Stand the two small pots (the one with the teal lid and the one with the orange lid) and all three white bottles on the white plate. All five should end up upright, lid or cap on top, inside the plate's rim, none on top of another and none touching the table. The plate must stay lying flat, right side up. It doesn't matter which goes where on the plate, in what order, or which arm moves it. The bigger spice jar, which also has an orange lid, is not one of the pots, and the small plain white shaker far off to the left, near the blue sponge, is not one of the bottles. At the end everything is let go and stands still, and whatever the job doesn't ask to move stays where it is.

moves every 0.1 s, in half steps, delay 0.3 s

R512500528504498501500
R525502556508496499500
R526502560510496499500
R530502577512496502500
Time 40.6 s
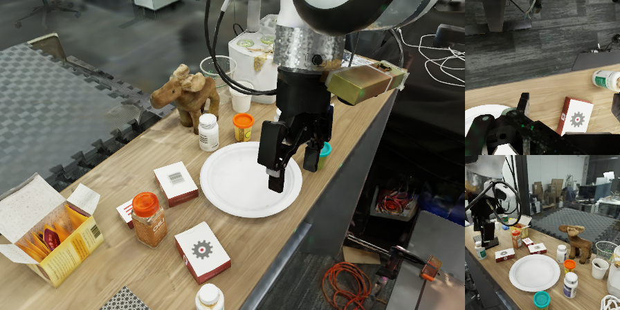C544 R523602337498594465433473431083e613488295

R533502585514494502500
R536504596516494500500
R528502576512494500500
R528506578512494500500
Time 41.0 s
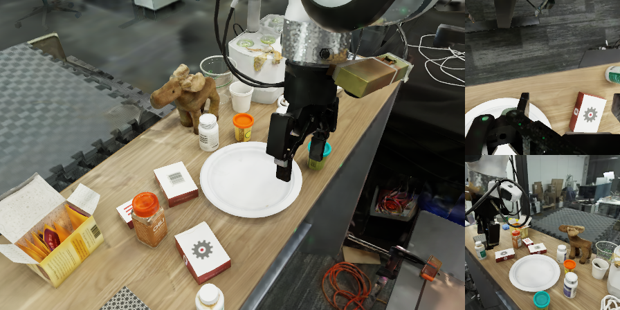C544 R527602345499595470433476429083e613488296

R527510584512492500500
R532514597514492500500
R525510582512492500500
R527516584512492500500
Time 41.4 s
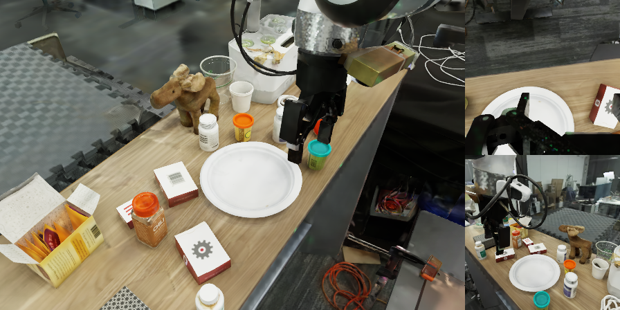C544 R532603355499597476434481427083e613488297

R527520588514492500500
R532524597516492498500
R526520580512494498500
R526528580512492498500
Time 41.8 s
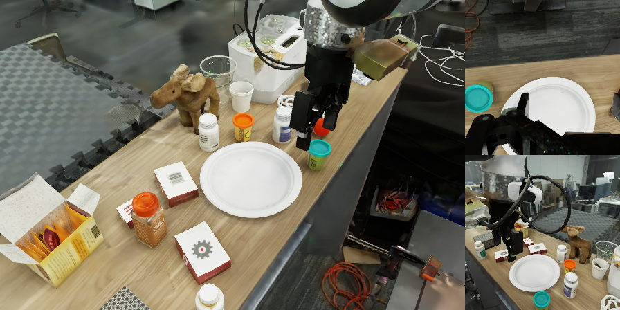C544 R537605366499598482436485425083e612488299

R525536582512492500500
R528544590514492498500
R525538574512494498500
R523550568512492498500
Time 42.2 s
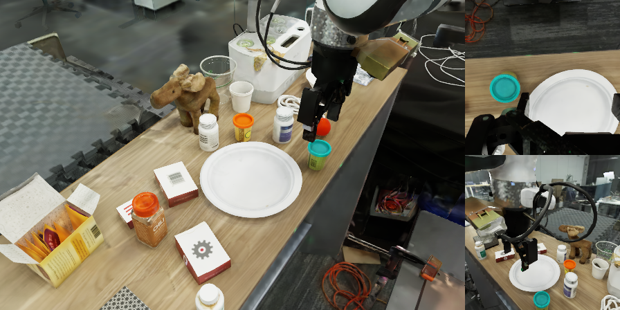C544 R541609376499599488438490423083e610489302

R518556563512492498500
R518560559512492498500
R518552547510494499500
R515550536508494499500
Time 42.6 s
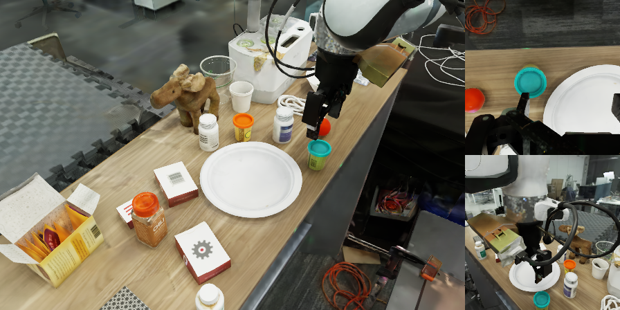C544 R545616386500600494439495421083e606490306

R512544528506494499500
R511538522504496499500
R510534519
R508528517
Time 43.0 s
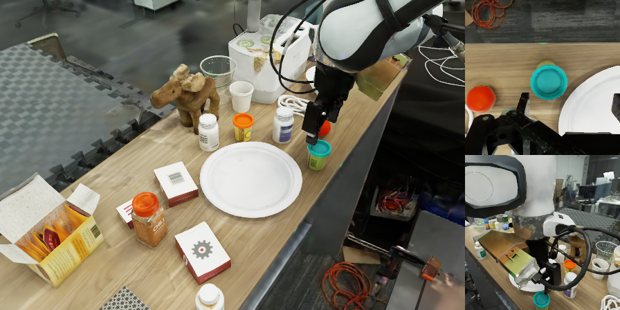C544 R546624391500600498440499420083e602491311

R508520517
R506518515
R506518515
R504518513
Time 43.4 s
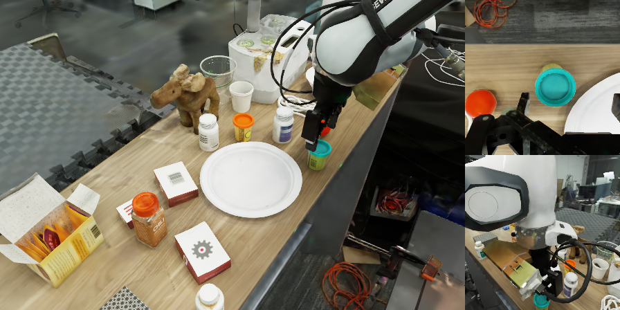C544 R547629392501600499441500420083e599492314

R504520513
R503516510
R503510510
R503506508
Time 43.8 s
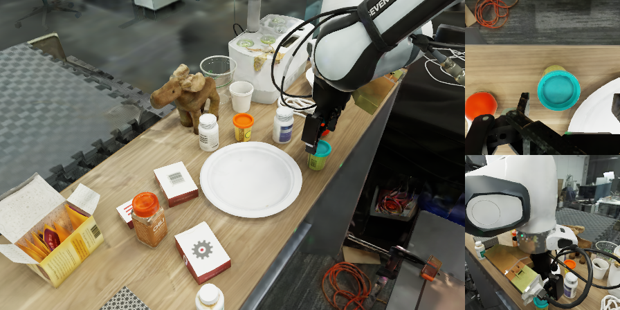C544 R547631393502600499441501419083e598493315

R501502508
R501500508
R501500508
R501500508
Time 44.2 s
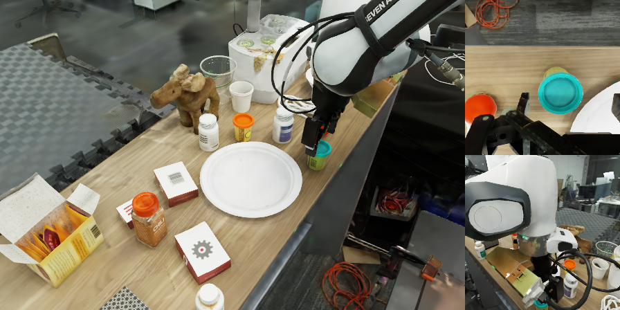C544 R548633393502600499441501419083e597494316

R501502506
hold
hold
hold
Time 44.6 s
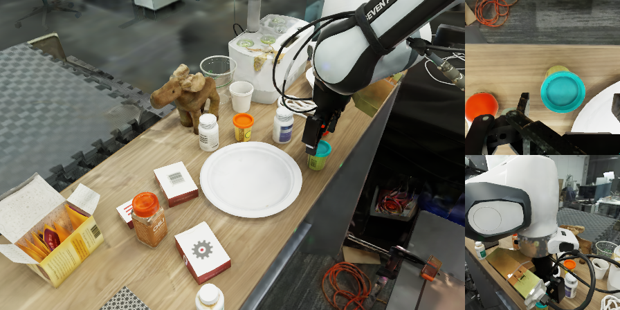C544 R548632394501600500441500419083e597494316

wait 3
R499512504
R501524508
R503530508
R503532508
R501524506
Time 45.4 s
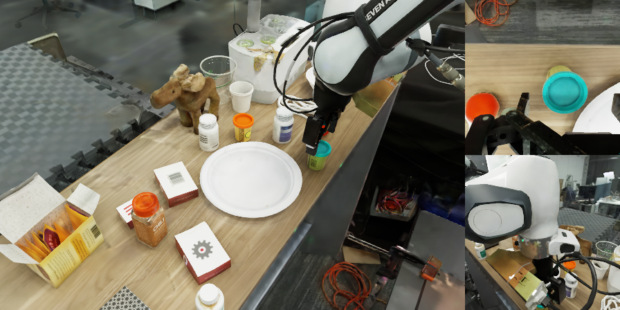C544 R548633394501600500441500419083e596494317

R499518506
R497508506
R497502504
R497500504
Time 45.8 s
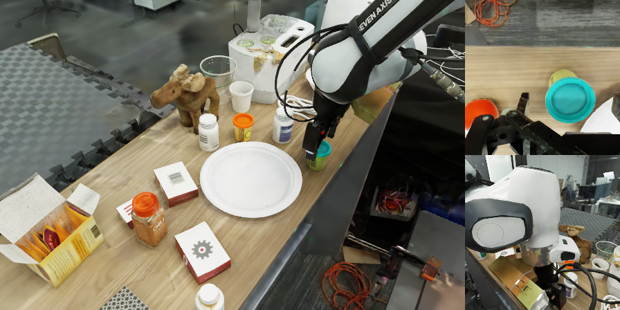C544 R549638395501600500441500419083e594495319

R497498504
R497498504500500502460
R497498504500500502460
R498498502500500500460
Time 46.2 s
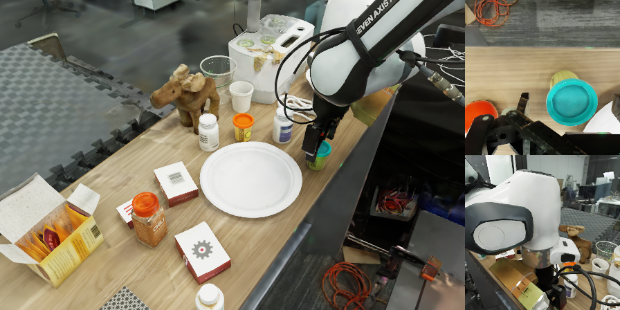C544 R549638395501600500441500419083e594496319

R498500502500498500460
R498500500500498500460
R500500500500500500460
R500502500500500500460
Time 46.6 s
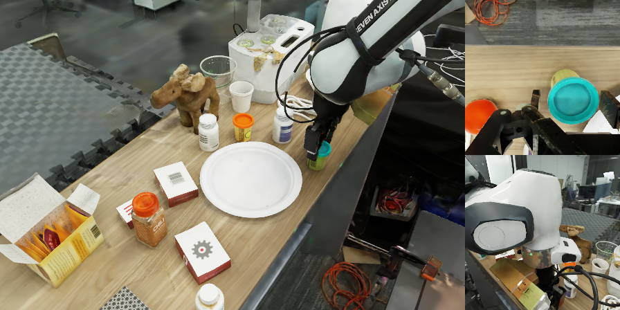C544 R549638396500600500441500419057e594496319

R500502500500500500460
R500502500500500500460
R500502500
R500502500
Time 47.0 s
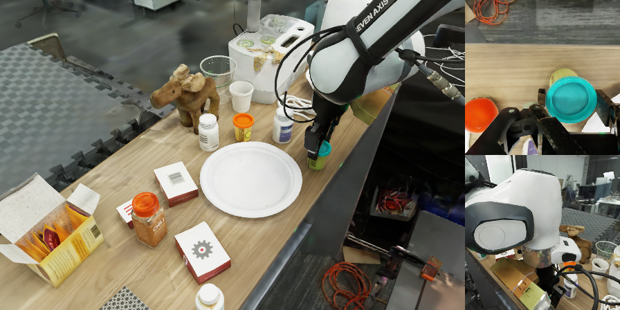C544 R548638396500600500442500419050e594495319

R500502500
R500502500
R500468498
R498434498
R485396490
R477364479
R457374462
R442396448
R445428444
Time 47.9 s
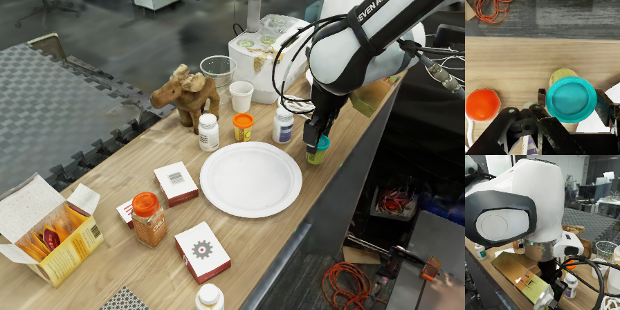C544 R547632397500600500443500418050e596494317

R441464444499504496490
R439488446499504494490
R444498452499504494490
R447524459501506494490
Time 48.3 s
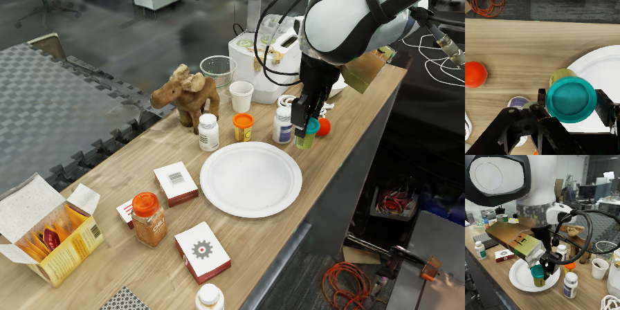C544 R537619391498600500443499418050e600491311

R454544468501506494490
R466544479501506494490
R475550489503506496490
R482546496502506498490
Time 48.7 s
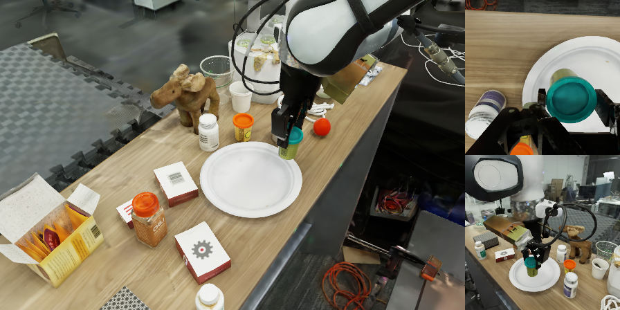C544 R528620384499600499444498417050e598492310

R488542498502506498490
R490528499
R490522497
R490516497
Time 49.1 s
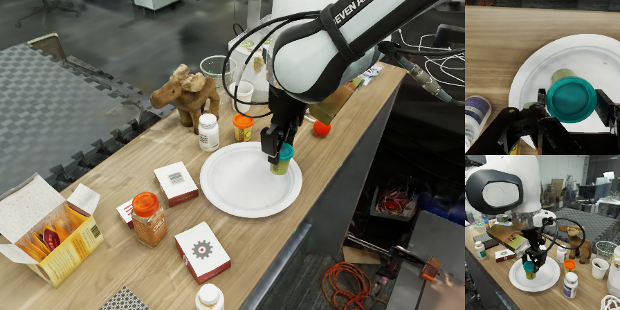C544 R525629382500600499444499417050e592494313

R490514497
R490512497
R492510497
R492508497
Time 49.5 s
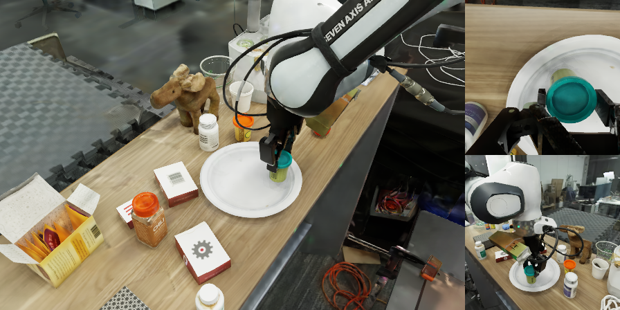C544 R525634382501600499444500417050e589495316

R492510497
R492508497
R493504495
R493498495
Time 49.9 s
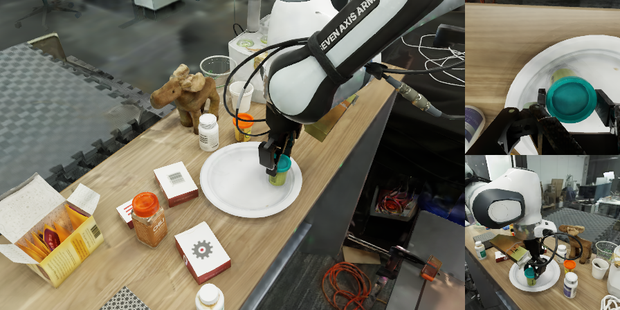C544 R525637382501600499443500418050e588496317

R495498495
R495498495
R495498495
R495498495
R497498496
hold
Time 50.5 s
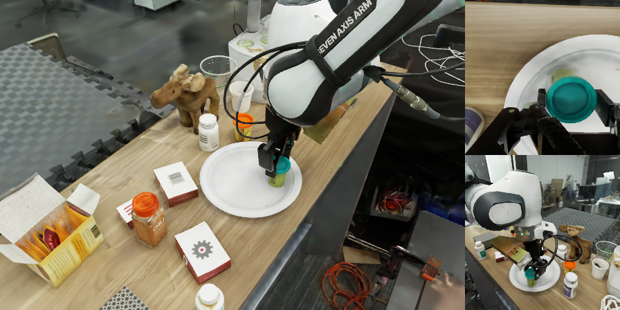C544 R524638382501600499443500418050e587497317

hold
R504498503
R504498503
R504498503
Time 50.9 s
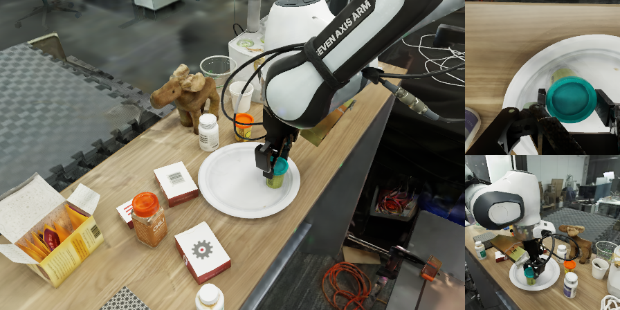C544 R523637381500600499442500419050e587497317

hold
hold
hold
hold
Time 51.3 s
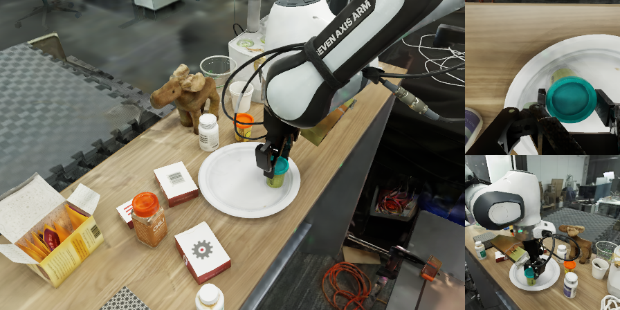C544 R524637382500600500441500419050e587497317

R500498498500498500523
R500498498500498500523
R500498498500498500523
R502498500500498500516
R502498500500498500507
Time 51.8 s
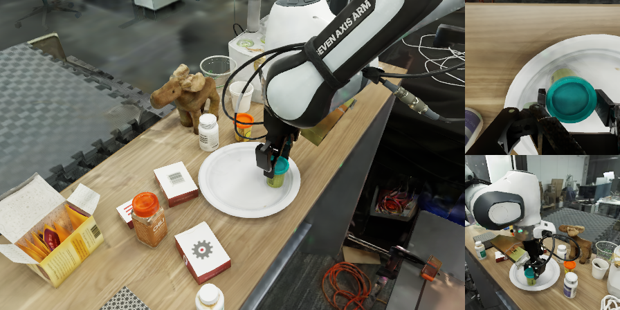C544 R524637382501600500441500419054e587497317

hold
hold
hold
hold
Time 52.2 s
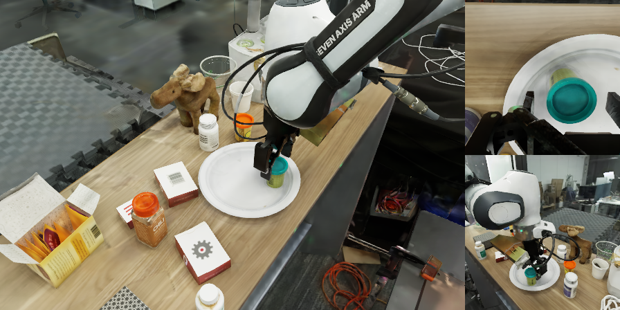C544 R523637381501600500441500419073e587497317

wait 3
R500472502
R499444506
R493426521500496500500
R487418535500494498500
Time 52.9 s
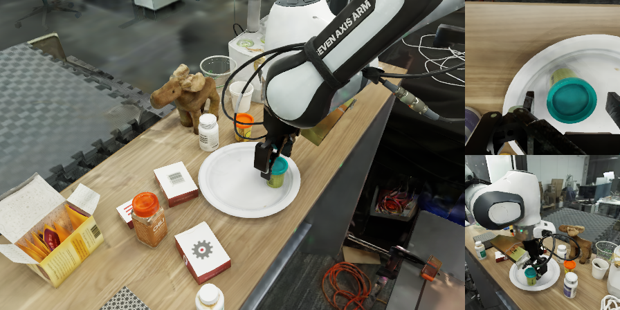C544 R523637382500600500442500419073e587497317

R479434556500492498500
R472452573499490496500
R477476566499492496500
R472496575499492496509
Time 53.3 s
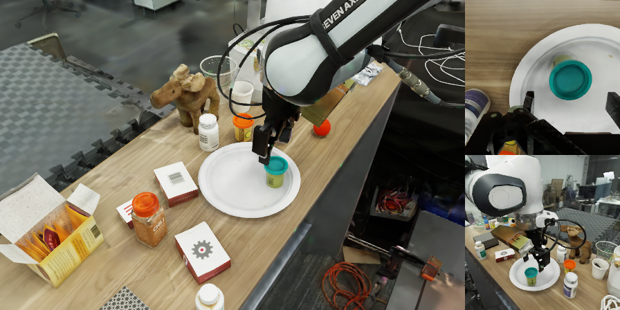C544 R522628385499600500443500418073e590495315

R465512582497490496509
R463518584497490496507
R456524591497492496500
R451526594495492495500
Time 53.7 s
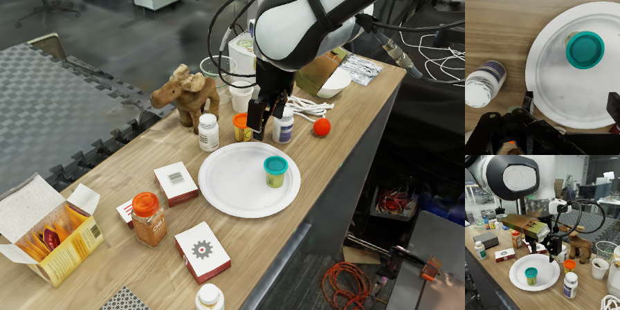C544 R518620394498600501447500415079e590496316

R455526581494492497500
R456534575494492497500
R459540567496494499500
R462540558496494499500
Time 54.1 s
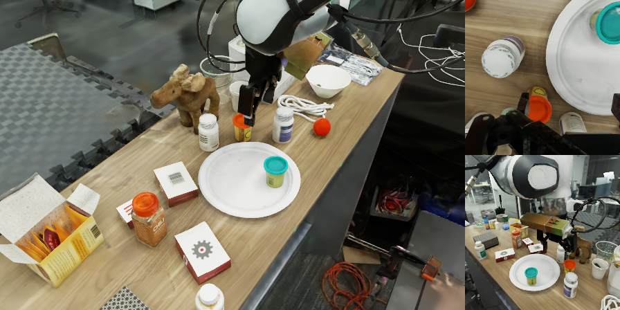C544 R514621405500600502452502412082e584500323

R468544546494496499500
R473546533494496499500
R477544525494498499500
R478540517
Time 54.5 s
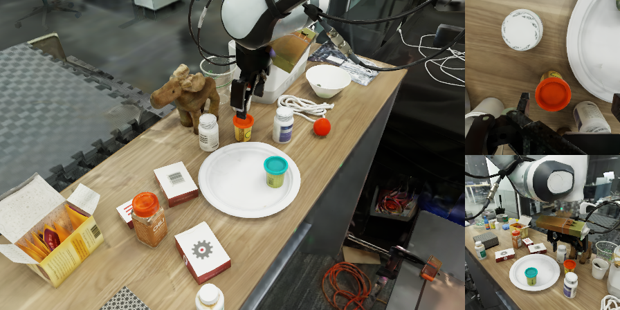C544 R510624415500600502455502411082e578506329

R480534514
R481532510
R483532508
R485534506
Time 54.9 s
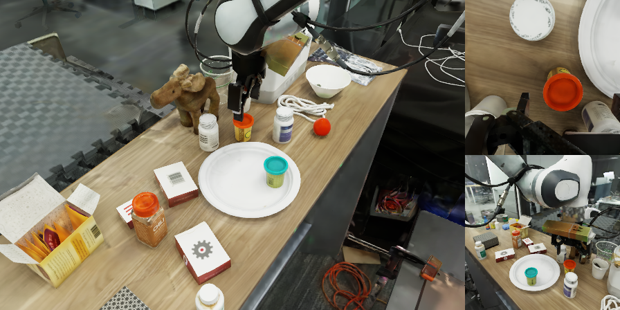C544 R509628418501600502457502410082e575510332

R485530506
R485524506
R483520506
R483516506
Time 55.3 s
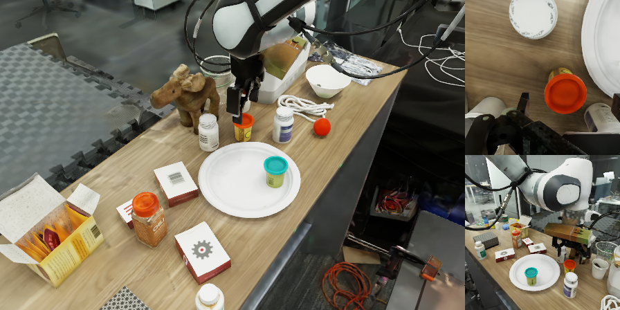C544 R509631418502600501457502410082e574511333

R483516506
R487514504
R491512505
R496506503
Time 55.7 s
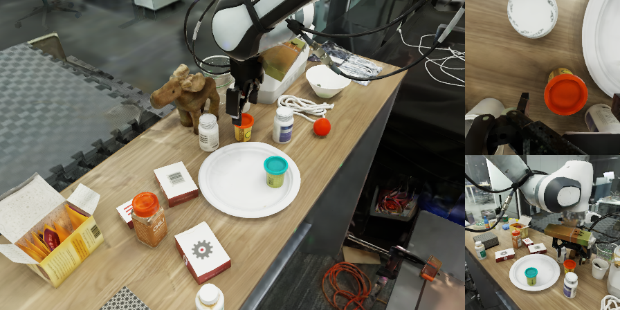C544 R508632419502600501457501410082e574512334

hold
hold
R501496496
R503496496
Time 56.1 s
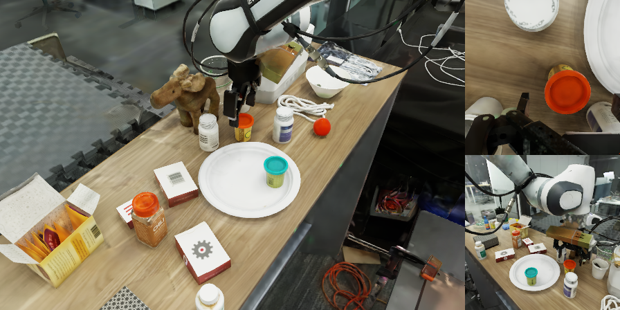C544 R507634419501600500456500410082e573514336

R503498496
R503498496
R503498496
R503498496
R503498496
R503498496
R503498496
R503498496
R503498496
R503498496
R503498496
R503498496
R503496496
R503498496
R503498496
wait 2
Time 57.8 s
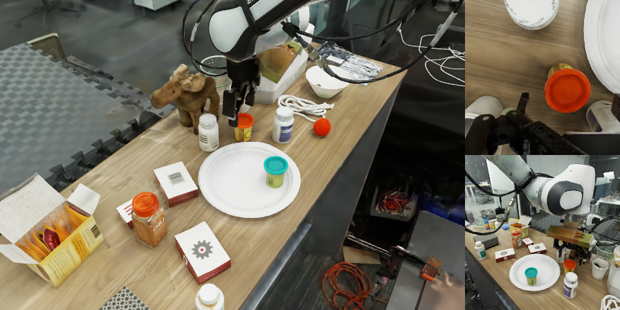C544 R506634420501600500456500410082e573514336

hold
R502512502
R501522504
R501528506
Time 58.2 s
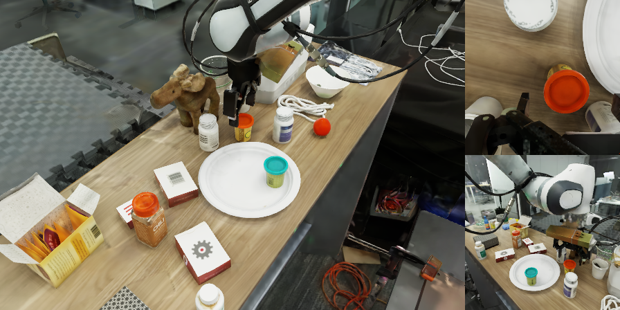C544 R507634419501600499456500410082e573514336

R499530510
R496528512
R492526515
R492522517
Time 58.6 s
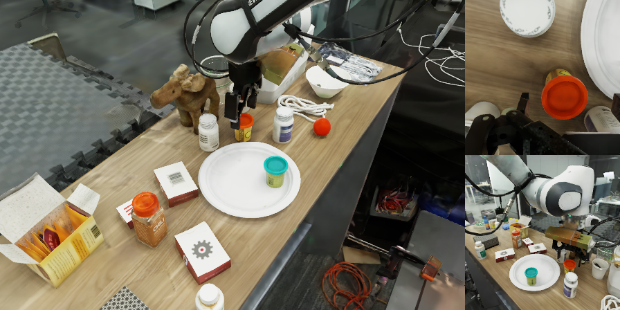C544 R508635418501600498456499410082e573514336

R492518517
R490516517
R490516517
R492514515502498502460
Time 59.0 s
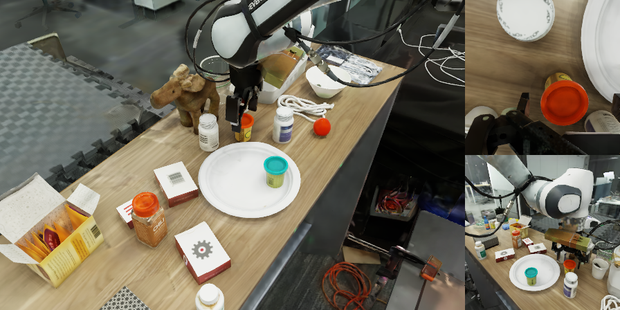C544 R508637418502600498456499410082e573514336

R494510511502498502460
R495504509502500502460
R497500510500500500460
R497498506500500500460
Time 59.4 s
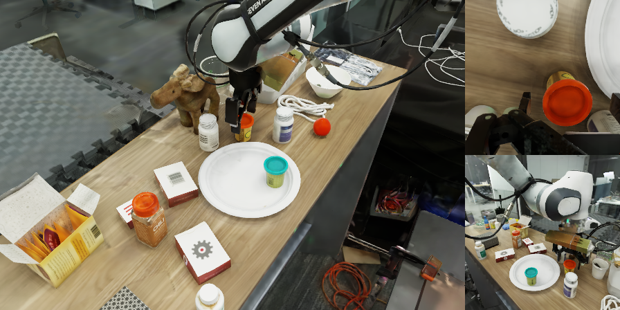C544 R508638418501600499457500410075e572515336

R499498504500500500460
R500498500498500500460
R500498498498500500460
hold
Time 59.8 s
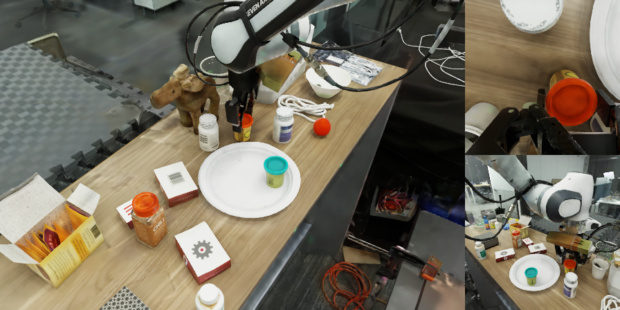C544 R507639420500600500457500410051e572516337

R501498496
R501498496
R501498496
R501464496
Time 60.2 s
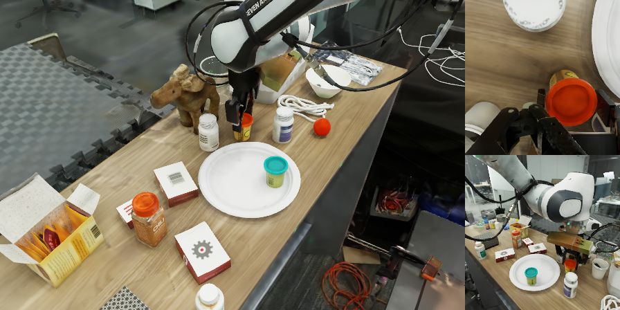C544 R507639420500600500457500410051e572516337

R501432496
R506396483500510500490
R513370465502520500490
R524382439502528500490
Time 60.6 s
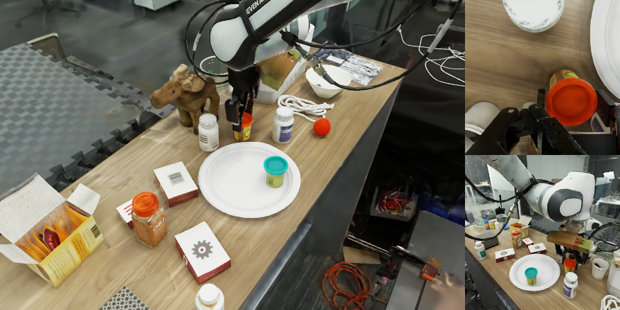C544 R507638420501600499457500410051e572515337

R531406415502530498490
R538442414503526496490
R543480405503528494490
R547504401503530494490
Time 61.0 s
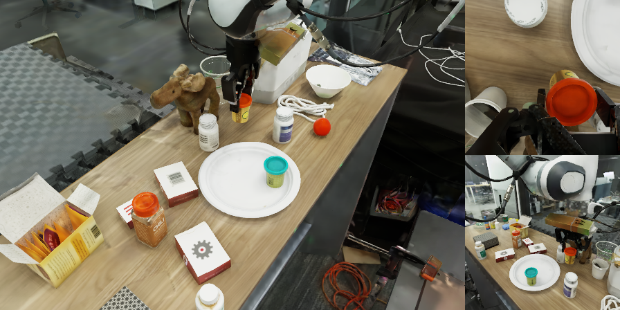C544 R506622418499600499451498413051e576510332

R542512423505524495490
R539532433506524497490
R538548442506526499490
R534544454506522499490
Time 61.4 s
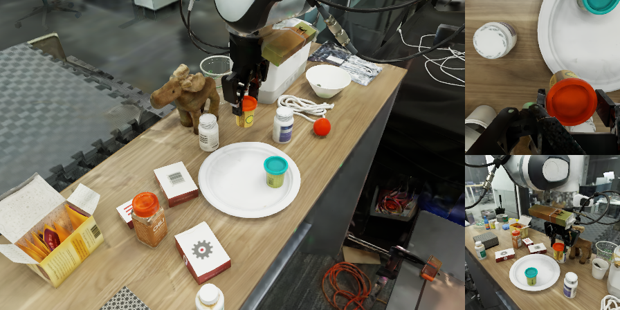C544 R508618406500600497441497419051e580503325

R531548462506520499490
R526544471508516499490
R522542475508514499490
R519532480506512499490
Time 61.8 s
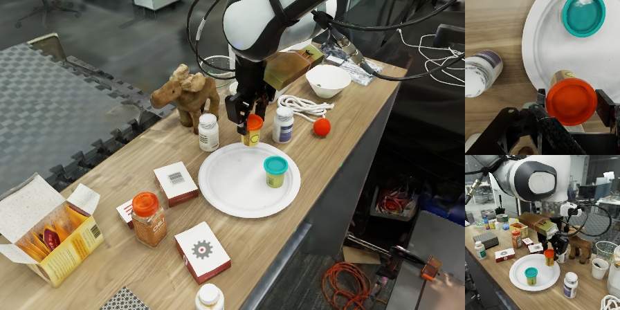C544 R511625398500600496434498425051e581501323

R516530486506510499490
R513526492506508499490
R511526493506506501490
R509526493506506501490
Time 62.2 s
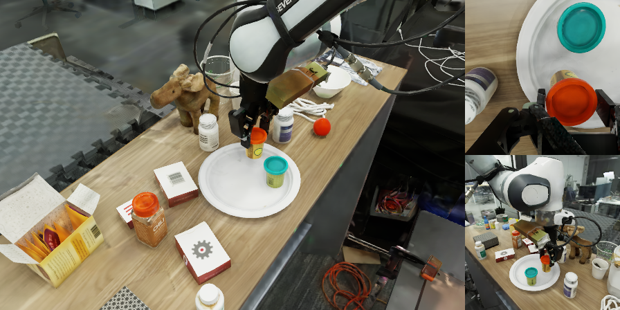C544 R513631395500600497431498428051e581501323

R509524493506506501490
R507524493506506501490
R507524493504506501490
R505522493504506501490
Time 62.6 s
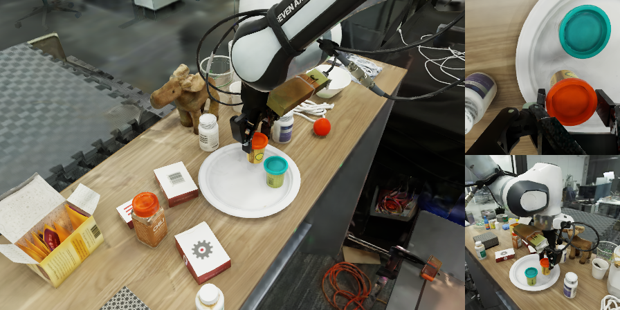C544 R514634395501600497430499428051e580502323

R505516493504506501490
R505510495506506501490
R505506495506504501490
R505504493504504501490
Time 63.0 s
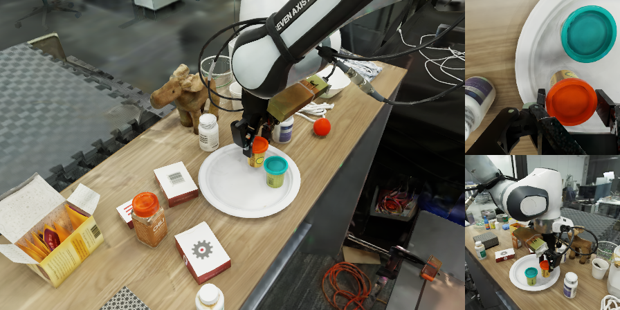C544 R514636395501600497430499429051e579503324

R505504493504506501490
R505504493504506501490
R505500495
R504498497
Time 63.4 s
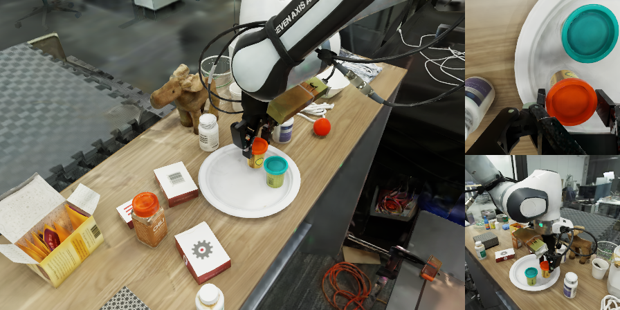C544 R514637395501600498430499429051e579503324

R504494499
R504492499
R504492499
R502494498
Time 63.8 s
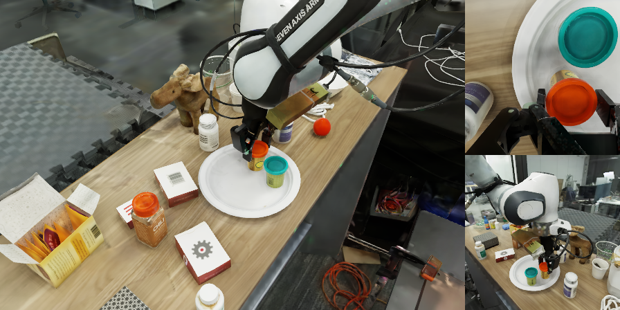C544 R514638394500600499428500430051e579503323

hold
hold
hold
hold
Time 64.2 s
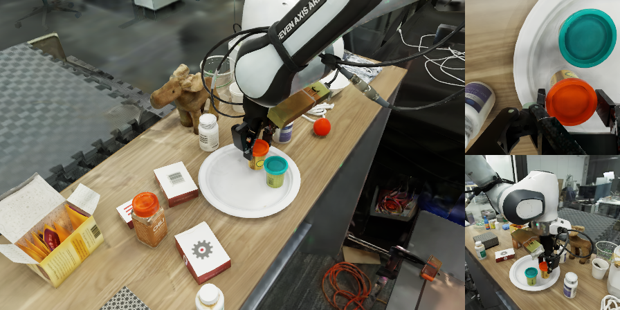C544 R514637394500600500428500431051e579503323

hold
R500502500500498498521
R500502500500498498521
R500502500500500500521
R500502500500500500514
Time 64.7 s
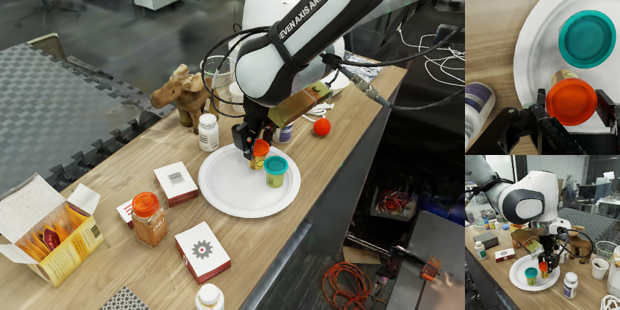C544 R515637394500600500428500430051e579502323

R500502500498500500506
hold
hold
hold
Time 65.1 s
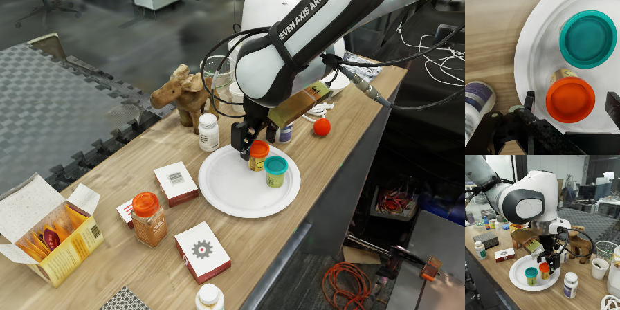C544 R515637394500600500429500430072e579502323

hold
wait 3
R497472504
R497442504
R504422515
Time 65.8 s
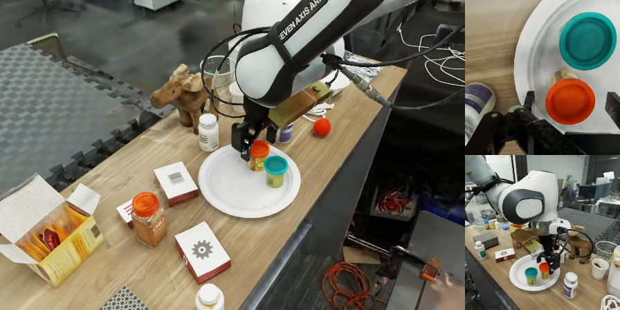C544 R515637394501600500429500430073e579502323

R513410524
R533420543
R547434559
R542458550
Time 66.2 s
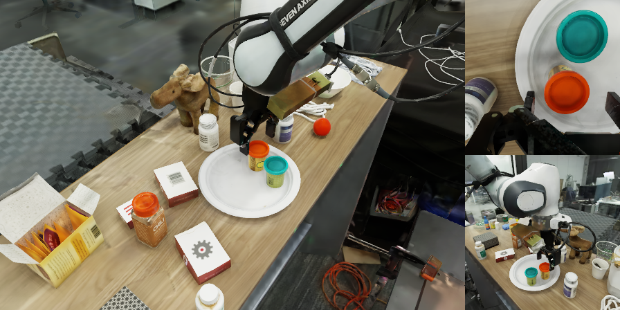C544 R514632394500600499428499430073e581501322

R545476558
R544484564502494498500
R537490557502494498500
R537496559502494498500
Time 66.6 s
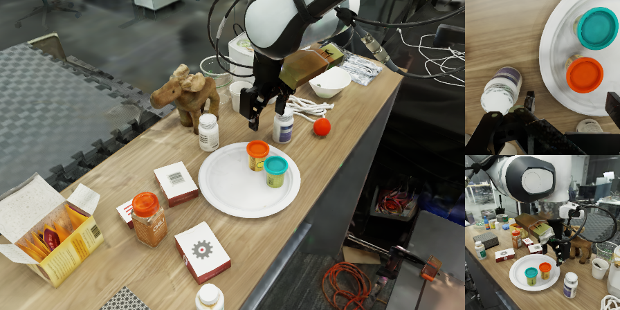C544 R520622401500600499427499432073e586499321

R531502557
R525508552
R520514547
R515520540
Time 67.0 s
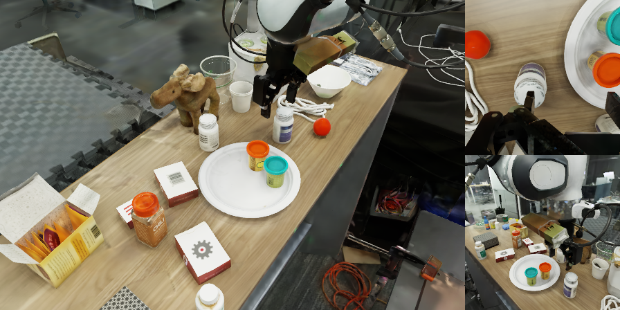C544 R526620409500600499427499432073e588499322

R510520534
R506520531
R501516526
R497516522
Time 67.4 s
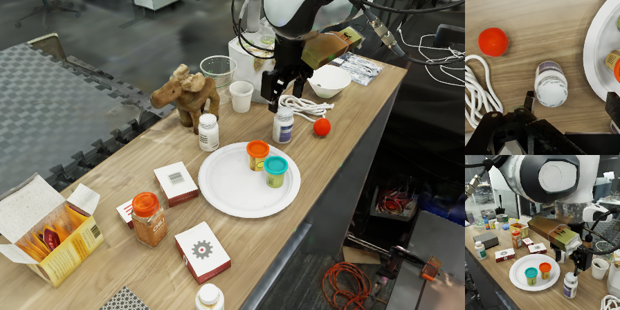C544 R530621414501600500427500431073e587500324

R495518520
R496522518
R495520520
R493516519
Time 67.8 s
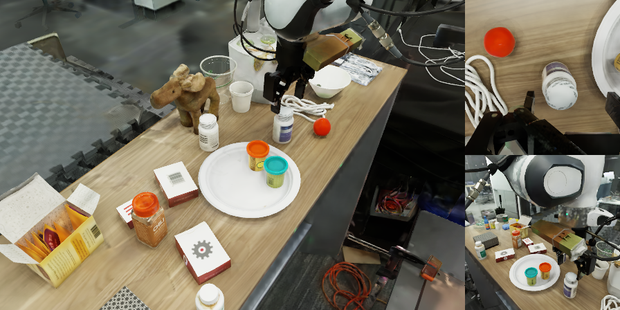C544 R532623416501600499427501431073e586501326

R493512519
R491508519
R491506519
R494506515
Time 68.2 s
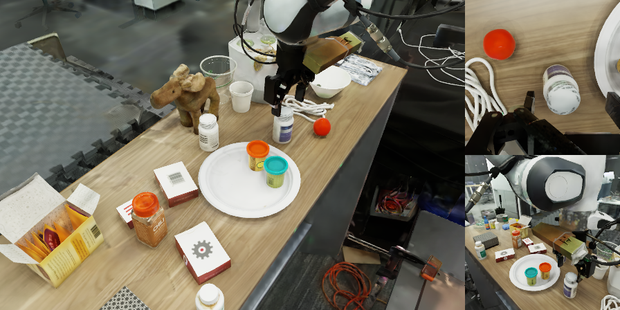C544 R532625416502600498428500431073e586501327

R496504512
R497502506
hold
hold
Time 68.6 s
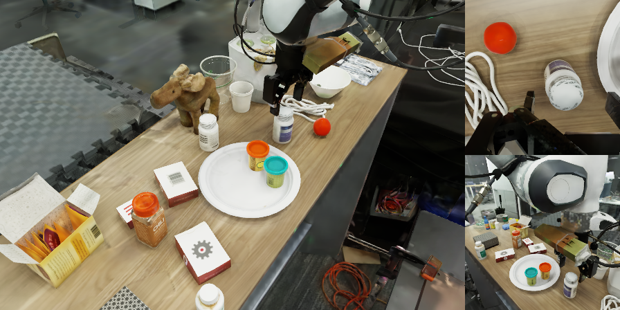C544 R531626418501600500428500430073e585502328

hold
hold
hold
hold
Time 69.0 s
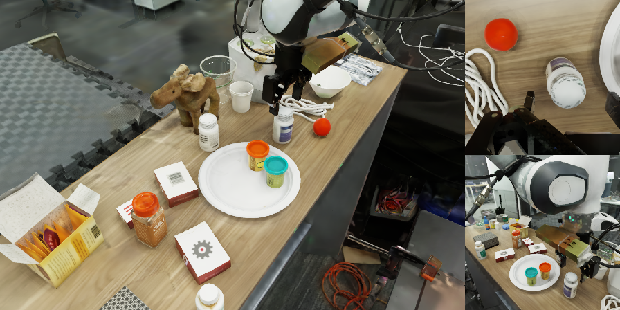C544 R531626418500600500429500430073e585503328

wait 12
R500512498
R502526500
R502532500
R502536502
R499534504
R499528504
R499520504
R499514504
R497512504
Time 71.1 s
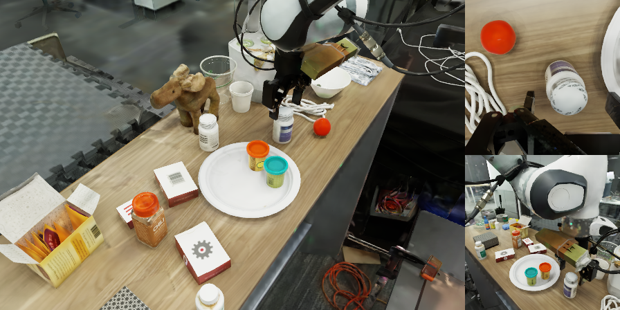C544 R531629418501600499428500430073e584503329

R497510504
R500510502500500500460
R500508500500500500460
R500506500500500500460
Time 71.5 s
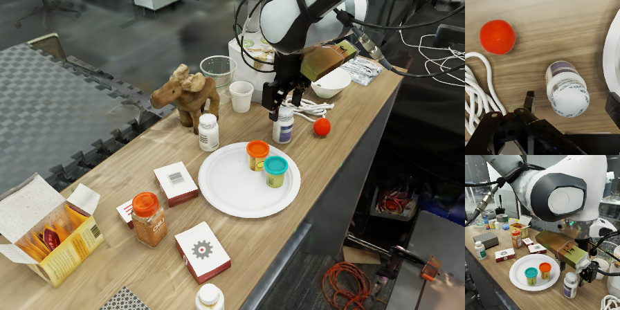C544 R531630418501600500428500430073e583504330

R500502500500500500460
R500500500500500500460
R498498500500500500460
R500498500500500500461
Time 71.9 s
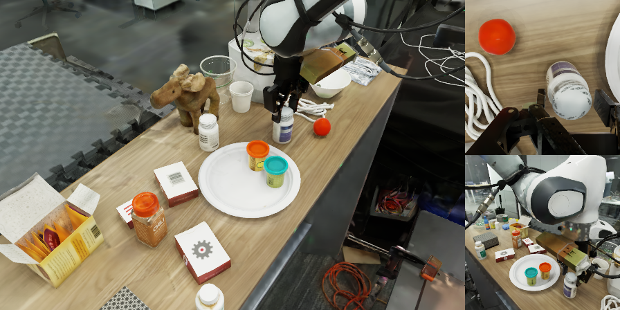C544 R531631418501600500428500430047e583504330

R500498500500500500461
R500498500500500500461
hold
hold
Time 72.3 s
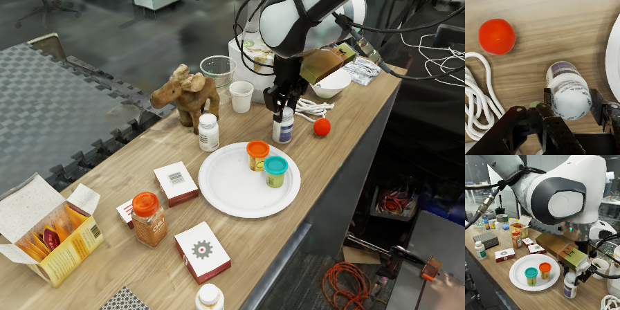C544 R531632418501600500428500430039e583504330

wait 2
R498466500
R498434498
R482396484
R472368466
R458380448
R450402435
R449430431499504496490
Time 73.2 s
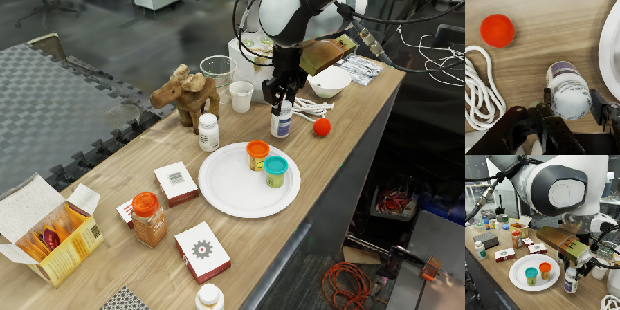C544 R529625418499600500429499430039e584502328

R466458449499504494490
R468474449499504494490
R465480447501506492490
R457480442501506492490
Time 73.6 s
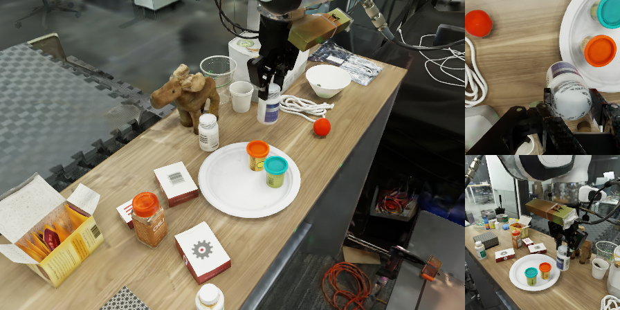C544 R520610410497600500430498428039e588498321

R448482435501506492490
R444484432501506494490
R453486443501506494490
R458494450501506494490
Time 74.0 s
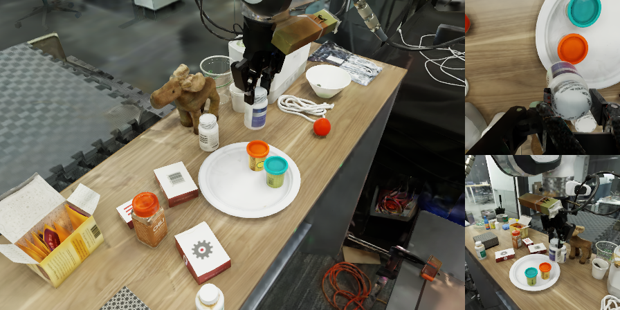C544 R512608402498600500430498428039e587497319

R460500452501506494490
R468516464501506494490
R475532473501504492490
R490558487501504492490
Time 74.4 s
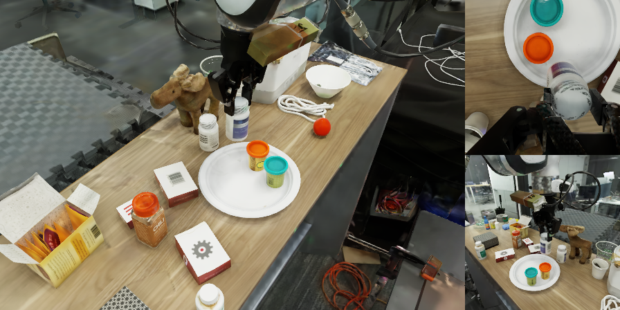C544 R502608393498600499430498429039e585497317

R496576499503506494490
R501564506505506495490
R505562507504506497490
R507552507503506496490
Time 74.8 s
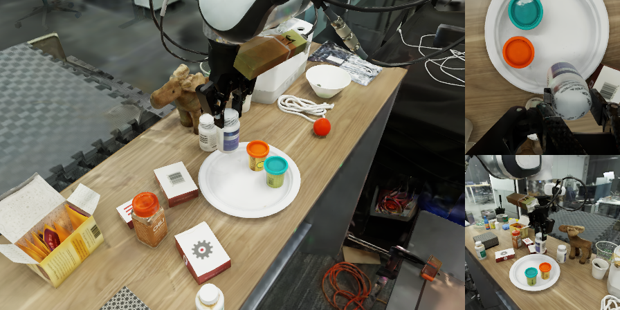C544 R498612388499600498430498428039e583498316

R509546505503506496490
R509534505502506498490
R509530505
R509528507
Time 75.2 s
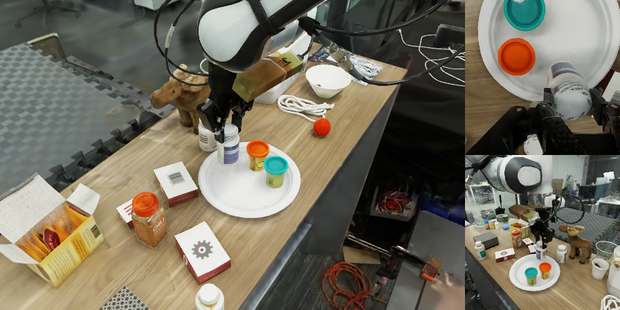C544 R499621388500600499430499429039e580501319

R509526505
R509524505
R507522505
R507520505
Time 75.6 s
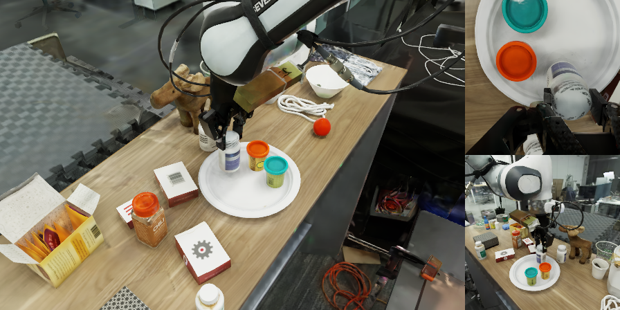C544 R499625388500600499430499429039e578502320

R505522505
R505520505
R503516504
R504510503
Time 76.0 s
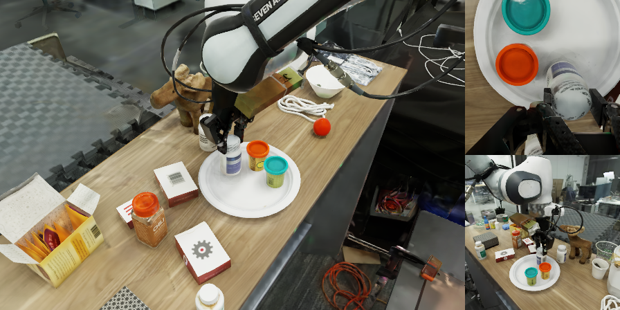C544 R500628388500600499430499429039e577502320

R504506503
R504504503
R504504503
R504504503
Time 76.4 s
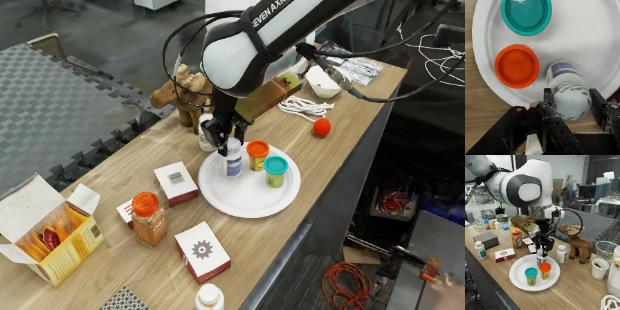C544 R500630389500600499430500429039e577503321

R502504502
hold
hold
hold
hold
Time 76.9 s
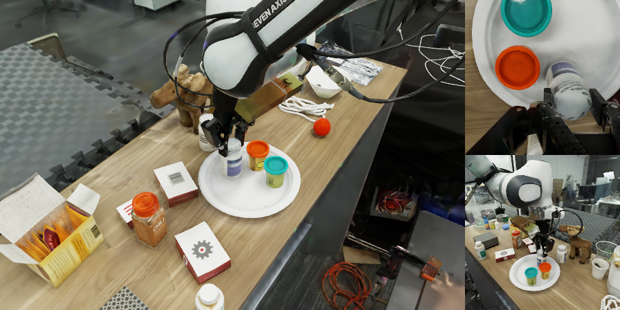C544 R500630389500600499429500430039e577503321

hold
hold
R500498500500498498523
R500498500500498498523
R500498500500498498523
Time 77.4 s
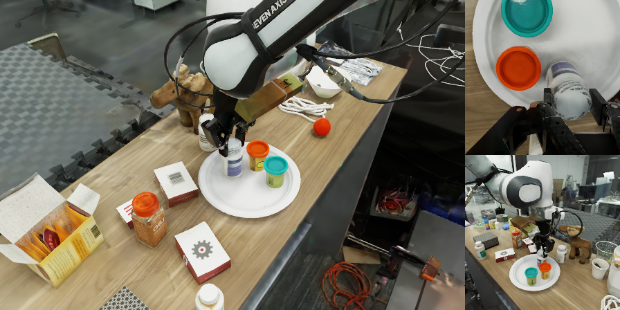C544 R500631389500600499428500430039e576503321

R500498500500498498516
R500498500500498498507
hold
hold
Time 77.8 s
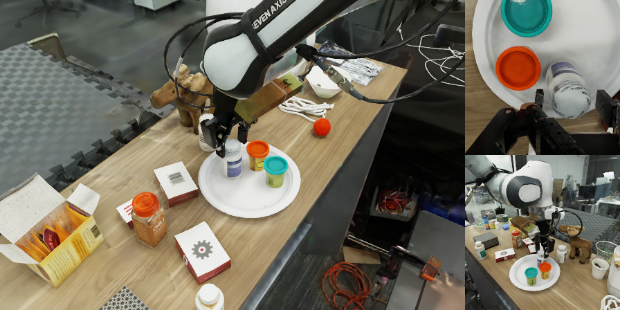C544 R500631389500600499428500430059e576503321

hold
hold
hold
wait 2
R500478502
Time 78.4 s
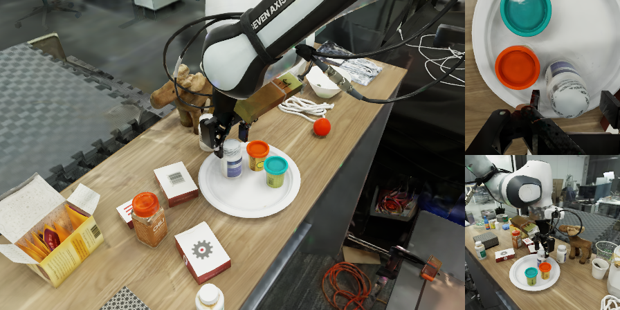C544 R500630389500600500428500430063e576503321

R497454506502500502500
R490440517503500504500
R487432524507502507500
R477442539509500509500
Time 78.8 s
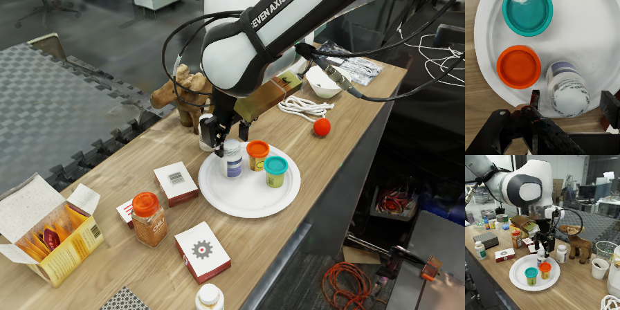C544 R500629389501600500429500430063e576503321

R469454550511500511500
R461472563512500514510
R456488573512500514510
R464500562511500511508
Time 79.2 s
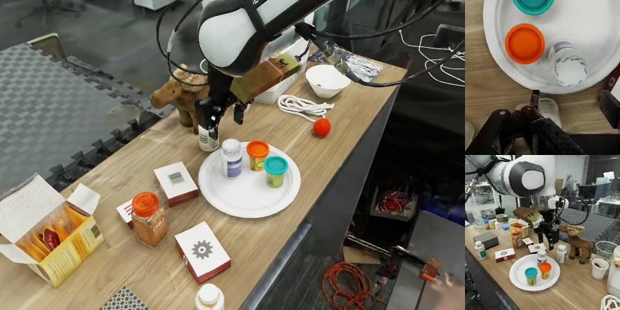C544 R497621394498600503429501430063e578502320

R464516560509498511500
R464522556509498511500
R467522550507496511500
R470524542507498511500
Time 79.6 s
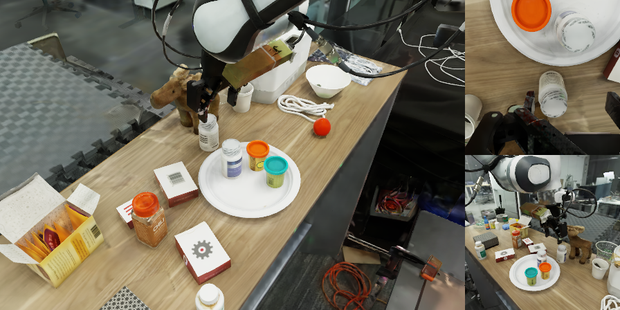C544 R492617402493599509428501431073e577503321

R475524533505498511500
R478524527505498511500
R481522522503498508500
R484516518503498508500
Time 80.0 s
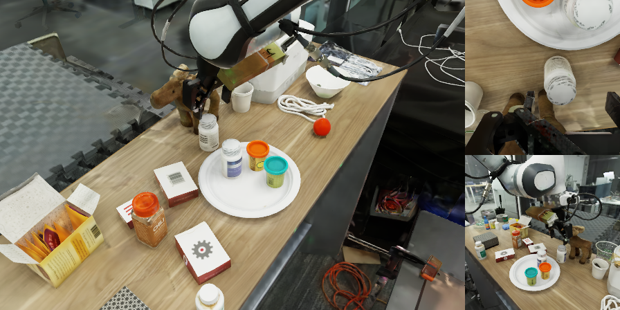C544 R489620408491599513428502431073e574506324

R484516514501498508500
R486518512501498508500
R489520511501498508500
R489518511499498508500
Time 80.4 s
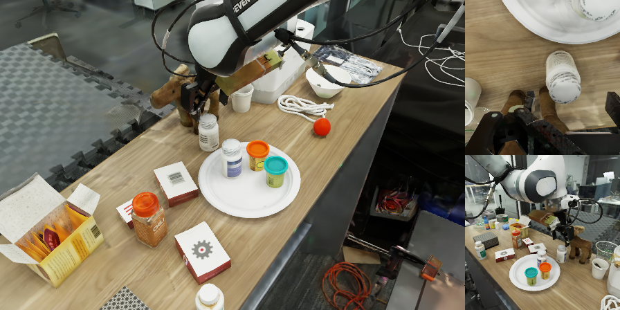C544 R488623410489598514428502431073e572508326

R491512509499498508500
R491508509499498508500
R489504507499498508500
R489502507499498508500
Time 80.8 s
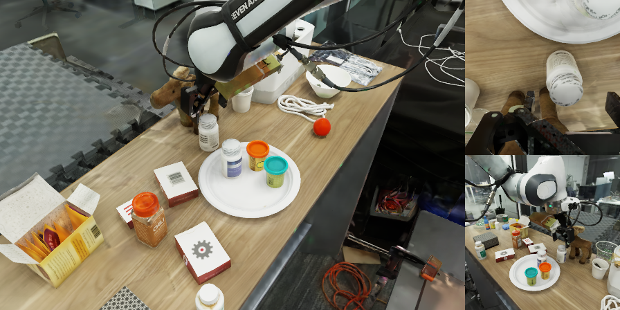C544 R487625411489598515428503431073e571509326

R489502507499498508500
R491502505499498506500
R494504503
R496502499
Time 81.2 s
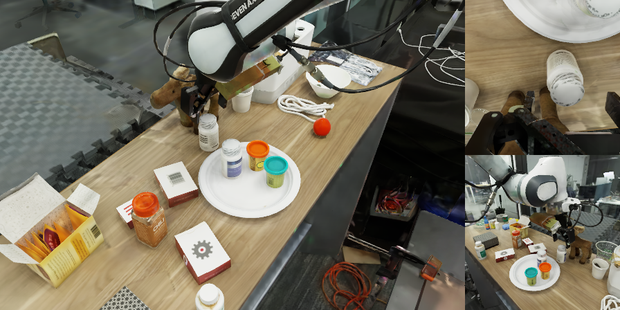C544 R487625411488598515428502430073e571509327

R496500497
hold
hold
hold
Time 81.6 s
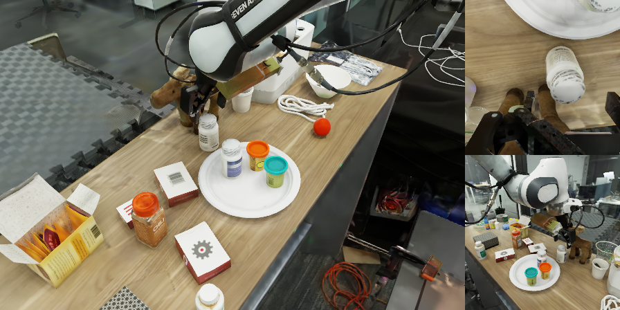C544 R486626412486598514429500430073e571510327

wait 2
R502514502
R501528504
R501534504
R499534504
R499526504
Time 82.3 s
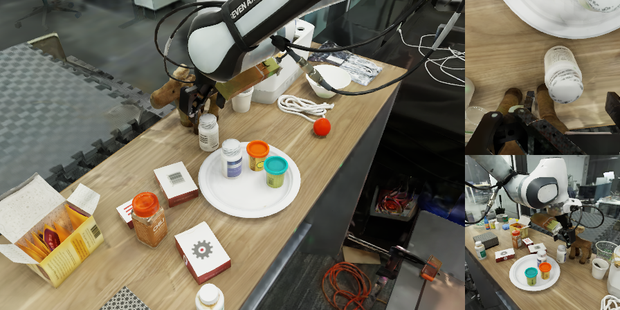C544 R486626412486598514429500430073e571510328

R498518502
R498508502
R498502502
hold
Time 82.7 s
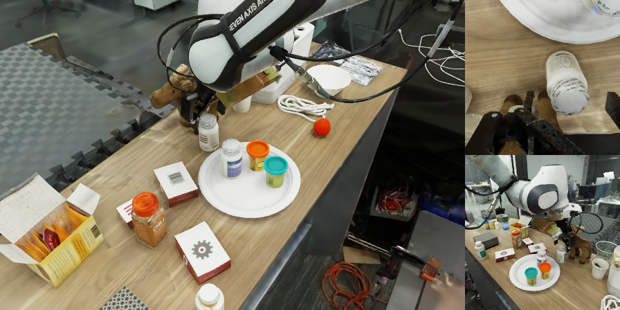C544 R486631412486598514428500430073e569512329

hold
R498502502500500500460
R500502500500500500460
R500502500500500500460
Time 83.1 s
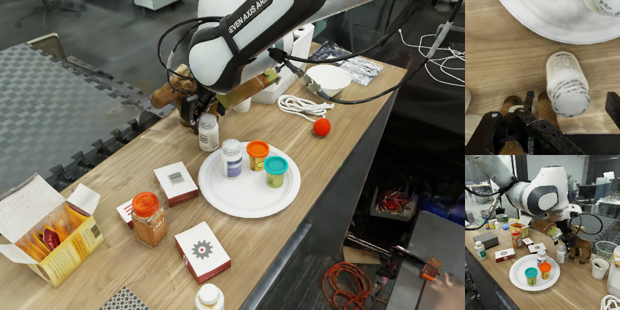C544 R486631412486598514429500430073e569512329

R500502500500500500460
R500500500500500500460
R500500500500500500460
R500500500500500500461
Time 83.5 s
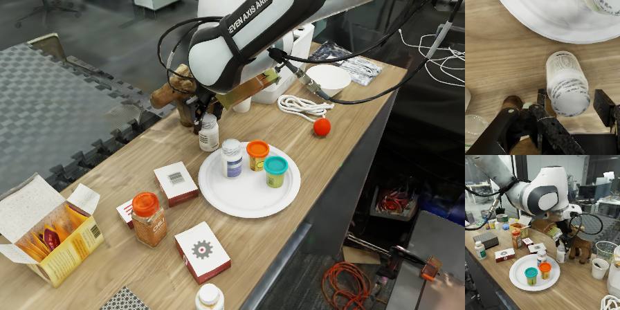C544 R486631412486598514429500430046e569512329

R500500500500500500461
R500500500500500500461
hold
hold
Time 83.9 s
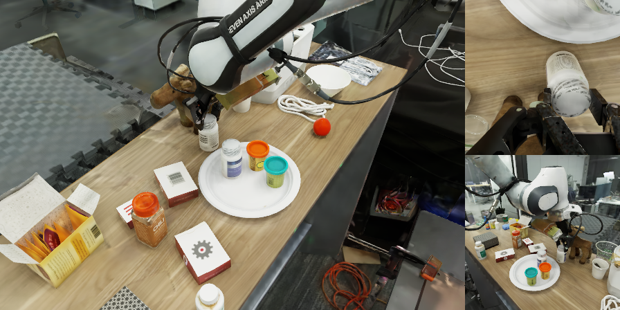C544 R486631412486598514429500430040e569512329

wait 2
R500470498
R500438498
R506398485
R519366466
R535358432
R549364402
R562400385499502494490
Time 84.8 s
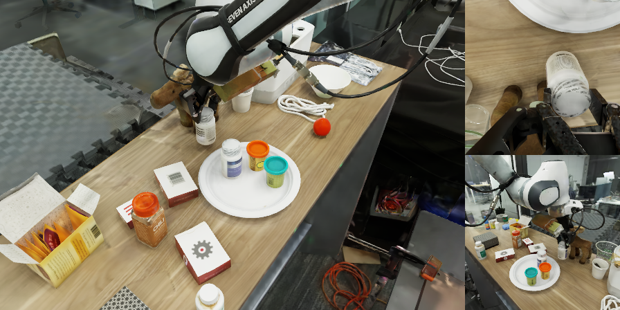C544 R484625413484598515429499430040e571510328

R571434378499504494490
R571460386499506494490
R573478391501506494490
R571484392501506494490
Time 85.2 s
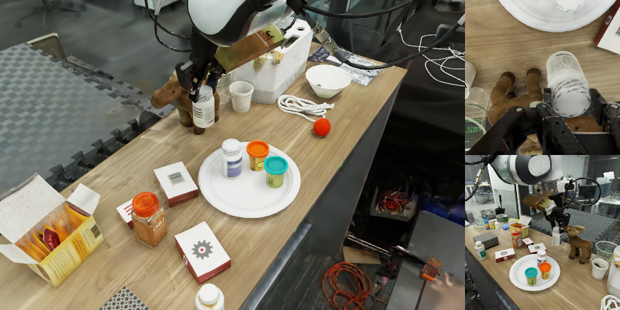C544 R485607404483598514430498428040e579501320

R563486403503506496490
R559490403502506498490
R557496403502506498490
R552510414502506498490
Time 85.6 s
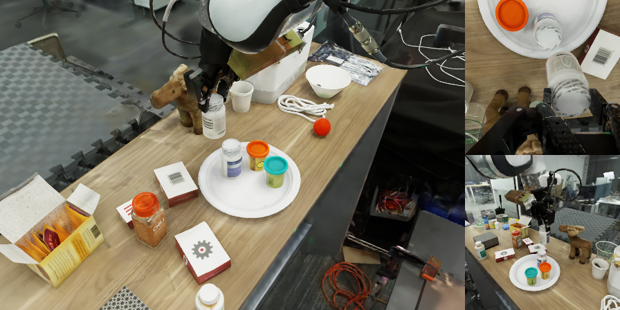C544 R491603390485598513430499428040e588495312

R548522426502506500490
R539542449502506500490
R533558466502506500490
R527576477502506498490
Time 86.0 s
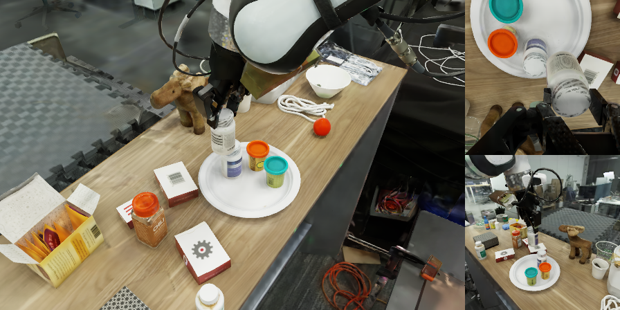C544 R496604378486598513430499428040e594492307

R520584485
R513568490
R511562495
R508552499
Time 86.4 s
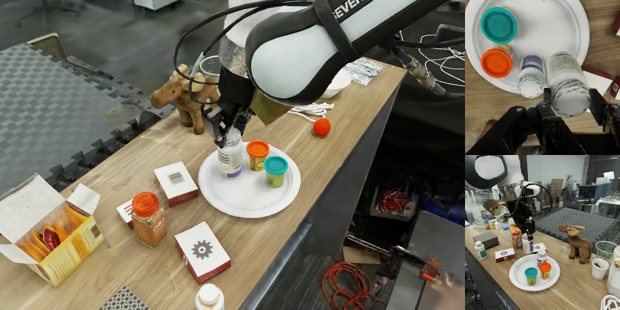C544 R499612374485598513430499429040e594492307

R510548501
R510536501
R512530502
R512526502
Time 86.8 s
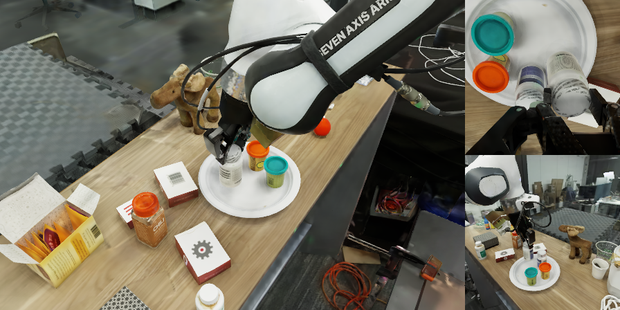C544 R499621374486598513430499429040e589494309

R514524502
R514522502
R514518502
R512518500
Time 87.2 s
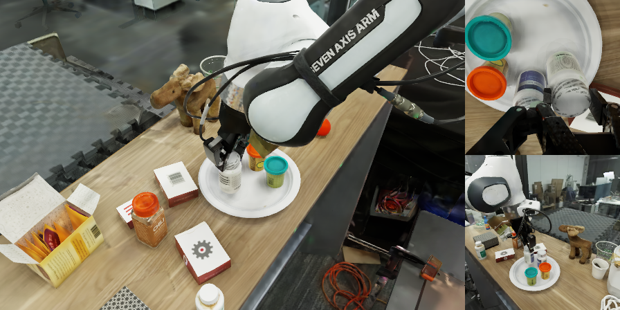C544 R499626374486598513430500429040e586495311

R512520498
R512518498
R512514498
R512508498
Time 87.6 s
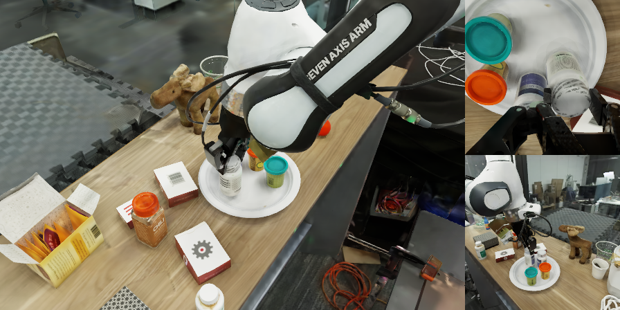C544 R499628375486598514430500429040e585496312

R512504498
R512502498
R512500498
R511500495
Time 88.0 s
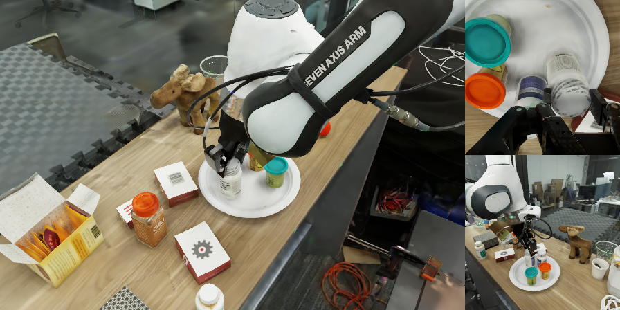C544 R499630375486598514430500429040e584497313

R509498495
R504496497
R503494496
R503494496
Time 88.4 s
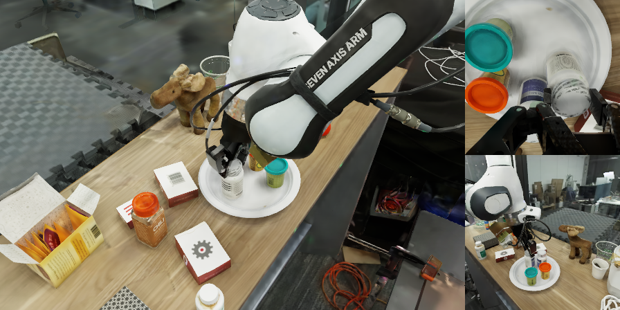C544 R500631375486598514428500430040e584497313

R503494496
R501496496
R501496496
hold
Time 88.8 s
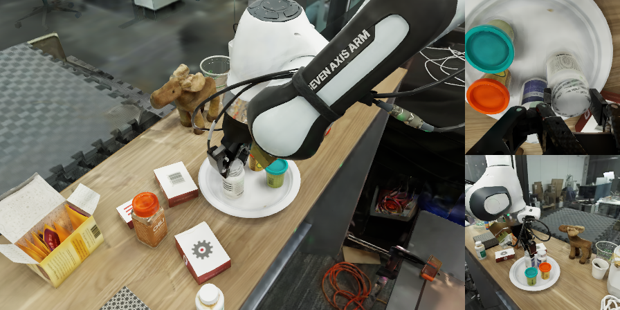C544 R500631375486598514428500430040e584497312

hold
hold
hold
R500502500500500500523
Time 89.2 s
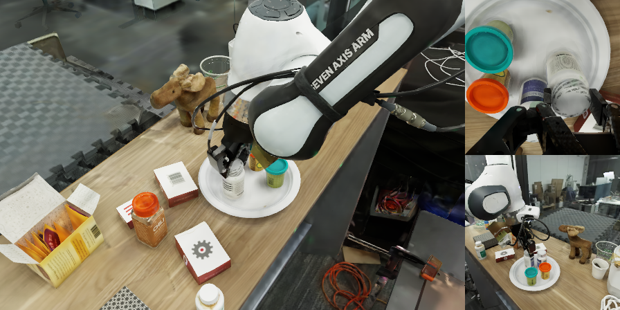C544 R500630375486598515428500430040e584496312

R500502500500500500523
R500502500500500500523
R500502500500500500516
R500502500500500500507
hold
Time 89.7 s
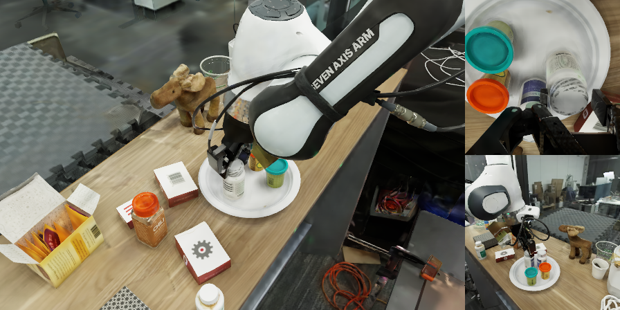C544 R501630375486598514428500430051e584496312

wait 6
R498474500
R498446500
R496428483
R496420467498500498500
R494428441495500495500
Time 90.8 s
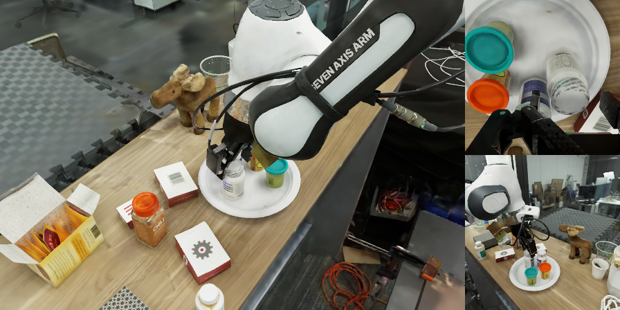C544 R500630375486598515428500430063e585496311

R492442420493500493500
R495462433495500495500
R496474427495498493500
R499482419495500493500
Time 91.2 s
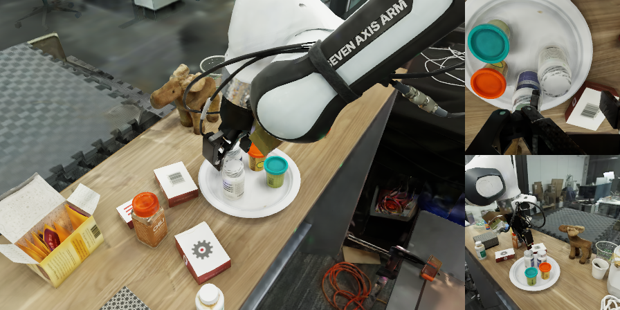C544 R499620370487598514428500430063e591493308

R497484419493500493500
R494486410493500493500
R494486406493500493500
R493488400493500493500
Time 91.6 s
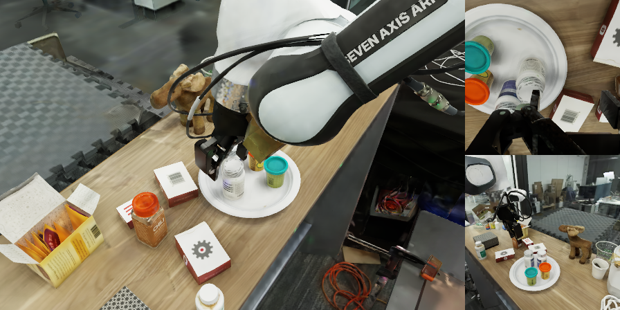C544 R498616359489599512428500430063e594491304

R498490425495500495500
R498492425495500495500
R496494421493500495500
R494496408493500493500
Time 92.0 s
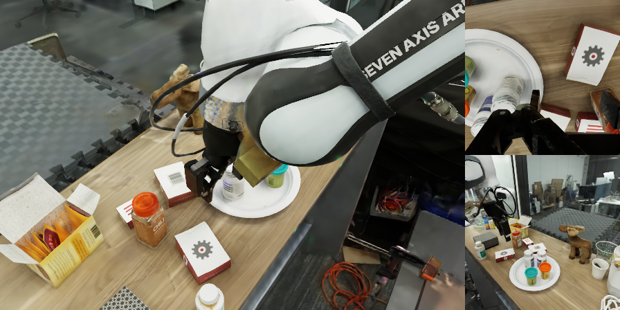C544 R496614346492599509429501430063e596491301

R496496427493500495500
R494498421493502495500
R495500417491502495500
R493500414491502495500
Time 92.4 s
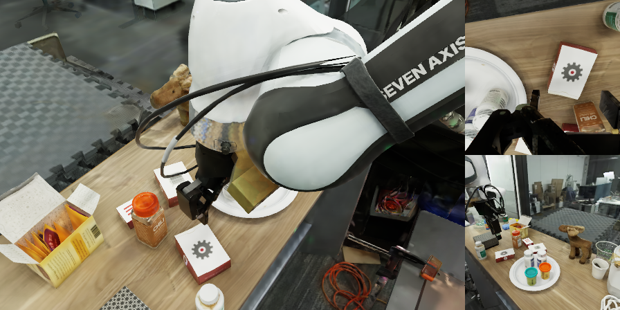C544 R495614335494600507429501430063e597490299

R492504410491502495500
R493508414491502495500
R492510424491502495500
R494516437491502495500
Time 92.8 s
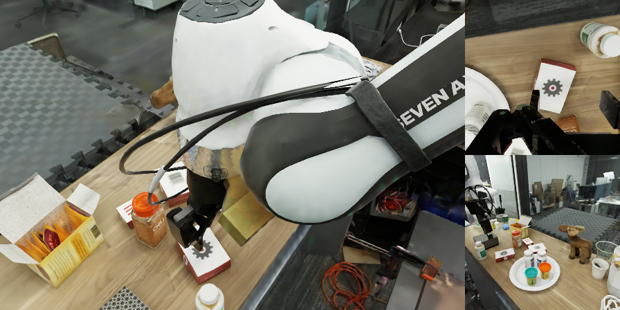C544 R494615324497600505429501430063e597490297

R493520449491502495500
R494524457493502495500
R493524463493500495500
R492522467493500495500
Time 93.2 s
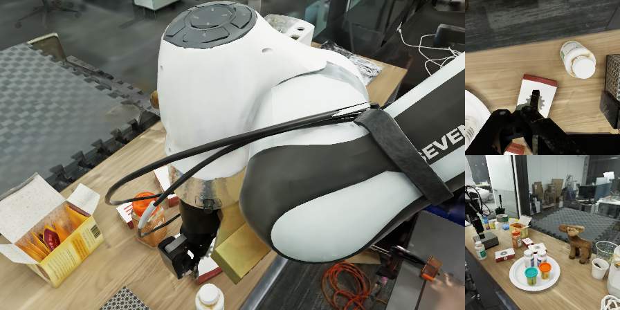C544 R493615315498600503429501430063e596490296

R490522472492502497500
R489522476494502497500
R487524478494502499500
R486522480
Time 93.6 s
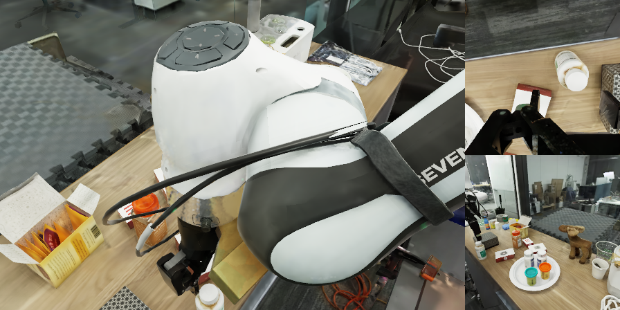C544 R493618311500600502429502430063e594491296

R484518482
R486514484
R486510486
R486508486
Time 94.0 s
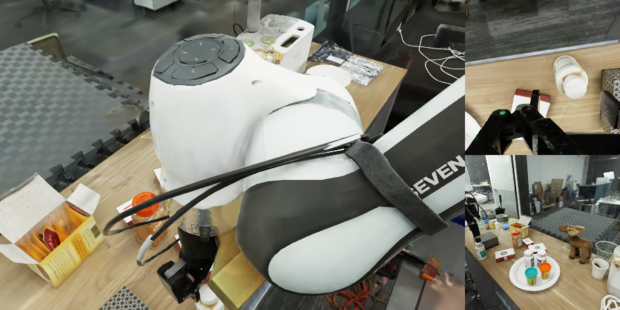C544 R494620310501600502429502430063e593491296

R486506486
R486506486
R487506488
R491504495
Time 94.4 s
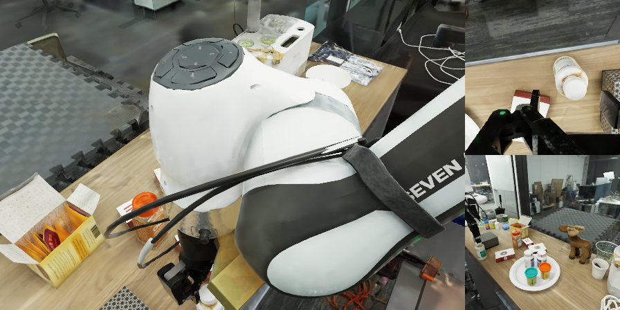C544 R493621309501600502429502430063e592491296

R492502499
R494500503
R496498503
R499498504
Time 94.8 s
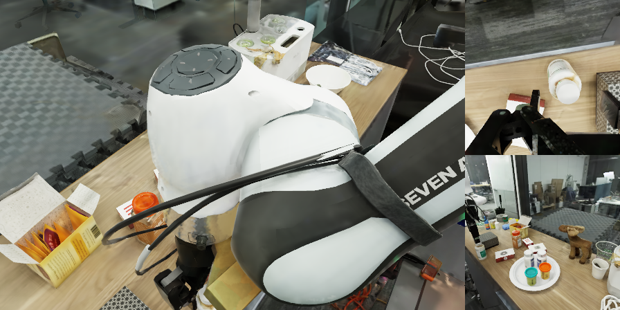C544 R493622307500600500428500430063e592491296

hold
hold
hold
hold
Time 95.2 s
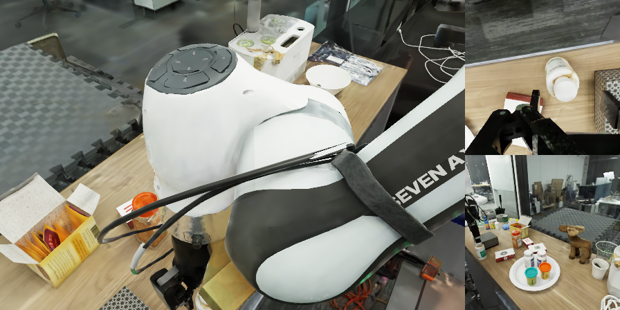C544 R492622308500600500428500431063e591492296

hold
R502512500
R502524500
R502530500
R500534500
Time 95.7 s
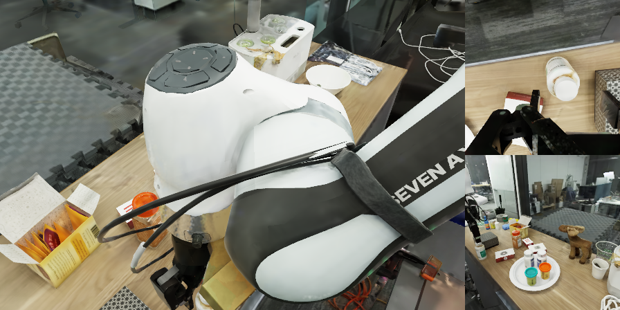C544 R492622308500600500428500430063e591492296

R500528500
R500522500
R502512502
R502506502
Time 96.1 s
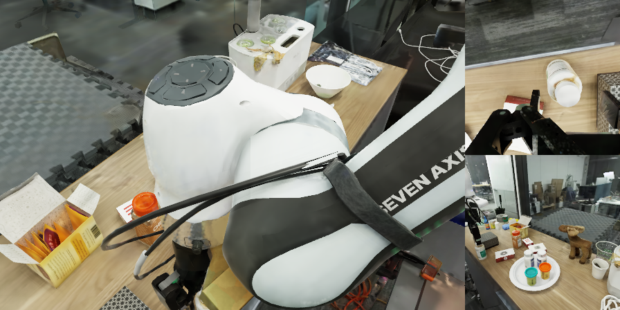C544 R492625308501600499428500430063e589492297

R502504502
hold
R502502502502498502460
R502502502502498502460
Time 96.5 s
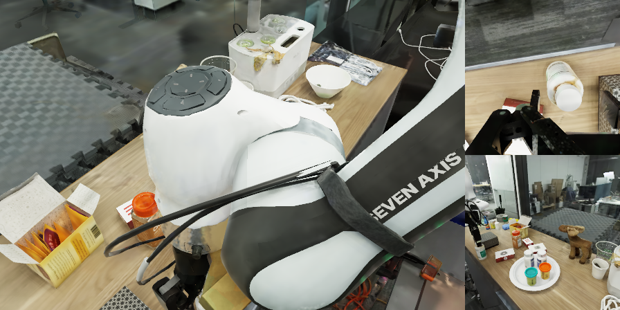C544 R492627307501600499428500430063e587493297

R504502503502500500460
R504502503502500500460
R504500503502500500460
R502500502502500500469
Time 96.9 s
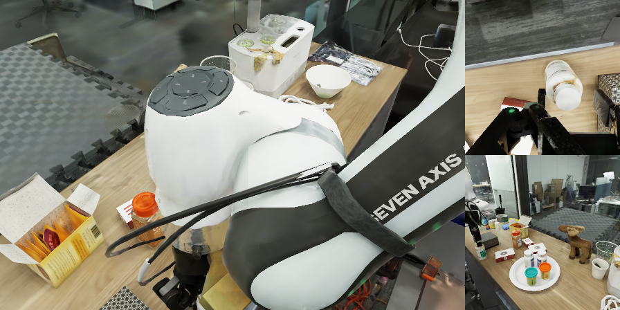C544 R491627308501600499428500430046e587493297

R502500502502500500474
R502500500500500500474
R502500500500502500474
hold
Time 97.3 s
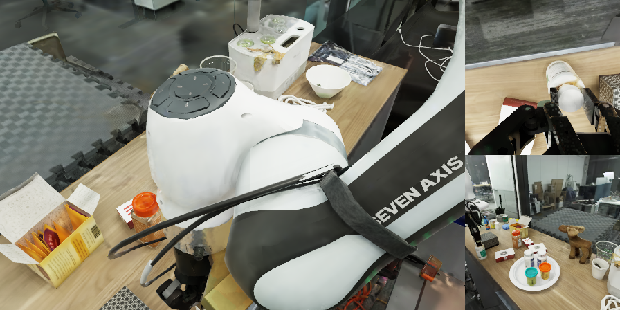C544 R492627308500600500429500430027e587493297

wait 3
R504466503
R504432503
R511392522
R517360539
R527356570
R536366594
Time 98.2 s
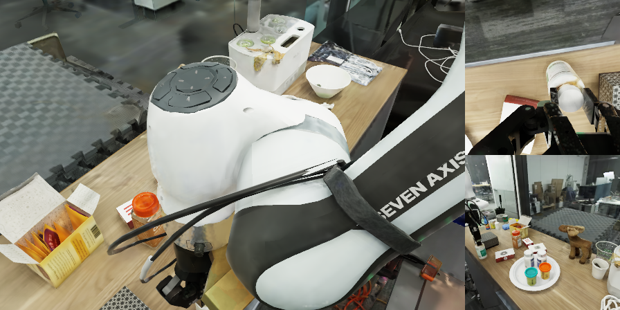C544 R492625309500600500429500430027e590492297

R540402598496496499490
R538432592494494497490
R533452583494494497490
R521468555494494497490
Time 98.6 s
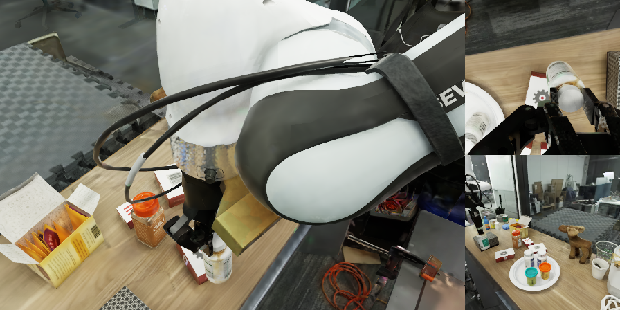C544 R496607320500600502427501432027e601489295

R517472557494494497490
R518474563494494497490
R522472576494494499490
R518474563496494499490
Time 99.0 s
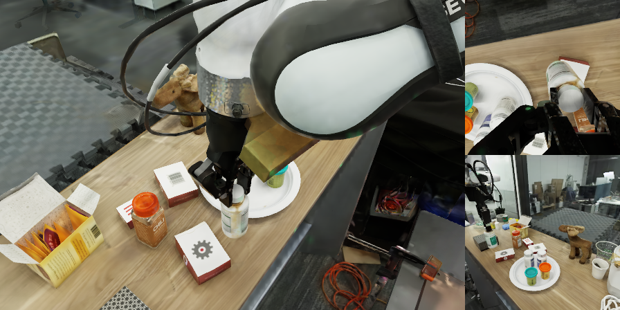C544 R502601333500600502427501432027e607489295

R520476565496494499490
R521478567496494497490
R524478578496494497490
R518480563496494497490
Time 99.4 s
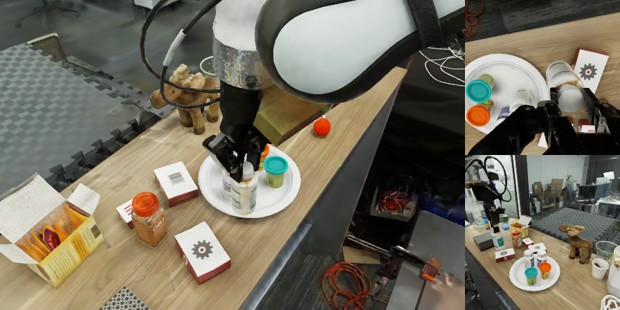C544 R505600344500600501427501432027e607489297

R519490567496494497490
R521500569496492497490
R520506565496492497490
R515526569498492498490
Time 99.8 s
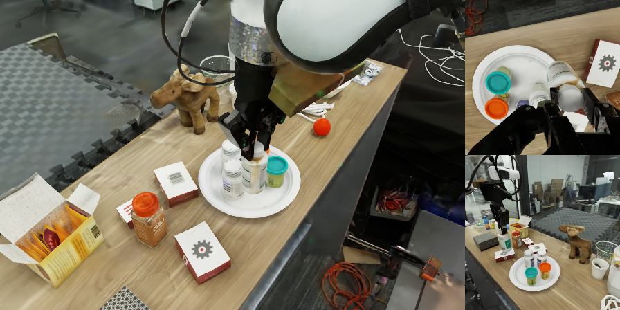C544 R510599354499600501426500432027e608489298

R509544568498494498490
R499540552498494498490
R491558537498494500490
R485568522500494500490
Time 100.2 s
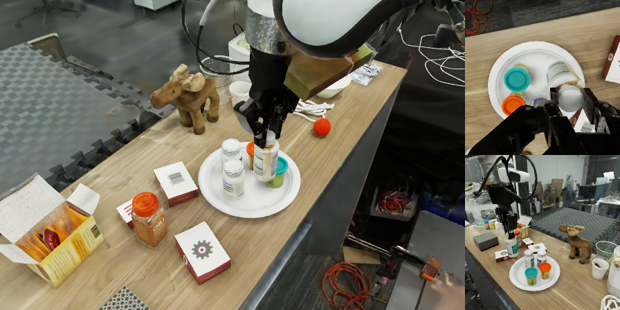C544 R515601363500600500427500432027e607489300

R484560514500494502490
R486562512498494500490
R486556512498494502490
R486548514498494502490
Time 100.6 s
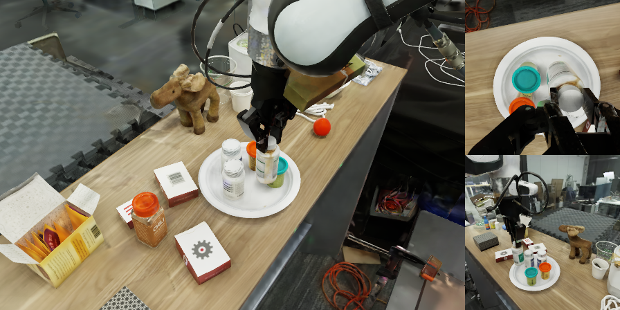C544 R516610368501600501427501432027e602490303

R486534512498494502490
R487528510497496504490
R487524510497496504490
R487522510497496504490
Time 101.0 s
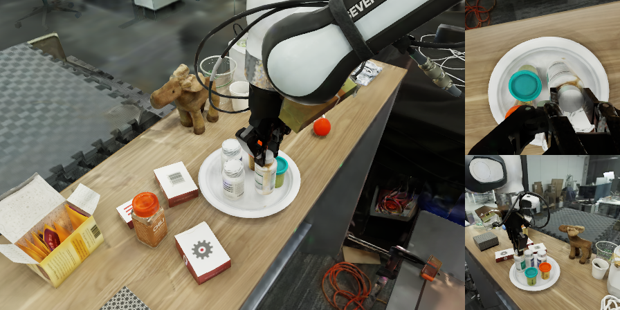C544 R516618369502600501427502431027e597491306

R487520508
R487516508
R487516506
R489516507
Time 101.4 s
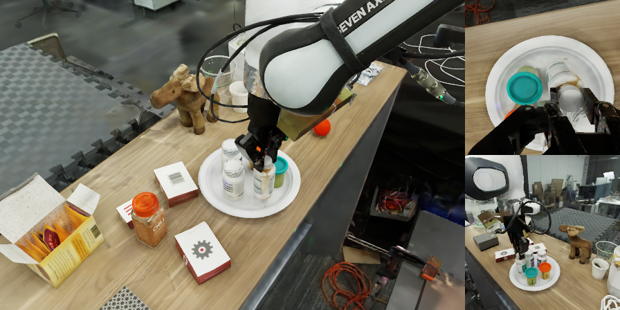C544 R516622370502600501427502431027e594492308

R489518507
R489512507
R489508505
R489502505
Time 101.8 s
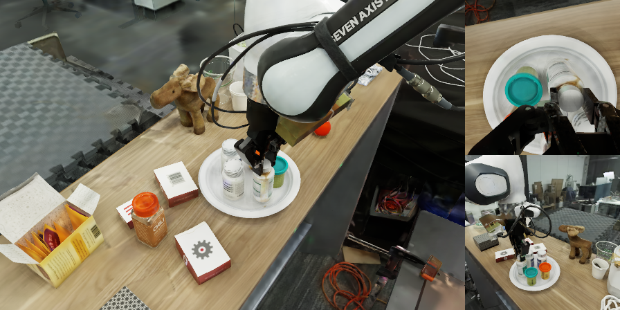C544 R516625370502600501427502431027e592493309

R489500505
R489498505
R489498505
R491498505
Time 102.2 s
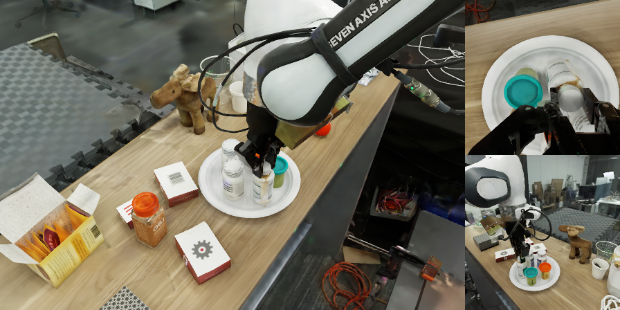C544 R516626370502600501427502431027e592493309

R491498505
R491500505
R492500503
R494500503
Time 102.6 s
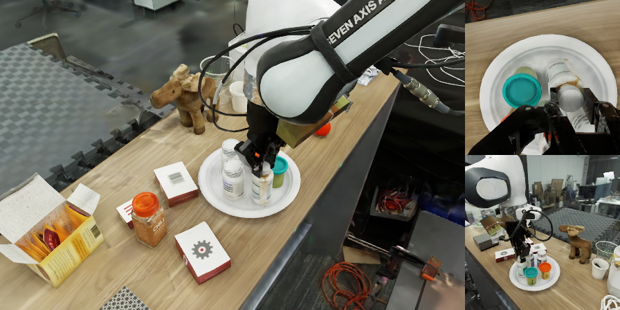C544 R515626370500600500428500430027e592493309

hold
hold
hold
hold
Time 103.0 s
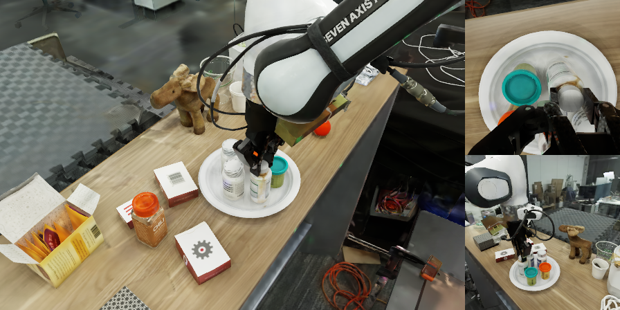C544 R514626371500600500429500430027e591493310

R503498496
R503498496
hold
hold
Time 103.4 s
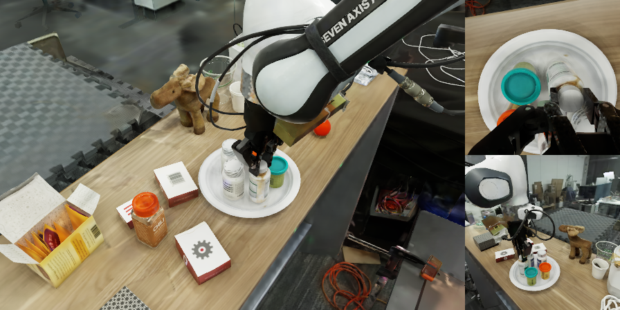C544 R514626371500600500429500430027e591493310

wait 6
R500498500500500500523
R500498500500500500523
R500498500500500500523
R500498500500500500515
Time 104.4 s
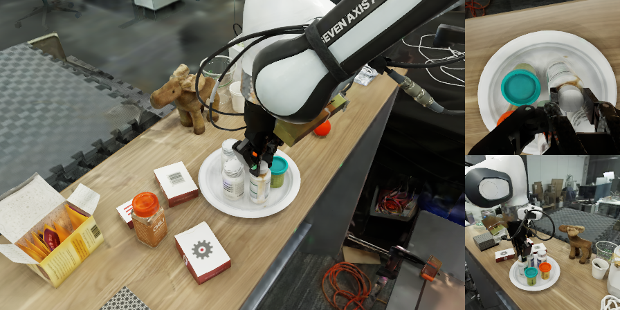C544 R514626371501600500429500430027e591493310

R502500498500500500506
hold
hold
hold
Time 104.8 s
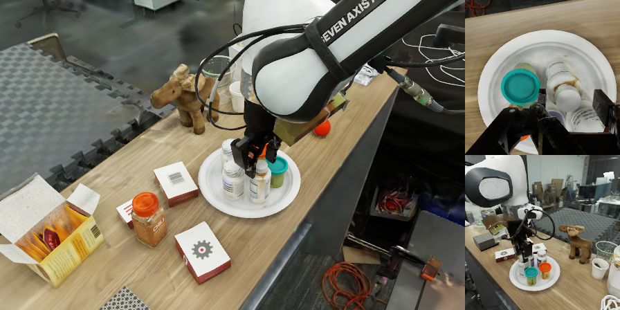C544 R514626371500600500429500430050e591493310

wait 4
R502472498
R502442498
R513416492
R522398487
R528412484
R535432482
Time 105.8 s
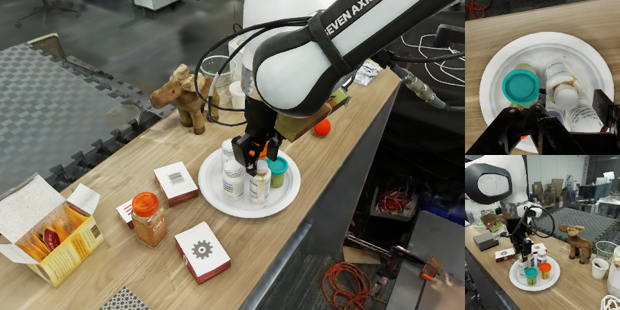C544 R515623370501600499429500430050e593493308

R530466488
R523490493
R514502498
R510506503
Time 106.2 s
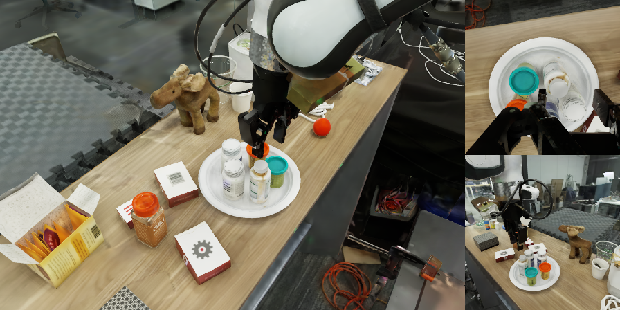C544 R517610367499600498429498429050e602490304

R505506505
R503504506
R499502504
R497500504
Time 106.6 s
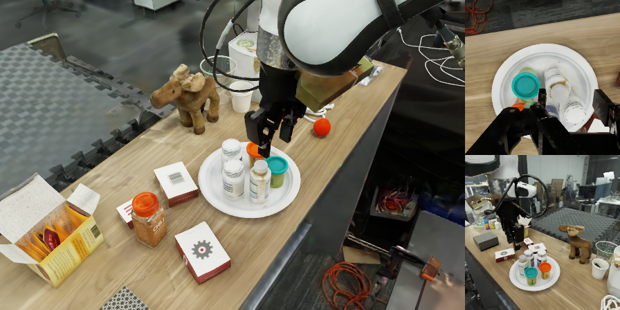C544 R519609366500600499429499429049e605489302

R496500503
R496500501
R496500501
hold
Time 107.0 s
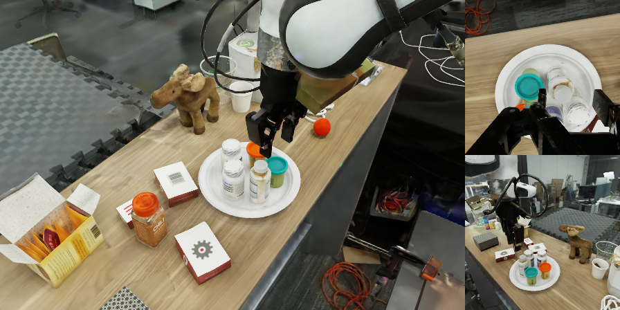C544 R520609367501600500429500430049e605489302

hold
hold
hold
hold
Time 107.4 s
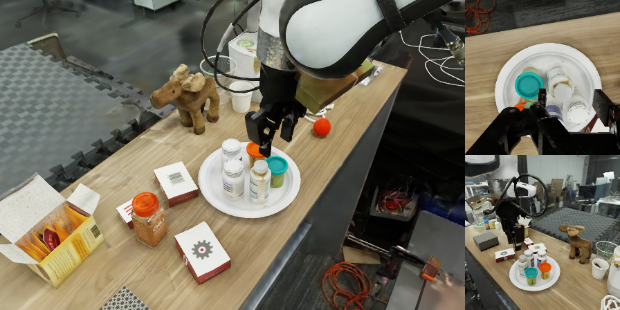C544 R520609367501600500429500430049e605489302

hold
hold
hold
hold
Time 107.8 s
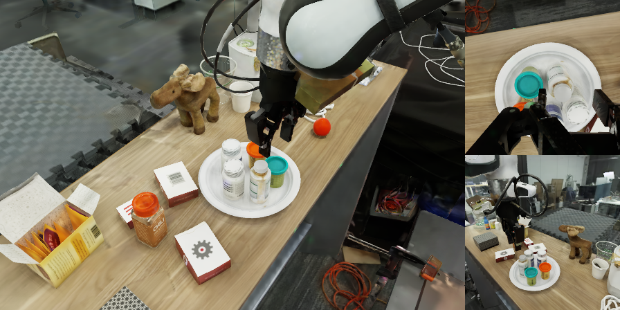C544 R519609367500600500429500430049e605489302

hold
hold
hold
hold
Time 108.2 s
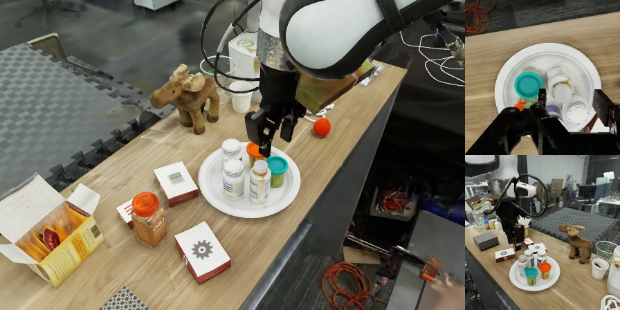C544 R519609367500600500429500430049e605489302

hold
hold
hold
hold
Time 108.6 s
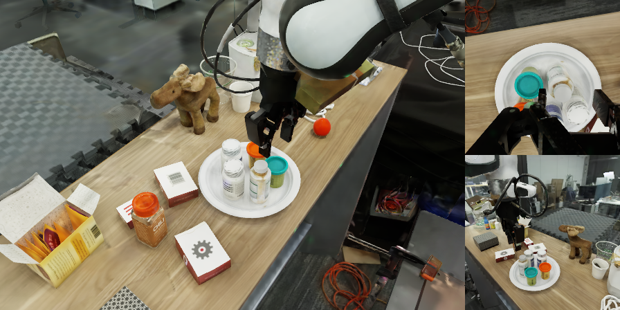C544 R519609367500600500429500430049e605489302

done
